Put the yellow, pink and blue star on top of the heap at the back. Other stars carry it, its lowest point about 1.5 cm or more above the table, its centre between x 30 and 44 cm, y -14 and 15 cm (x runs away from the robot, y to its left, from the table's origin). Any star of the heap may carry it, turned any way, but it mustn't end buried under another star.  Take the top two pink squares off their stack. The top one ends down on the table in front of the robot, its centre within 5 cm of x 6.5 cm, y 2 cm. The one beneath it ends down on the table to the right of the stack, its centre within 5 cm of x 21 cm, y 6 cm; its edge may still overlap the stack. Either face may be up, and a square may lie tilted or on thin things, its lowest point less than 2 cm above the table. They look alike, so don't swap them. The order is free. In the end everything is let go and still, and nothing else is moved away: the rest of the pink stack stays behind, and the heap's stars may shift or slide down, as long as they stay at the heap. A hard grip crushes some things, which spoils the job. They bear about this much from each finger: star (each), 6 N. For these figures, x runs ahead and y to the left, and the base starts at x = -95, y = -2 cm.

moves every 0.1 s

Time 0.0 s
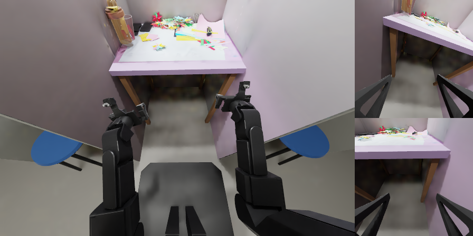C561 R562596338497537593600502502099e573609221 L449595319499535594595470512099e450608202

R498493489 L503498497500501502500 B500500499
R494487478 L507497494500503504500
R492479469 L508493492500504506500e485497494
R492479466501500499500 L511494489499506507500e480496492
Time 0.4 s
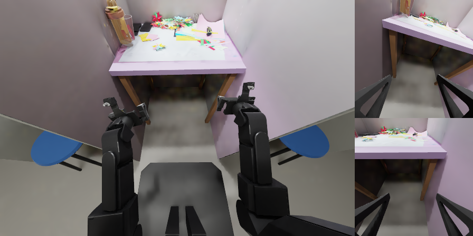C561 R561591331498538592600501502099e573608217 L450593317500535594596475510099e449607201

R492482475 L509496491500505506500
R489481475 L509495491500504505500
R489481472 L511496490499505506500
R489481471 L511495490500505505500
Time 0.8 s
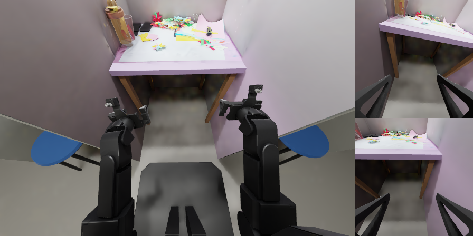C561 R559585321498538593600500502099e572608209 L452591315501536593598482506099e445607199

R489480471502500501500 L509495490500504506500
R490478469 L510495490500505507500e486496494
R489481470 L511495490500505505500e486497495
R491479471 L509495490499505507500
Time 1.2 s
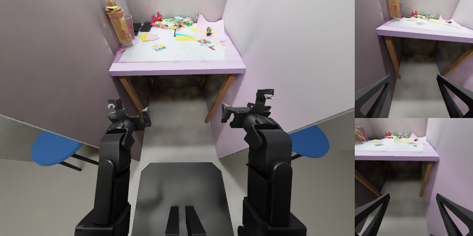C561 R556578310499537593600499502099e570607202 L455589312502536593600491501099e441606198

R491479469501500501500e497495481 L511495489499505506500
R492482474e500496484 L510495491500505505500
R490483476501499500500 L508497491500504505500
R493483475 L508497491499504505500
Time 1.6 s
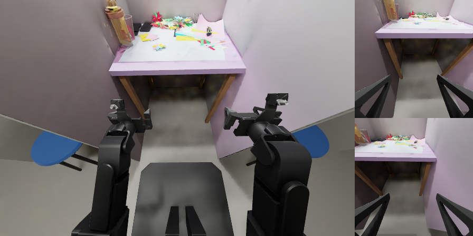C561 R555572300500537593600498501099e569605197 L457588309503536593600497497099e440605196

R493483481 L508495491498504503500
R496486491 L505493493499503502500
R497489498e504492503 L504495495
R497488499e504491503 L504493495498502501500
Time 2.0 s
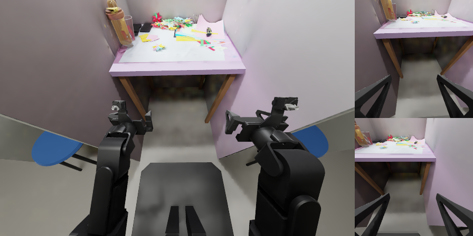C561 R554570296500537593600500501099e568605194 L458588308505538592600499496099e439604195

R497488500 L503495496
R499488500 L503494495
R499488500 L503497496
R499488500 L504496495498502501500
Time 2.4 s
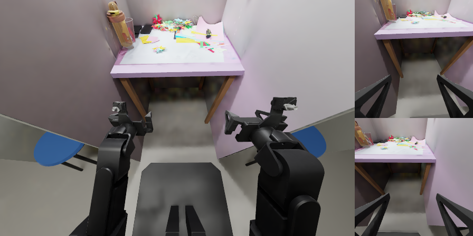C561 R553570296499537593600499501099e569605194 L458589307505538592600499495099e439604194

R499489500 L504498496497502501500
R499489500 L504497496497502501500
R499490500 L503499496
R499490500 L503498495
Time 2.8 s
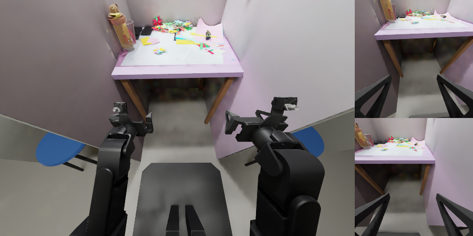C561 R553570297499537593600500501099e569604194 L458589307505540592600499495099e439604194

R498489500 L503500496
R498488500 L503498495497502501500
R498489500 L504499496497502501500
R498489499 L504498496497502501500
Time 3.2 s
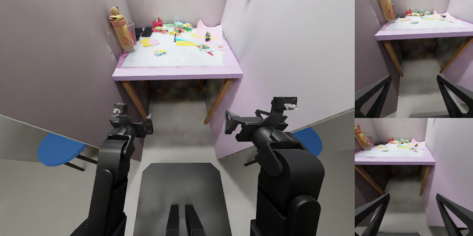C561 R553570297499537593600500501099e570605194 L459590306505540591600500494099e438604193

R499490499 L504501496498502500500
R499489499 L503500496497502501500
R499490499 L503503496496502501500
R499489499e505491503 L503499496497502500500
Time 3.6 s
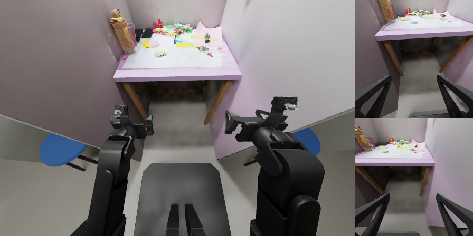C561 R553570297499537593600500501099e570605194 L459591305505541591600500494099e438603192

R499490500e506492503 L504501496497502500500
R498490499 L503500495497502501500
R498489500 L503502496498502501500
R498488500 L504500495497502501500
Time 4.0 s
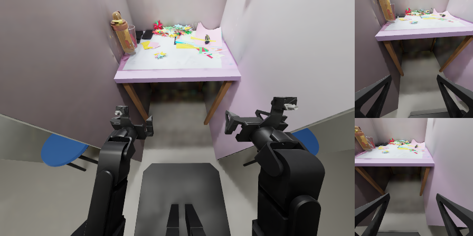C561 R553570297499537593600500501099e572604195 L459593305506542590600500494099e438603191

R498488500 L504502496496502500500
R498488500 L504499496497502500500
R499489500 L503501497497502501500
R499489500 L504501495497502500500
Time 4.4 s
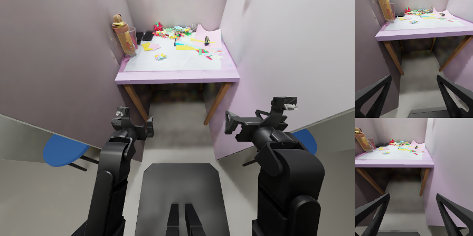C561 R553570297499537593600499501099e572604195 L459594304506543590600501493099e438603191

R499489500 L503502496497502500500
R499488500 L504501495497502500500
R499489500 L504502496497502500500
R499488500 L504501495496502500500
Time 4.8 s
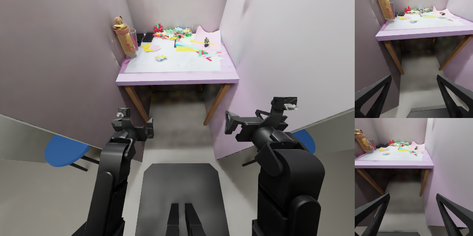C561 R553570297499537593600499501099e572604195 L459595303506545589600501493099e437602190

R499489500 L504503496497502500500
R499489500 L504501495497502500500
R499490500 L504503495497502500500
R499489500 L505500495497502500500
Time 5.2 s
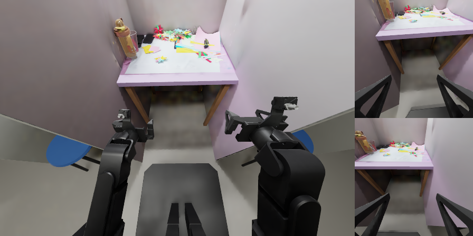C561 R553570297499537593600500501099e572604195 L459597303506546589600501493099e437602189

R499490500 L505502496497502500500
R499489500 L505500495496503500500
R499490500 L504502495497502500500
R499490499 L504500495497502500500
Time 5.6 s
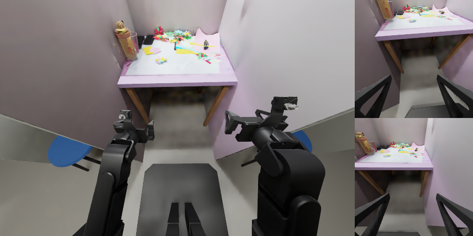C561 R553570297499537593600500501099e572605195 L459598302507547588600501492099e437602189

R499490500 L504502495497502500500
R499490499 L504500495497502500500
R500490500 L504502495496502500500
R500489500 L504501495496502500500
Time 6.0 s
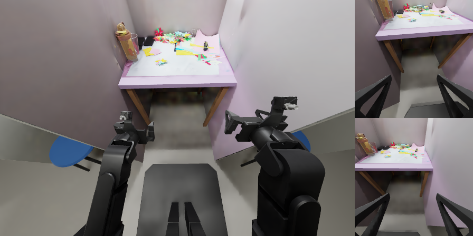C561 R553570297499537593600500501099e572605195 L459599302507548587600501492099e437601188

R500490500 L504501496497502500500
R500490499 L504500495497502500500
R499491500 L504502495497502500500
R500490500 L505501494497503500500
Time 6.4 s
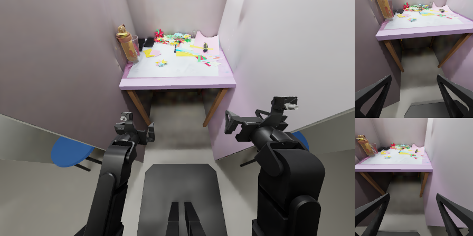C561 R553570297499537593600500501099e572605195 L459601301507550587600501491099e437601188

R500491500 L505502495497503500500
R500490500 L504501495496502500500
R500490500 L504502496497502500500
R500490499 L505500495497502500500
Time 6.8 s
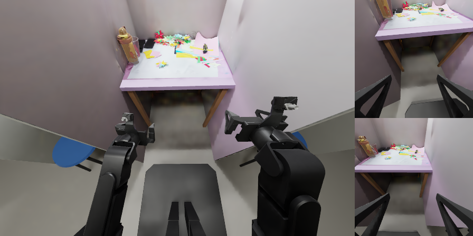C561 R553570297499537593600500501099e572605195 L459602301507551586600501491099e436601187

R500490500 L504502495497502500500
R499490499 L504501494497502500500
R499490500 L504503495497502500500
R500490499e505490501 L504501494496502500500
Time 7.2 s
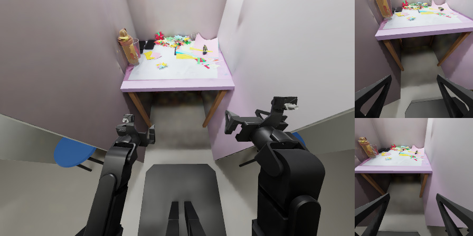C561 R553570297499537593600500501099e572605195 L460603300507552585600501490099e436601186

R500490500e505491501 L504501495497502500500
R499490500 L504499495497502500500
R499490500 L504502494497502500500
R499490500 L504501494497503500500
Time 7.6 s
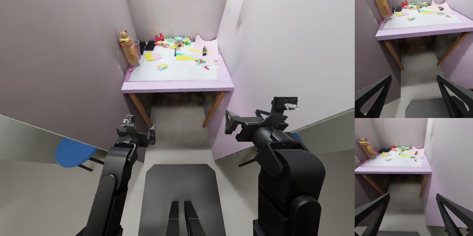C561 R553570296499537593600500501099e573604196 L460605299508553585599501490099e436600186

R499490500 L504503494496503500500
R499490500 L504501495496502500500
R499490500 L505501495497502500500
R499490500 L505500495497502500500
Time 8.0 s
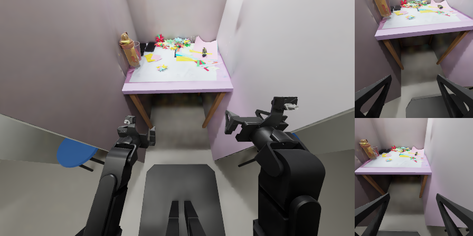C561 R553570297499537593600499501099e573604196 L460606299508554584599502489099e435600186

R499490500 L504502495497502500500
R500490500 L504501494497502500500
R500490500 L504502494497502500500
R500490500 L504501494497502500500
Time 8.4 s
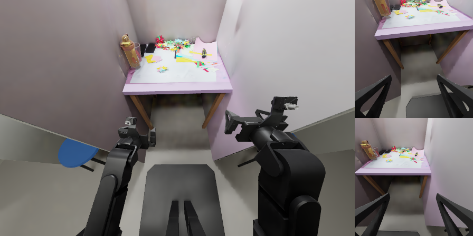C561 R553570297499537593600499501099e573604196 L460607298509555583599501489099e435600185

R499491500 L504502495497502500500
R500490500 L504501494497502500500
R500491500 L504502494497502500500
R499490500 L504501494496502500500
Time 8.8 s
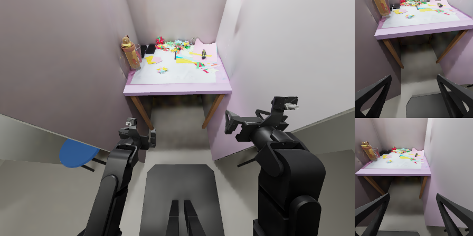C561 R553570297499537593600499501099e573604196 L460609297509556582599501488099e435599185

R500490500 L504501495497502500500
R500490500 L504500495497502500500
R499491500 L504502494497502500500
R500490500 L504500494497502500500
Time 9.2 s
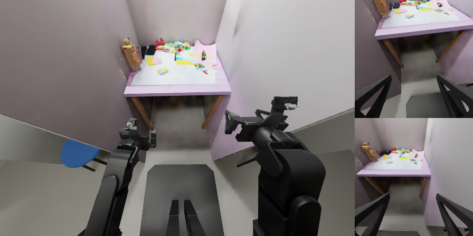C561 R553570297499537593600499501099e573604196 L460610297509557581599501488099e435599184

R500491500 L504502494497502500500
R500490500 L504501494496502500500
R500490500 L504502494496502500500
R500490500 L504500494497503500500
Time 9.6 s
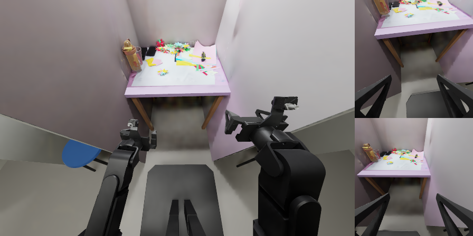C561 R553570297499537593600499501099e573604196 L460611296509559580599501488099e435599184

R500491500 L504501494497503500500
R499490500 L504503493496502500500
R499491500 L504502494497502500500
R500490500 L504502493497502500500
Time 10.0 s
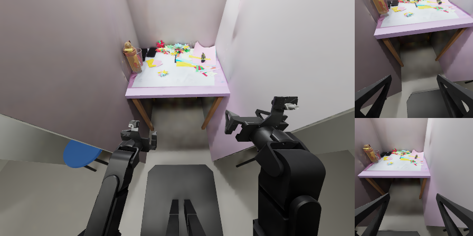C561 R553570297499537593600499501099e573604196 L461613296510560580599502487099e435599184

R500491500e504491501 L504501494497502500500
R500490500 L504502493496502500500
R499491500 L504500495497502500500
R500490500 L504501494497502500500
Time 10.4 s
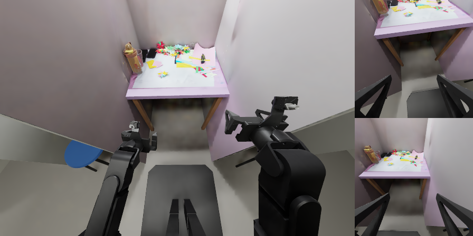C561 R553570297499537593600500501099e574604196 L461614295510561579599502486099e435599183

R500491500 L504501494497502500500
R500490500 L504503493496502500500
R500491500 L504501494497502500500
R500490500 L504501493497502500500
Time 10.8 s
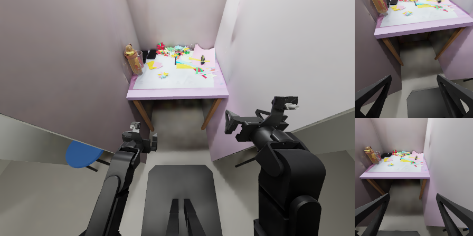C561 R553570297499537593600500501099e574604196 L461616295510562578599501486099e434598183

R500491500 L504501493497502500500
R500490500 L503502493496502500500
R500491500 L503500494497502500500
R500490500 L504501494497502500500
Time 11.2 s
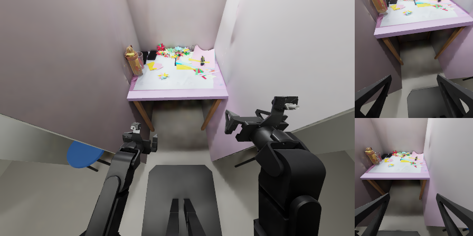C561 R553570297499537593600500501099e574604196 L461617294510563577599502486099e434598183

R500491500 L504500494497502500500
R500490500 L504502493496502500500
R500491500 L504500494497502500500
R500490500 L504502493497502500500
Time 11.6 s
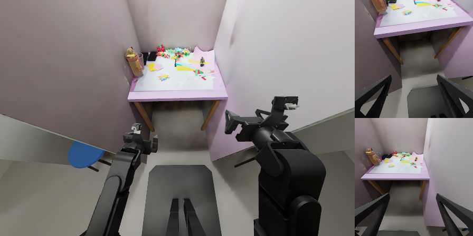C561 R553570297499537593600500501099e574604196 L461618294510564576599501485099e434598182

R500491500 L504501493497502500500
R500491500 L503502492496502500500
R500491500 L503500494497502500500
R500491500 L503501493497502500500
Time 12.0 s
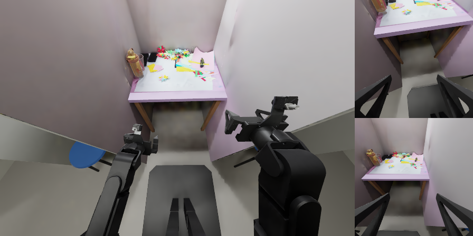C561 R553570297499537593600500501099e574604196 L461619293510565576599502485099e434598182

R500491500 L504501493497502500500
R500491500 L504502492496503500500
R500491500 L504501493497503500500
R500491500 L503501493497502500500
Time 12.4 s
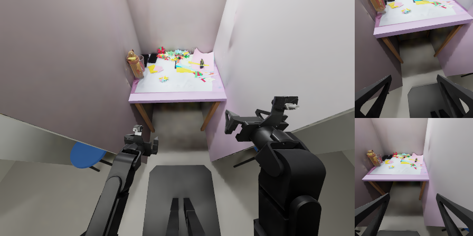C561 R553570297499537593600500501099e574604196 L461621292511566574599502484099e433598182

R500491500 L504501493497502499500
R500490500 L505502493496502499500
R500491500 L504501494497502499500e502490497
R500494500 L504501494
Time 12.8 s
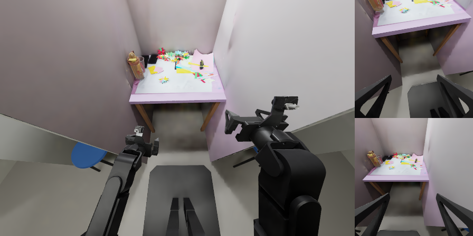C561 R553570297499537593600500501099e574604196 L462622291512567573598502482099e433597182

R500492500 L502501494497500500500
R500491500 L503501493497500500500
R500490500e511490504 L504500494497501499500
R500488500e513488505 L503499493496501499500
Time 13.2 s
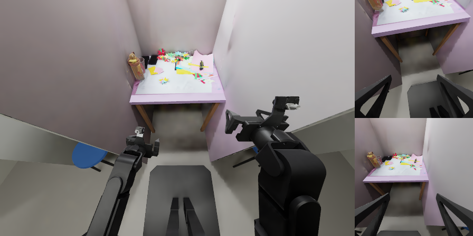C561 R553570297499537593600500501099e575604197 L462624291513568572598501482099e434597181

R498488500 L502498494496501500500
R499489499 L502498494497501500500
R500491499 L503499494
R500495499 L502502494
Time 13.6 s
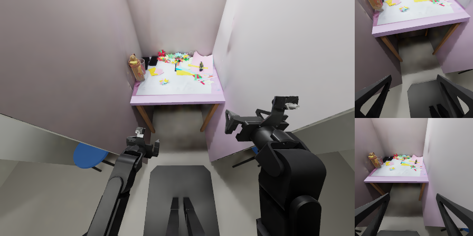C561 R553569297499536593600499501099e578604198 L462625290512569571598501482099e434597181

R500497500e517497509 L502503494
Re516499509 L502504496
R497500500 L502505496
R498501500 L502505496
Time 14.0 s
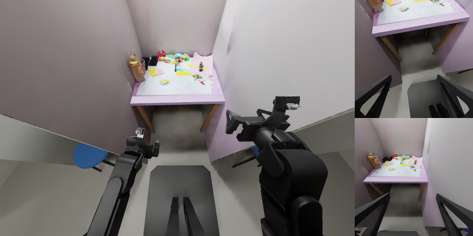C561 R554569296499536593600499501099e583603199 L462625290512569571598501482099e434597181

R498501500e497503502 L502505496
L502503496
L501502497
hold
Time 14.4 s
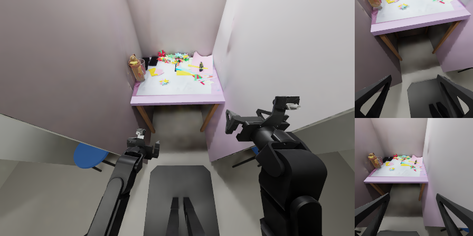C561 R553569296499536593600499501099e582603199 L462627289513570570598501481099e434597180

hold
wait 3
B505500500
B510500500
B515500500
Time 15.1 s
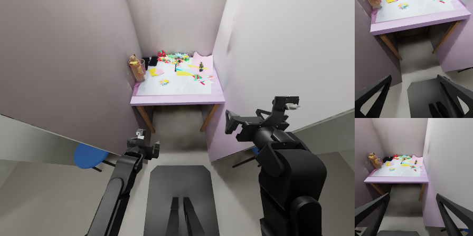C561 R553569296499536593600499501099e582603200 L463627289513570570598501481099e434597180

B519500500
L500498501 B520500500
L500498501 B521501500
L500498501 B521501500
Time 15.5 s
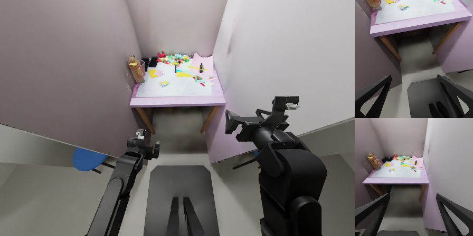C561 R553569296499536593600499501099e582603199 L463627289513570570598501481099e434597180

L500498501 B521501500
L500498501 B520501500
L501498501 B520501501
L500498501 B520501501
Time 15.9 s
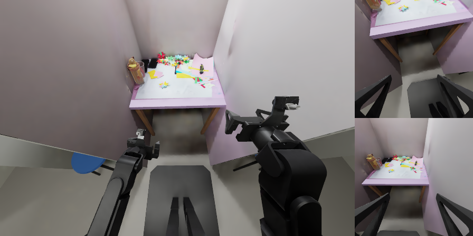C561 R553569296499536593600499501099e582603199 L463627289513570570598501481099e434597180

B520501501
B520501500
B520502500
B520502500
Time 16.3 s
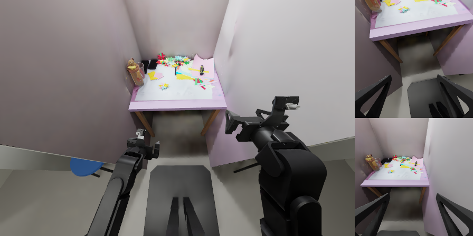C561 R553569296499536593600499501099e582603199 L463627289513570570598501481099e434597180

B520502500
B521502500
B521502501
B521501501
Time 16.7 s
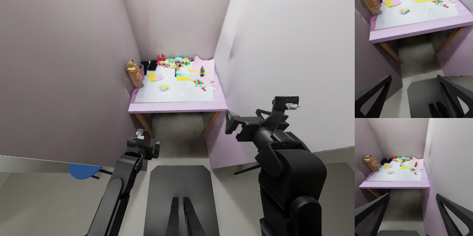C561 R553569296499536593600499501099e582603199 L463627289513570570598501481099e434597180

B520501500
B520501500
B520502500
B520502500
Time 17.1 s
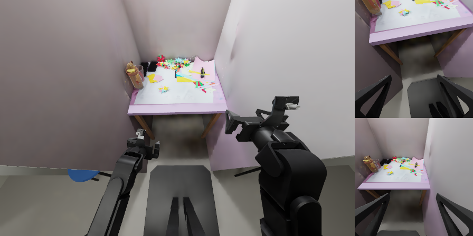C561 R553569296499536593600499501099e582603199 L463627289513570570598501481099e434597180

B520502501
B520502501
B520502500
B520502500
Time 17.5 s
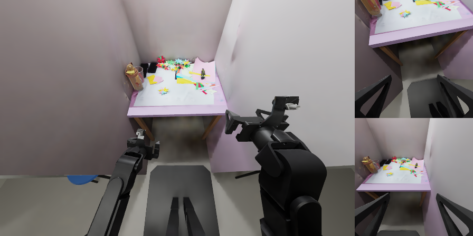C561 R553569296499536593600499501099e582603199 L463627289513570570598501481099e434597180

B521502501
B521501501
B521501500
B521501500
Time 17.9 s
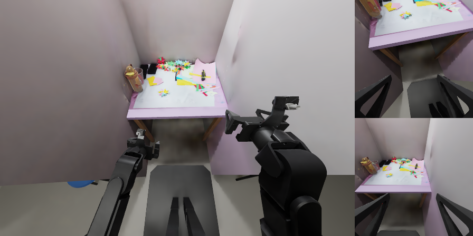C561 R553569296499536593600499501099e582603199 L463627289513570570598501481099e434597180

B520502501
B520502501
B520502501
B520502500
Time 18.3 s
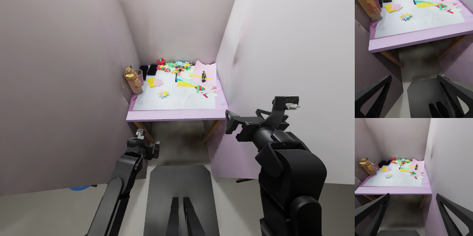C561 R553569296499536593600499501099e582603199 L463627289513570570598501481099e434597180

B520502500
B520502501
B520502501
B520501500
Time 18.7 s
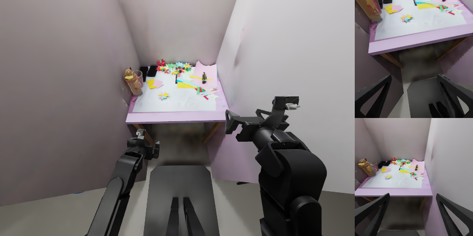C561 R553569296499536593600499501099e582603199 L463627289513570570598501481099e434597180

B520501500
B521501501
B521502501
B521502501
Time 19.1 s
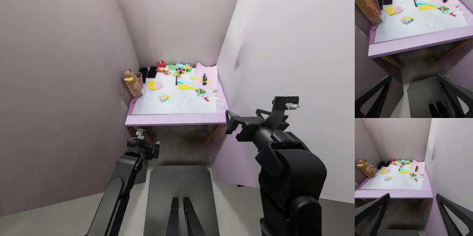C561 R553569296499536593600499501099e582603199 L463627289513570570598501481099e434597180

B520502500
B520502500
B520502501
B520502501
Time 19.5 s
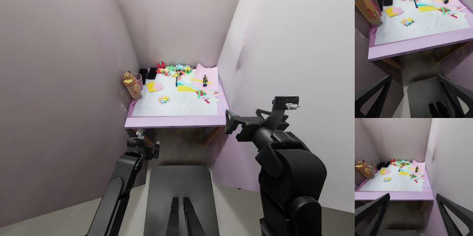C561 R553569296499536593600499501099e582603199 L463627289513570570598501481099e434597180

B520502500
B520501500
B520501501
B520501500
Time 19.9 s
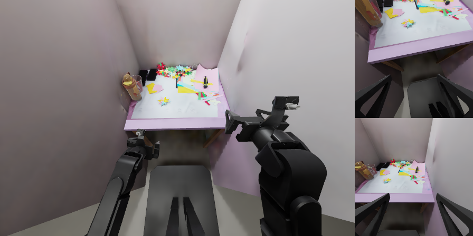C561 R553569296499536593600499501099e582603199 L463627289513570570598501481099e434597180

B521502500
B521502501
B521502501
B520502501
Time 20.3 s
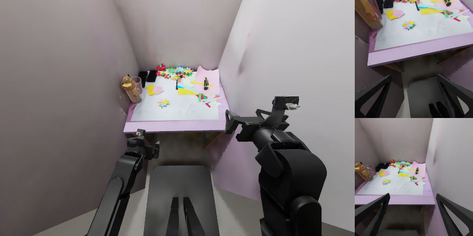C561 R553569296499536593600499501099e582603199 L463627289513570570598501481099e434597180

B520502501
B520502500
B520502500
B520501501
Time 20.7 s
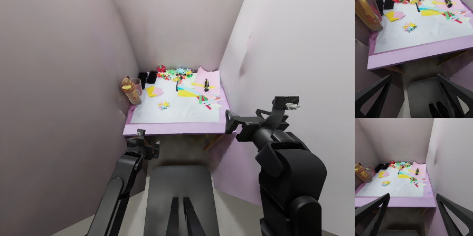C561 R553569296499536593600499501099e582603199 L463627289513570570598501481099e434597180

B520501501
B520501500
B521502500
B521502501
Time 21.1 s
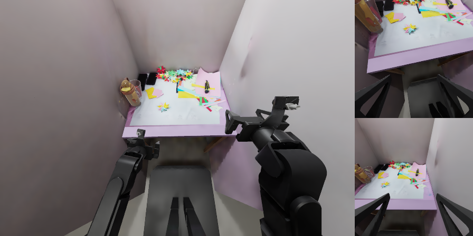C561 R553569296499536593600499501099e582603199 L463627289513570570598501481099e434597180

B521502501
B521502500
B520502500
B520502501
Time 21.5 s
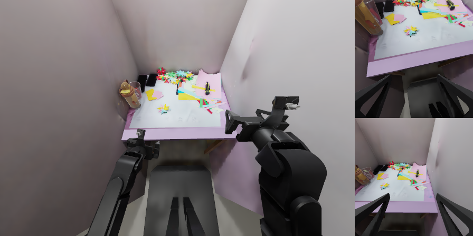C561 R553569296499536593600499501099e582603199 L463627289513570570598501481099e434597180

B520502501
B520501500
B520501500
B520501501
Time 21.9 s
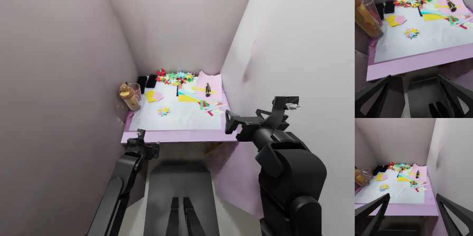C561 R553569296499536593600499501099e582603199 L463627289513570570598501481099e434597180

B520502501
B520502500
B520502500
B521502501
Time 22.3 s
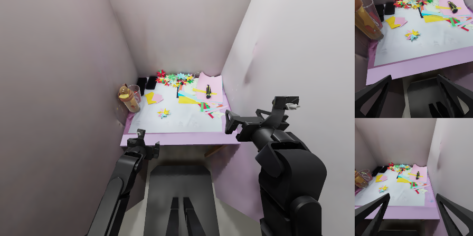C561 R553569296499536593600499501099e582603200 L463627289513570570598501481099e434597180

B521502501
B521502501
B521502500
B520502500
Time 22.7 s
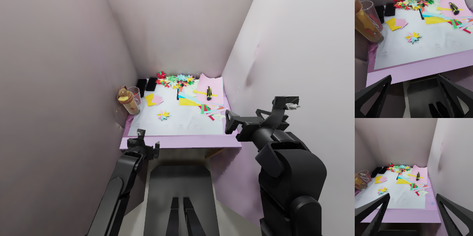C561 R553569296499536593600499501099e582603199 L463627289513570570598501481099e434597180

B520501500
B520501500
B520501501
B520502501
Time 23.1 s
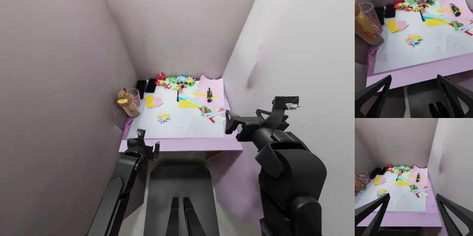C561 R553569296499536593600499501099e582603199 L463627289513570570598501481099e434597180

B520502501
B520502500
B520502500
B521502501
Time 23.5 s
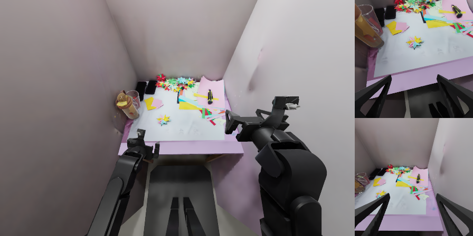C561 R553569296499536593600499501099e582603200 L463627289513570570598501481099e434597180

B521502501
B521502500
B520502500
B520501501
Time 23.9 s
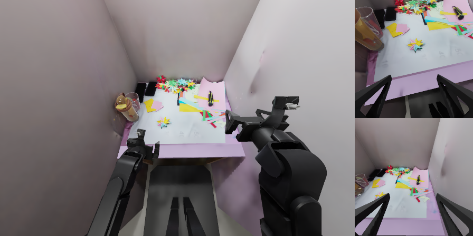C561 R553569296499536593600499501099e582603199 L463627289513570570598501481099e434597180

B520501501
B520501501
B520502500
B520502500
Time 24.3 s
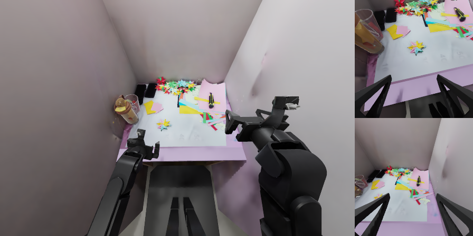C561 R553569296499536593600499501099e582603199 L463627289513570570598501481099e434597180

B520502501
B520502500
B521502500
B521502501
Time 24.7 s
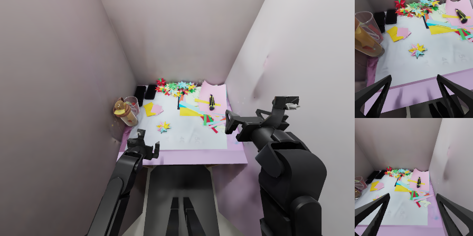C561 R553569296499536593600499501099e582603199 L463627289513570570598501481099e434597180

B521502501
B521502500
B520501500
B520501501
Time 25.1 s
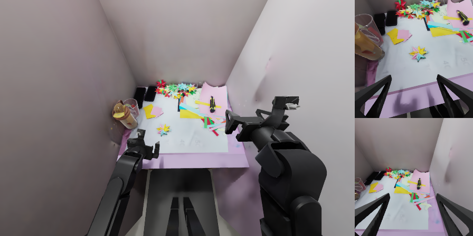C561 R553569296499536593600499501099e582603199 L463627289513570570598501481099e434597180

B520501501
B520502501
B520502501
B520502500
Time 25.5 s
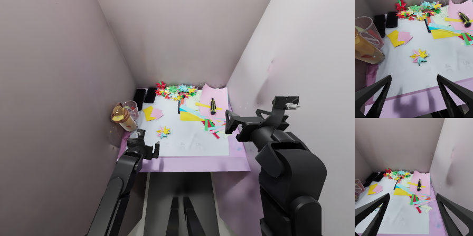C561 R553569296499536593600499501099e582603199 L463627289513570570598501481099e434597180

B520502500
B520502501
B521502501
B521502500
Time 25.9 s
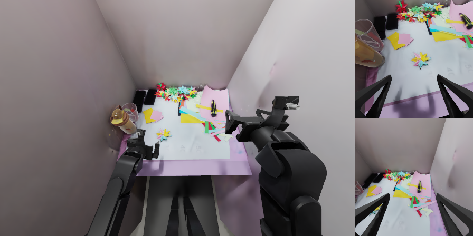C561 R553569296499536593600499501099e582603199 L463627289513570570598501481099e434597180

B521502500
B520501501
B520501501
B520501500
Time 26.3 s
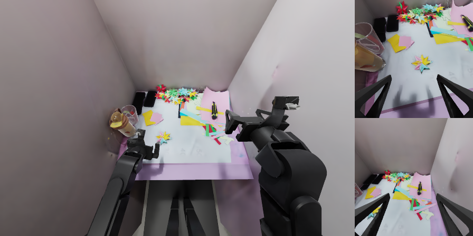C561 R553569296499536593600499501099e582603199 L463627289513570570598501481099e434597180

B520502500
B520502501
B520502501
B521502500
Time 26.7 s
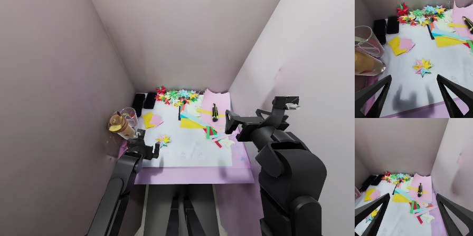C561 R553569296499536593600499501099e582603200 L463627289513570570598501481099e434597180

B521502500
B521502501
B520502501
B520502501
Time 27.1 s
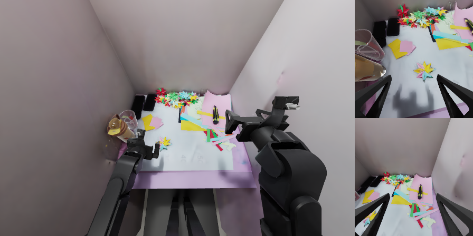C561 R553569296499536593600499501099e582603199 L463627289513570570598501481099e434597180

B520501500
B520501500
B520501501
B520502501
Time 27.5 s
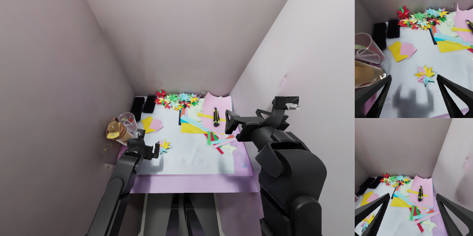C561 R553569296499536593600499501099e582603199 L463627289513570570598501481099e434597180

B520502500
B520502500
B521502501
B516502501
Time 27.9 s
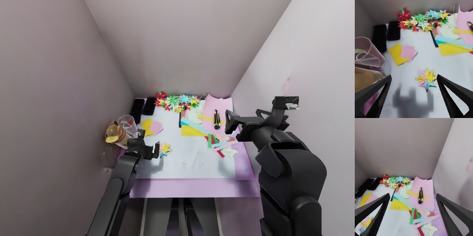C561 R553569296499536593600499501099e582603199 L463627289513570570598501481099e434597180

B511501500
B506501500
hold
hold
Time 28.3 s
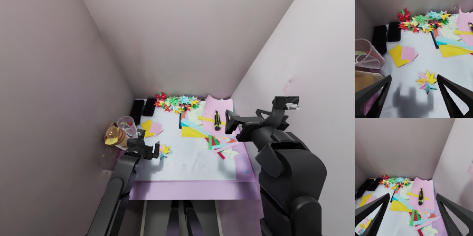C561 R553569296499536593600499501099e582603199 L463627289513570570598501481099e434597180

hold
L501501499499501501500e501500501
L504507497496504502500e504501501
L506515494493508503500e508502502
L507523491491510505500e513504502
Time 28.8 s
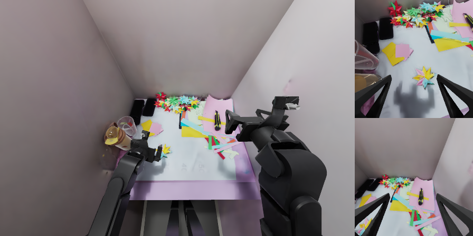C561 R553569296499536593600499501099e582603199 L466631286518575563596501471099e435597180

L504528489488511507500e516505504
L505531485486513507500e518506505
L503531484486513508500e519506505
L501531481486512507500e519505505
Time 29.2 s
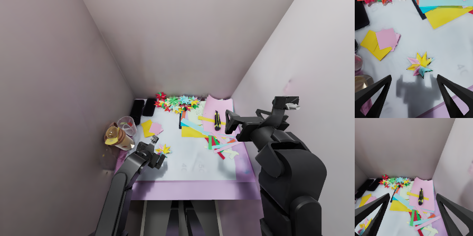C561 R553569296499536593600499501099e582603199 L470643278521588543586503450099e441599181

L500527481487512506500e517504504
L498523482488510506500e515503504
L498517487491507505500e512503505
L498510493494504503500e509502504
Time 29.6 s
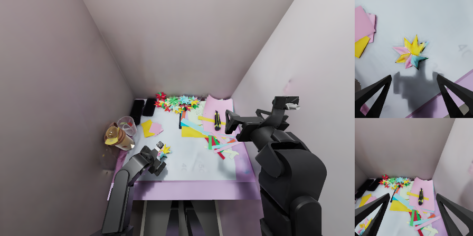C561 R553569296499536593600499501099e582603199 L470651270520595525578500437099e446600182

L498505499e505501503
L498501503
L499500503
L499500502
L499500503
L499500502
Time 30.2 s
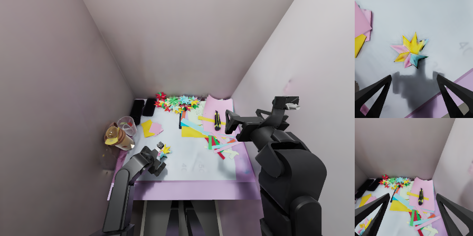C561 R553569296499536593600499501099e582603199 L470651270520595524577500437099e447601182

L499500502
hold
hold
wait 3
L500504502499500501460
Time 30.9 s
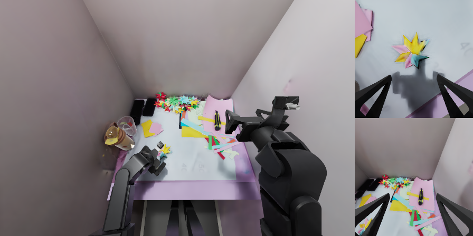C561 R553569296499536593600499501099e582603199 L469652270519595524578500437092e447601183

L501509504498500502460
L503511506497500502473
L504510504497500502494
L504508503497500501500e492502509
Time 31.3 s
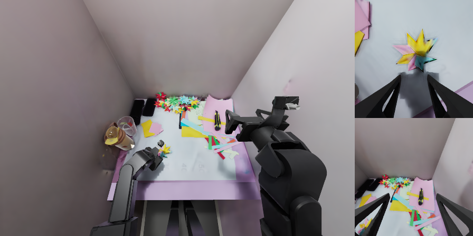C561 R553569296499536593600499501099e582603199 L468656273514597521579501439057e448603186

L505506501e488501507
L505506501498503500500
L501506501498501502500
L504506502498501501500
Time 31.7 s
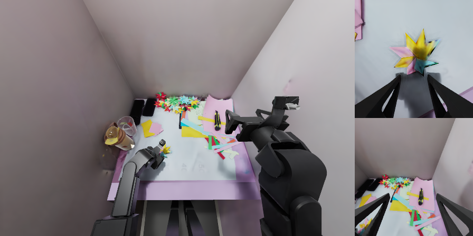C561 R553569296499536593600499501099e582603199 L469659274513597518579501439057e447603189

L504505501
L504503500e492500504
L503500499e492499502
L502499498
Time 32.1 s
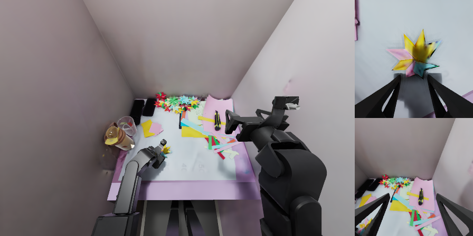C561 R553569296499536593600499501099e582603199 L470660274513598517579500439057e446604190

hold
hold
hold
hold
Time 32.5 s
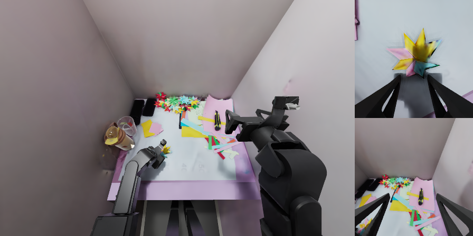C561 R553569296499536593600499501099e582603199 L470660274512598517578501438057e445604190

hold
hold
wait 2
L502500501500501501500
L504502503
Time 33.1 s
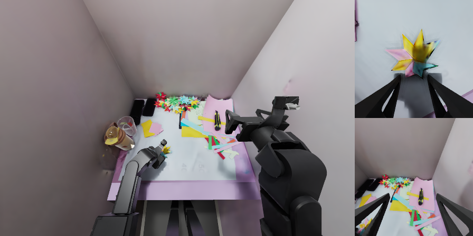C561 R553569296499536593600499501099e582603199 L471660274513598517578500437057e445604190

L504503503
L501504504
L501503503e495500506
L501502502e494500505
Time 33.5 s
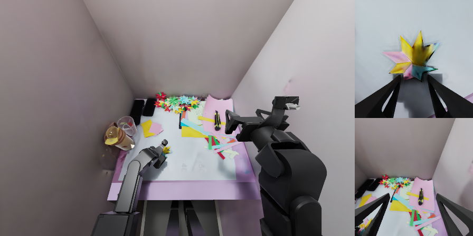C561 R553569296499536593600499501099e582603199 L472661274513598517578500438057e444604191

L499501502500502501489
L498500502500501500488
L497500503500500500492
L497500503
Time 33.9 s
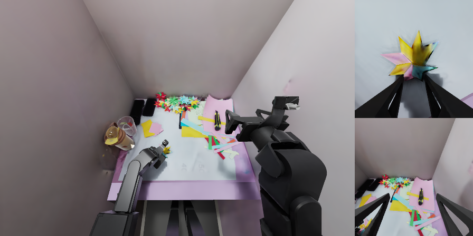C561 R553569296499536593600499501099e582603199 L472661274513598516577500436045e443604192

L498500502
hold
L499500501500500501493
L499500501500500501493
L499500502500499500494
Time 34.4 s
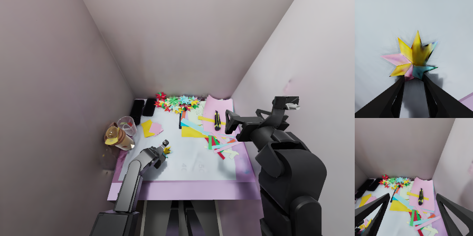C561 R553569296499536593600499501099e582603199 L472662274513598516577500436040e443604192

L499500502
L499500502
L499500502
L499490502501499499500
L499481503503499497500
L500467506506499496500
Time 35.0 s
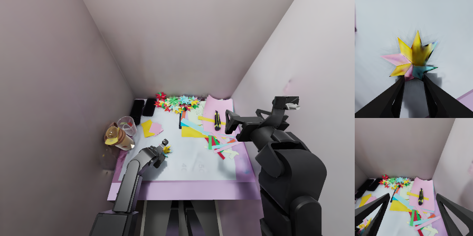C561 R553569296499536593600499501099e582603199 L472658275515597518577499437039e443604192

L500459507507500496500
L502463508507500496500
L500471507506500497500
L500482502503500498500
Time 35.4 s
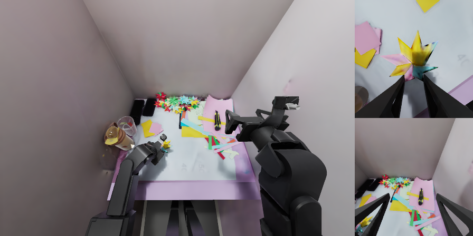C561 R553569296499536593600499501099e582603199 L473647279520595525577500436039e443604192

L499490500
L499495499
L499495498
L499495498
L499495498
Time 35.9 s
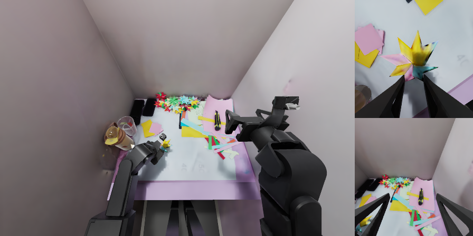C561 R553569296499536593600499501099e582603199 L473646279520595526577501437039e443604192

L500497498
L500499497
L500499497
hold
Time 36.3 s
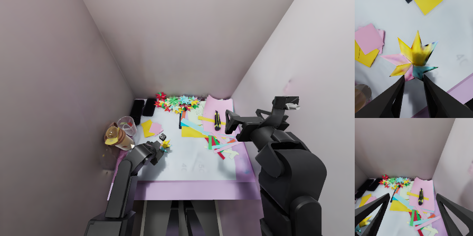C561 R553569296499536593600499501099e582603199 L473645279520595526577501437039e443604191

hold
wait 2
L505495513500499499500
L509492527500498499500
L513489541502497499500
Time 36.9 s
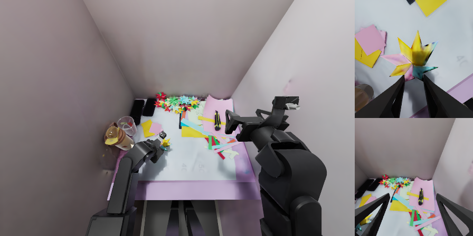C561 R553569296499536593600499501099e582603199 L473644283519595525578501438039e444605195

L516489546502497498500
L514494533e503508535
L514497532500499499500e499506535
L514498534500500500500
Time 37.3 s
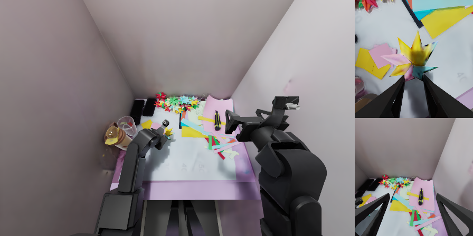C561 R553569296499536593600499501099e582603200 L477641296520594527581500441039e447609208

L513496539
L515496540500498500500
L518497539e504501541
L518498538500499500500e500499542
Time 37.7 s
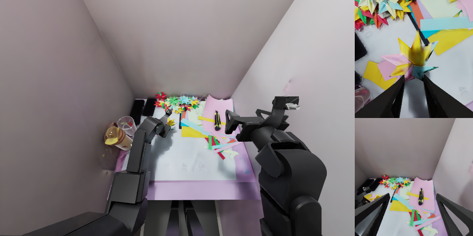C561 R553569296499536593600499501099e582603200 L482639311519594528583500445039e449610222

L511499527
L508501526500500501500
L510501531500499501500
L515499540500499501500e502494543
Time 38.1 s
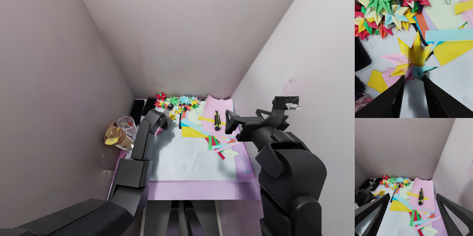C561 R553569296499536593600499501099e582603200 L484639322518594529585500447039e449609233

L515496532e499494536
L513500529500500501500
L511504531
L514505536499499501500
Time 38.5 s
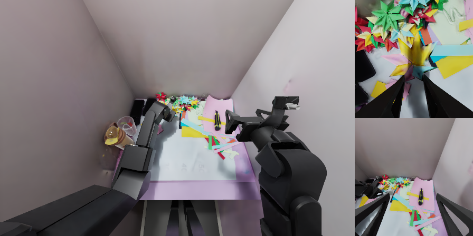C561 R553569296499536593600499501099e582603200 L487640333518594530586500449039e450607245

L514497529e501490533
L514500527500500500500e499488532
L512504531500500501500
L508507536498498502500
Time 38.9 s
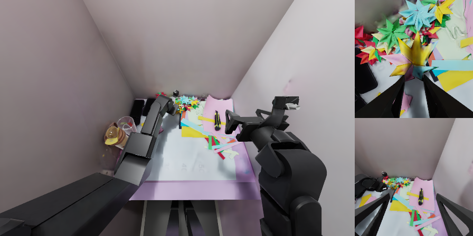C561 R553569296499536593600499501099e582603200 L491640345518593531587499451039e451603257

L512504539500498501500
L517506537
L513509527498500502500e505480535
L510514525498499502500e503478535
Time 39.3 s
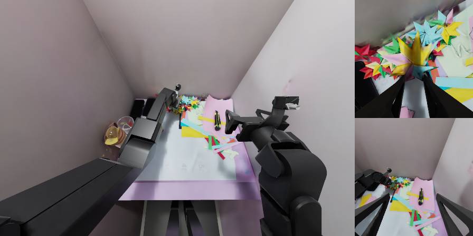C561 R553569297499536593600499501099e582603200 L496642359518593533589499453039e454597270

L510518527499499502500
L504515516498499502500
L505512504497501502500
L506512500
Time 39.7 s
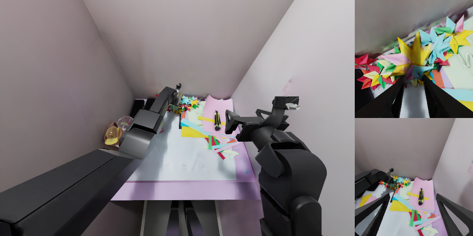C561 R553569297499536593600499501099e582603200 L496647364517593533590499455039e455592278

L504511498
L503503500
L505495504501501501516
L504495504501501501516
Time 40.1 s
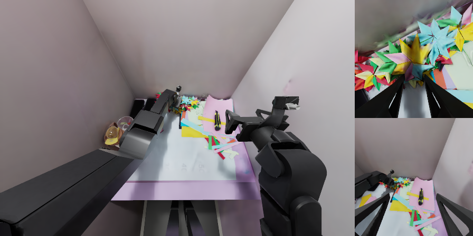C561 R553569297499536593600499501099e582603200 L496650363517594531590499455048e455592278

L505495504501502501510
L505495504
L504496503
L502498501
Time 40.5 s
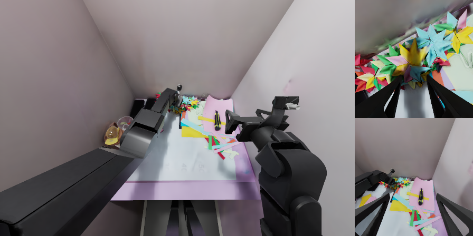C561 R553569297499536593600499501099e582603200 L498649364517593532589499455053e455592278

L495494491
L490488483
L490480481e481515476
L484482480e477513478
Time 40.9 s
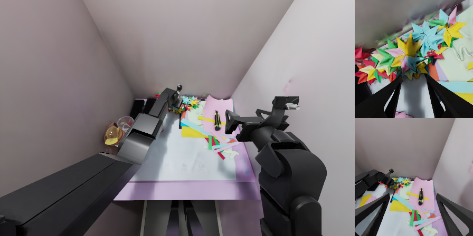C561 R553569297499536593600499501099e582603200 L496644358517594530589499454053e453595274

L486487490503500501500
L496491498
L499498498
L499500497
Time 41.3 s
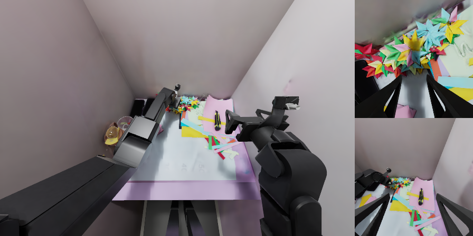C561 R553569297499536593600499501099e582603200 L494641357516593532589501454053e450596271

L499500497
L500501497
L499501498
hold
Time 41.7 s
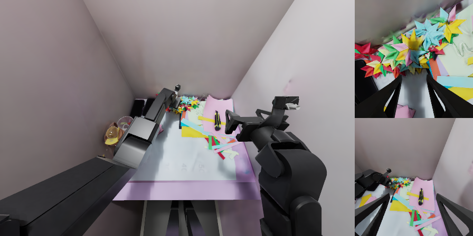C561 R553569297499536593600499501099e582603200 L494642357517593532589500454053e450596270

hold
hold
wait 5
L493502487499498501500
L486504475499496501500
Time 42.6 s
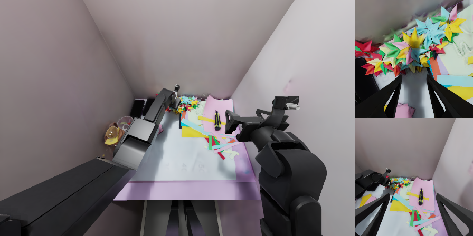C561 R553569297499536593600499501099e582603200 L493642354516593532590500456053e449598268

L481506467499495500500
L479506467500494500500
L483499478501495500500
L484497479501495500500
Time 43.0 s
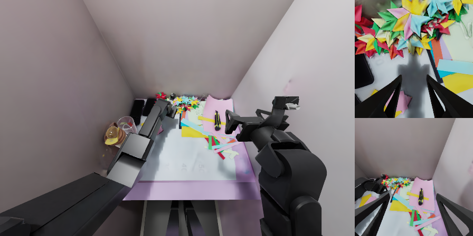C561 R553569296499536593600499501099e582603200 L487646341514594531592499461053e445604254

L481498477501494501500
L479501472500495501500e486506470
L478505470499495501500e485505468
L478502472500495501500
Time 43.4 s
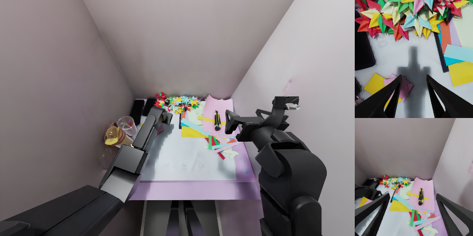C561 R553569296499536593600499501099e582603200 L479647329510595531595500468053e440606243

L483501472500495500500
L482501473500494500500
L481501477500494501500
L483500481501495501500
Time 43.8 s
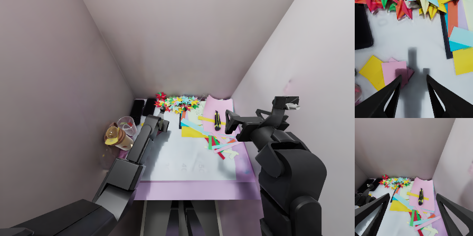C561 R553569296499536593600499501099e582603200 L474649318510595530596499474053e437608231

L486499486501497501500
L487499489500497501500
L488498493501497501500
L490498494501497501500
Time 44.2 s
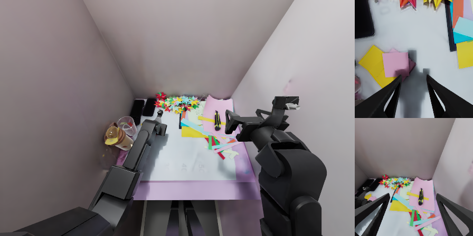C561 R553569296499536593600499501099e582603200 L471650313509595530597498476053e436608226

L490500494
L490500496
L490499496500498502500
L491499496500497501500
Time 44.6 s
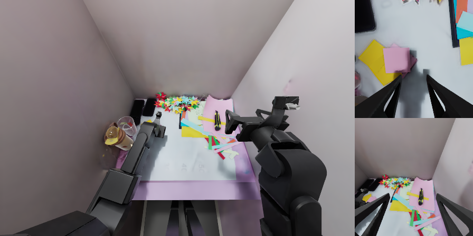C561 R553569296499536593600499501099e582603200 L470650310508595530597499478053e435608223

L492499496
L493499498
L494499500
L494498503
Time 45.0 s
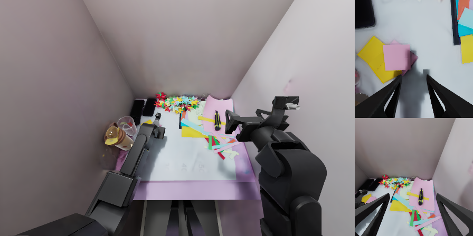C561 R553569296499536593600499501099e582603200 L469651309508595530598498478053e435608221

L494498503
L494498503
L494498503
L496498502
L498498502
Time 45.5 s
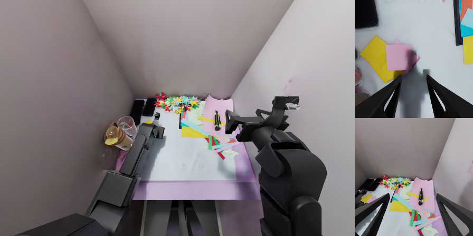C561 R553569296499536593600499501099e582603200 L468651309507595530598499479053e435608221

L499498501
L499498501
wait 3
L500501508500500501480
L500503515500500501480
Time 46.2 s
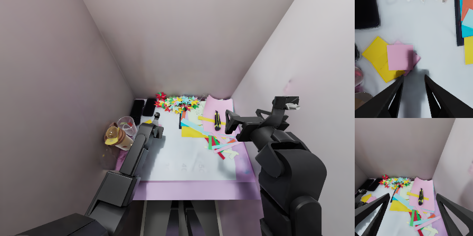C561 R553569296499536593600499501099e582603200 L467651310506595530598500480038e435608222

L502508519500500500489
L503509519
L504511513
L505511509
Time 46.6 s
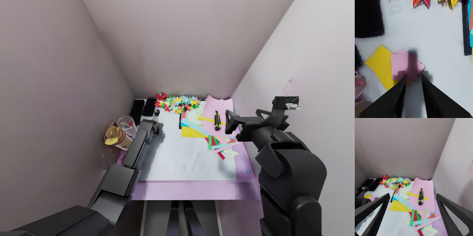C561 R553569296499536593600499501099e582603200 L466653316505595532598502480032e435608227

L507510507
L507509505
L508508505
L507506505
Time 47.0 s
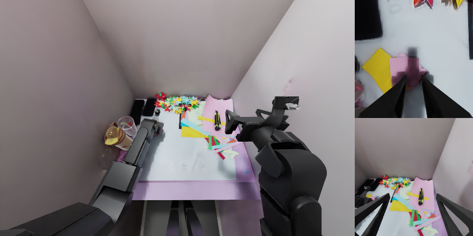C561 R553569296499536593600499501099e582603200 L466656319504595531598502480032e435608229

L508506504
L507507503
L508506501
L507503501
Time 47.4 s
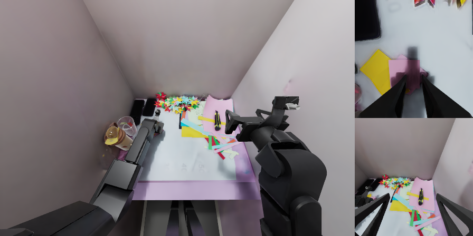C561 R553569296499536593600499501099e582603200 L466657319504595531598502480032e436608230

L508501501
L508501501
L508501501
L508501501
L506500501
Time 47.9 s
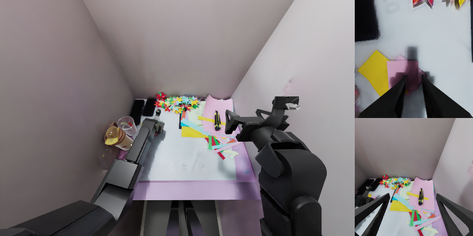C561 R553569296499536593600499501099e582603200 L467658320505595531598501480032e436608231

L503500500
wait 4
L500500500
L500502500
hold
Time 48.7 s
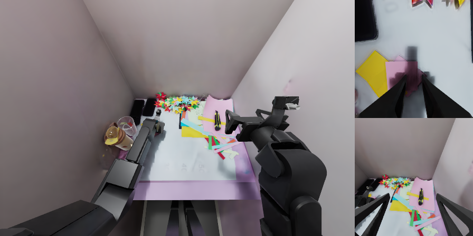C561 R553569296499536593600499501099e582603200 L467658320505595531598501480032e437608231

hold
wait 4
L500495500
L500492500
L500492501
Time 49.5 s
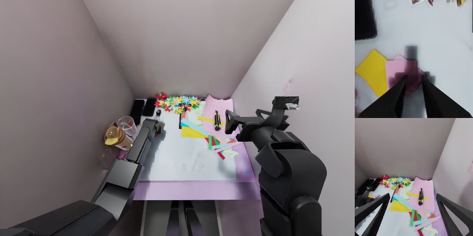C561 R553569296499536593600499501099e582603200 L467658319505595530598501480032e437608231

L501493502
L500498502
L500501502
hold
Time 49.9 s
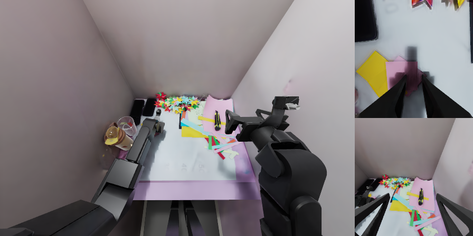C561 R553569296499536593600499501099e582603200 L467658320505595531598501480032e437608231

hold
hold
hold
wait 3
L500499499500500500475
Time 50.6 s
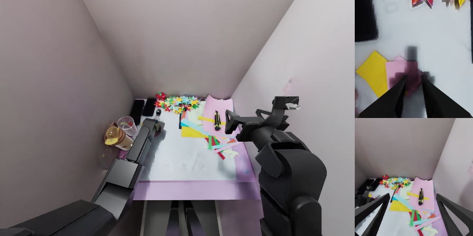C561 R553569296499536593600499501099e582603200 L467658320505595531598501480027e437608231

L500499499500500500475
L500499499500500500487
hold
L500500499500500500505
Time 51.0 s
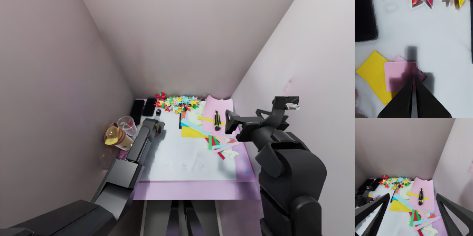C561 R553569296499536593600499501099e582603200 L467658320505595531598501480005e437608231

hold
hold
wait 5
L500499500500500500517
L500499500500500500517
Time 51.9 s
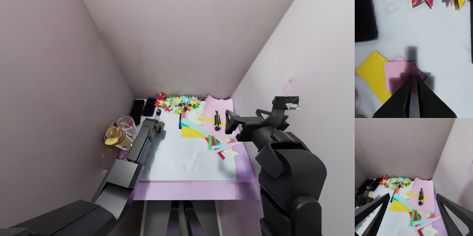C561 R553569296499536593600499501099e582603200 L467658320505595531598501480016e437608231

L500499500500500500510
hold
hold
hold
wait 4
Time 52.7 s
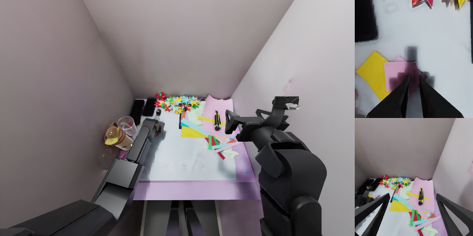C561 R553569296499536593600499501099e582603200 L467658320505595531598501480021e437608231

L500499500500500500487
L500499500500500500487
L500499500500500500493
hold
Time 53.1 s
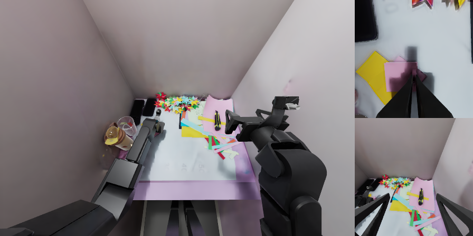C561 R553569296499536593600499501099e582603200 L467658320505595531598501480007e437608231

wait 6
L505494496
L510489492
L514489492
L512494492
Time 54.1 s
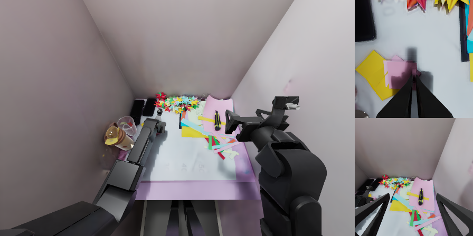C561 R553569296499536593600499501099e582603200 L470655319507595531598500481007e438608230

L508498492
L506498493
L508498493
L508498493
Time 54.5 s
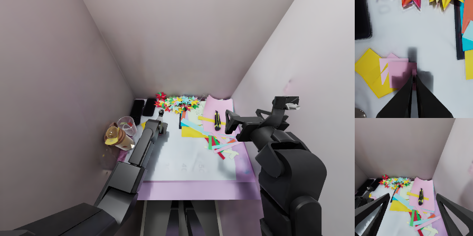C561 R553569296499536593600499501099e582603200 L473655317507595531598500481007e440609229

L504498495
L502499496
L501499498
L500499498
L500499498
L501499498
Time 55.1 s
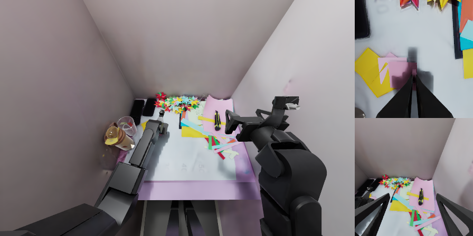C561 R553569296499536593600499501099e582603200 L473655316506595531598500480007e440609228

L501499498
L501499498
hold
hold
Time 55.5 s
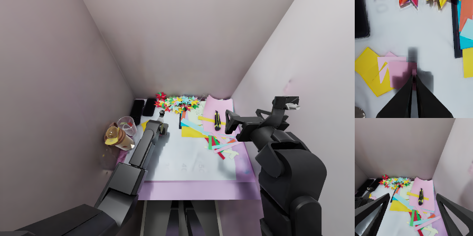C561 R553569296499536593600499501099e582603200 L473655316506595531598500480007e441609228

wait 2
L509499493
L518500486
L530500478
L532500476
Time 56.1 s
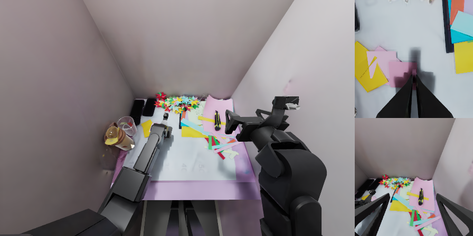C561 R553569296499536593600499501099e582603200 L480655310505595531598501480007e445610224

L520498486
L520499487
L521499485
L524500483e507500493
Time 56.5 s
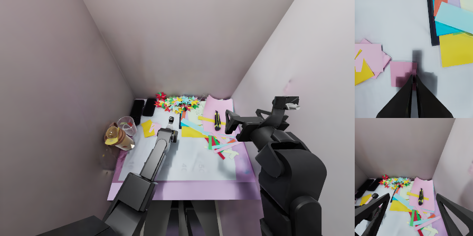C561 R553569296499536593600499501099e582603200 L489655304505595531598501481007e450610219

L527501481e507499494
L523500483
L519502484
L522503483
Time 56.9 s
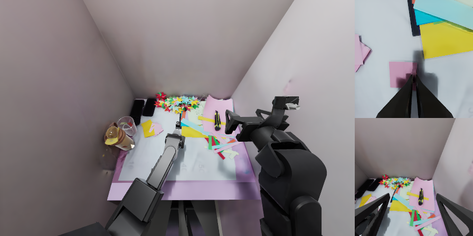C561 R553569296499536593600499501099e582603200 L498656297506595531598500480007e453610216

L517503488e503499500
L516504488e500499502
L512506489
L506509491
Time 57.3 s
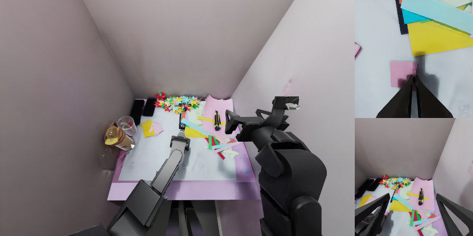C561 R553569296499536593600499501099e582603199 L504656294506594532598500480007e455610216

L505510490
L507508491e497499505
L506506493e494500508
L505506495
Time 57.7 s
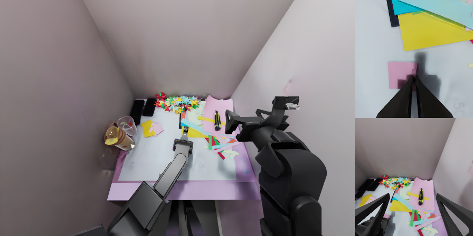C561 R553569296499536593600499501099e582603199 L508657290507595531598500480007e456610215

L499508498
L500507498
L500506498e495500507
L498504500e494500508
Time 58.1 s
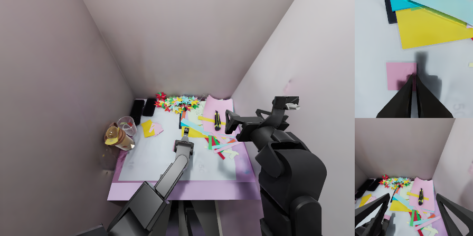C561 R553569296499536593600499501099e582603199 L509658289507595531598499481006e456610216

L498504501499501501515
L493503505500500501515
L494503505500500501510
L494503505
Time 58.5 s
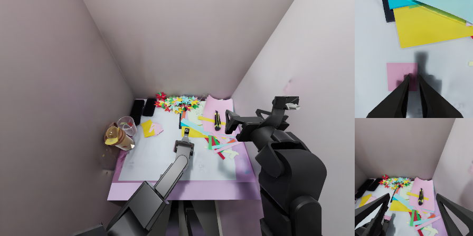C561 R553569296499536593600499501099e582603199 L509659289506595531598500480020e455610216

L496502504
L498501502
hold
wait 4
L500479500502500500500
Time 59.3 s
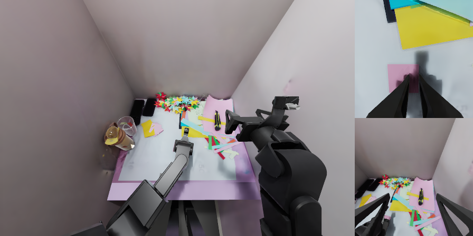C561 R553569296499536593600499501099e582603199 L508659289506595529598500480020e454610217

L500459500504500499500
L502462504506500498500
L505479502504500497500
L502496497
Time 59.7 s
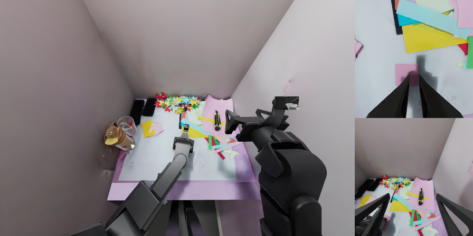C561 R553569296499536593600499501099e582603199 L508649291507594534598499481020e453610217

L501498496
L501498496
L501498496
L501498496
L501498497
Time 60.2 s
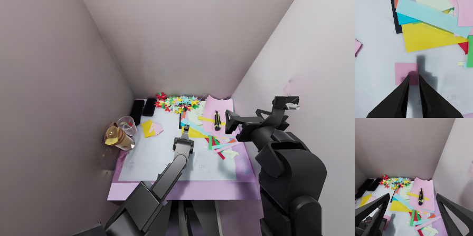C561 R553569296499536593600499501099e582603199 L508650290507594534598500480020e453610217

L501498499
L501498500
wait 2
L496500503e500499500
L484502511499500501500e497499500
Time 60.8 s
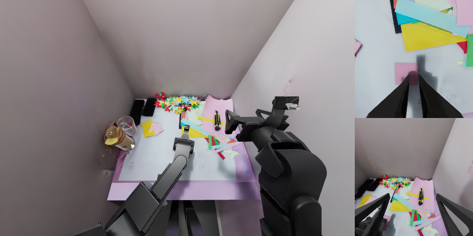C561 R553569296499536593600499501099e582603199 L508649290508594534598500479020e453610216

L467504522e494499501
L448505533498497501500e491499502
L436505537498497501500e488499503
L429501538499497501500e488499505
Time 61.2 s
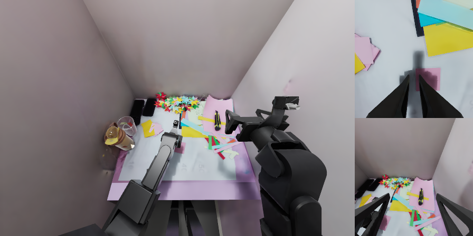C561 R553569296499536593600499501099e582603199 L490652299507595530597501477020e451610215

L429497535500496500500e489499506
L436496528501496500500e491499505
L448495520501497500500e493499504
L467495514501497499500e496499504
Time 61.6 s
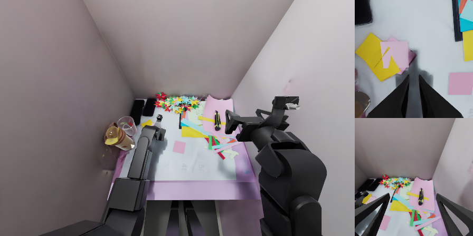C561 R553569296499536593600499501099e582603200 L469652307505595530598501479020e448610215

L483496509e498499504
L495497507
L498497506
L498497506
L498497506
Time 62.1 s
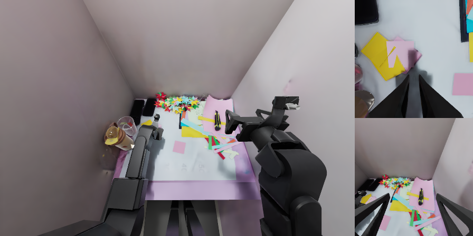C561 R553569296499536593600499501099e582603200 L467652307505595530598501480020e447610215

L498497506
L498497505
L498498502
hold
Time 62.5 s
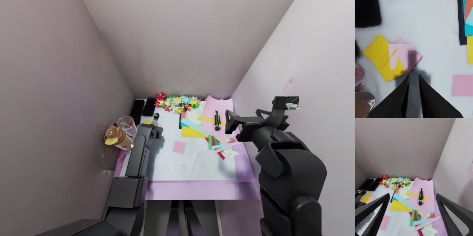C561 R553569296499536593600499501099e582603200 L466651309506595531598501480020e447610216

hold
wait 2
L501503508500500500514
L503506515500500500514
L504510519499500500509
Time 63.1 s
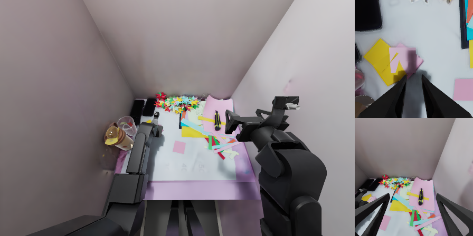C561 R553569296499536593600499501099e582603200 L466652313506595531598501480032e447610219

L505511517
L506512512e495499517
L505508505e493498510
L506507503
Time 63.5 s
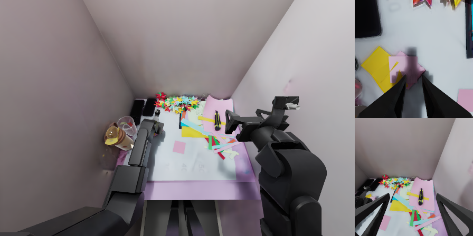C561 R553569296499536593600499501099e582603200 L466655317505595531598501481033e446610225

L504508503
L505508505
L505507504
L506506504
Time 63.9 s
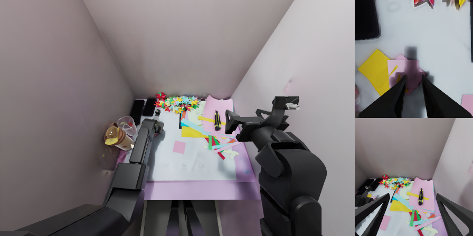C561 R553569296499536593600499501099e582603200 L466658319505595531598501481033e446610227

L506507502e495498507
L506507502e494498506
L503505500
L502503499
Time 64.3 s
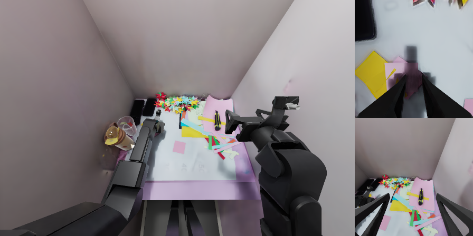C561 R553569296499536593600499501099e582603200 L467660320505595530598500481033e444609229

L503501499500501500474
L504501499500501500474
L502500499500501500485
hold
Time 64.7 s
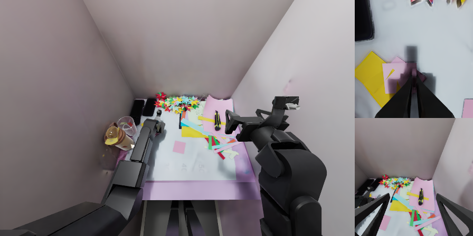C561 R553569296499536593600499501099e582603200 L468660320506595531598500480008e445609229

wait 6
L512494502
L523489504
L537488508
L545488512
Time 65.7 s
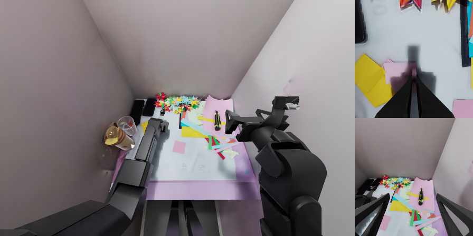C561 R553569296499536593600499501099e582603200 L476658321506595531598500481008e448610231

L536491510e514498516
L529499507e509498516
L524503505
L523503505
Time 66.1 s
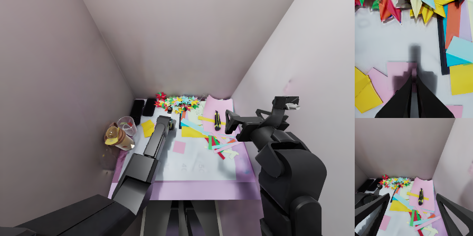C561 R553569296499536593600499501099e582603200 L486658324506595530598500481008e453609236

L525500504
L521500504e504497513
L514501504e498497513
L510502504
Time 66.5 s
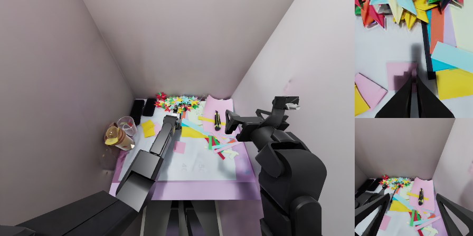C561 R553569296499536593600499501099e582603200 L493658325506595531598500480008e455609240

L505502503
L507502502
L510501502e499497510
L512500503e498496513
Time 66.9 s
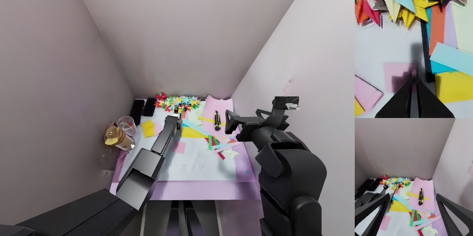C561 R553569296499536593600499501099e582603200 L496660325506595530598500481008e455608242

L509499504
L499500503
hold
L499499501500500500513
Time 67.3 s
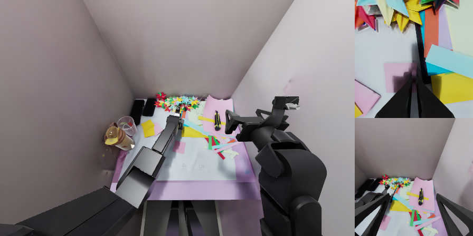C561 R553569296499536593600499501099e582603200 L497660326506595531598500480010e455608244

L500499501500500500513
L500499501500500500510
L500499502
L500498502
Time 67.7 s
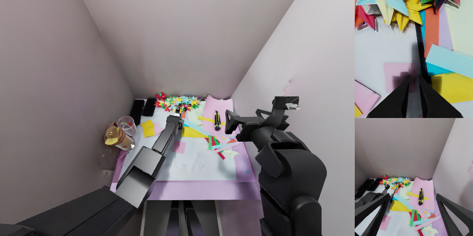C561 R553569296499536593600499501099e582603200 L497660326506595531598500480020e455608244

L500498501
hold
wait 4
L500491500
L500484500
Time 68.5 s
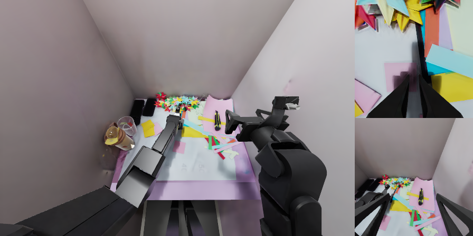C561 R553569296499536593600499501099e582603200 L497659326506595529598500480020e454608244

L500473499505500499530
L499466496509500499530
L497465483511500498518e481503477
L496467472511500498500e478503468
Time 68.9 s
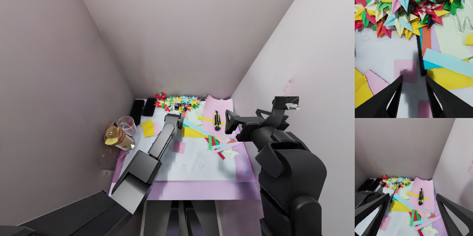C561 R553569296499536593600499501099e582603200 L496647324507591540598500481048e451609239

L495472469511502498500
L498474471510501497500
L500483483506501499500
L500491493503500500500
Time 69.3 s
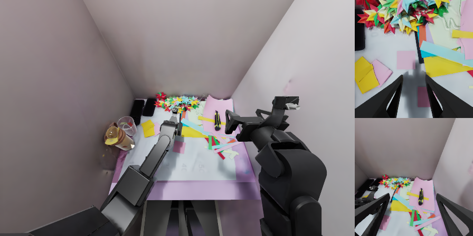C561 R553569296499536593600499501099e582603200 L494640314510587548598499480048e446610228

L501496499
L501497500
L501497500
L501497500
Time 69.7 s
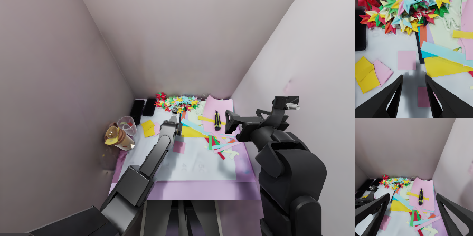C561 R553569296499536593600499501099e582603200 L494640315510587548598500480048e446610228

L502497500
L501497500
L501498500
hold
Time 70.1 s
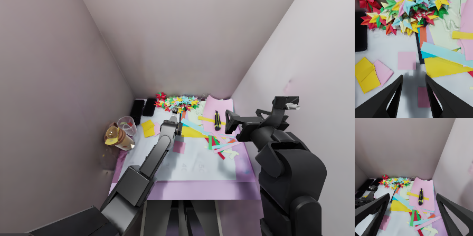C561 R553569296499536593600499501099e582603200 L494640315510587549598500480048e446610228

hold
hold
hold
hold
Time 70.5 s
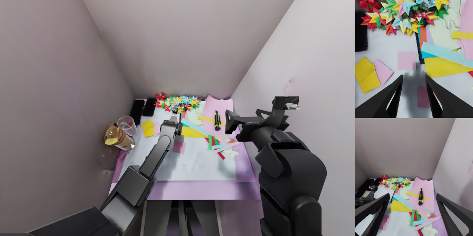C561 R553569296499536593600499501099e582603200 L494640315509587549598500480048e446610228

hold
hold
hold
hold
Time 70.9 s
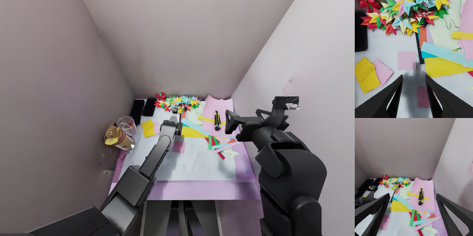C561 R553569296499536593600499501099e582603200 L494640315509587549598500480048e446610228

hold
hold
hold
hold
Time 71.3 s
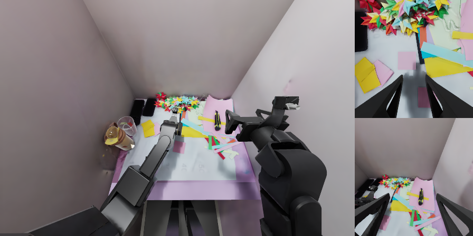C561 R553569296499536593600499501099e582603200 L494640315509587549598500480048e446610228

done
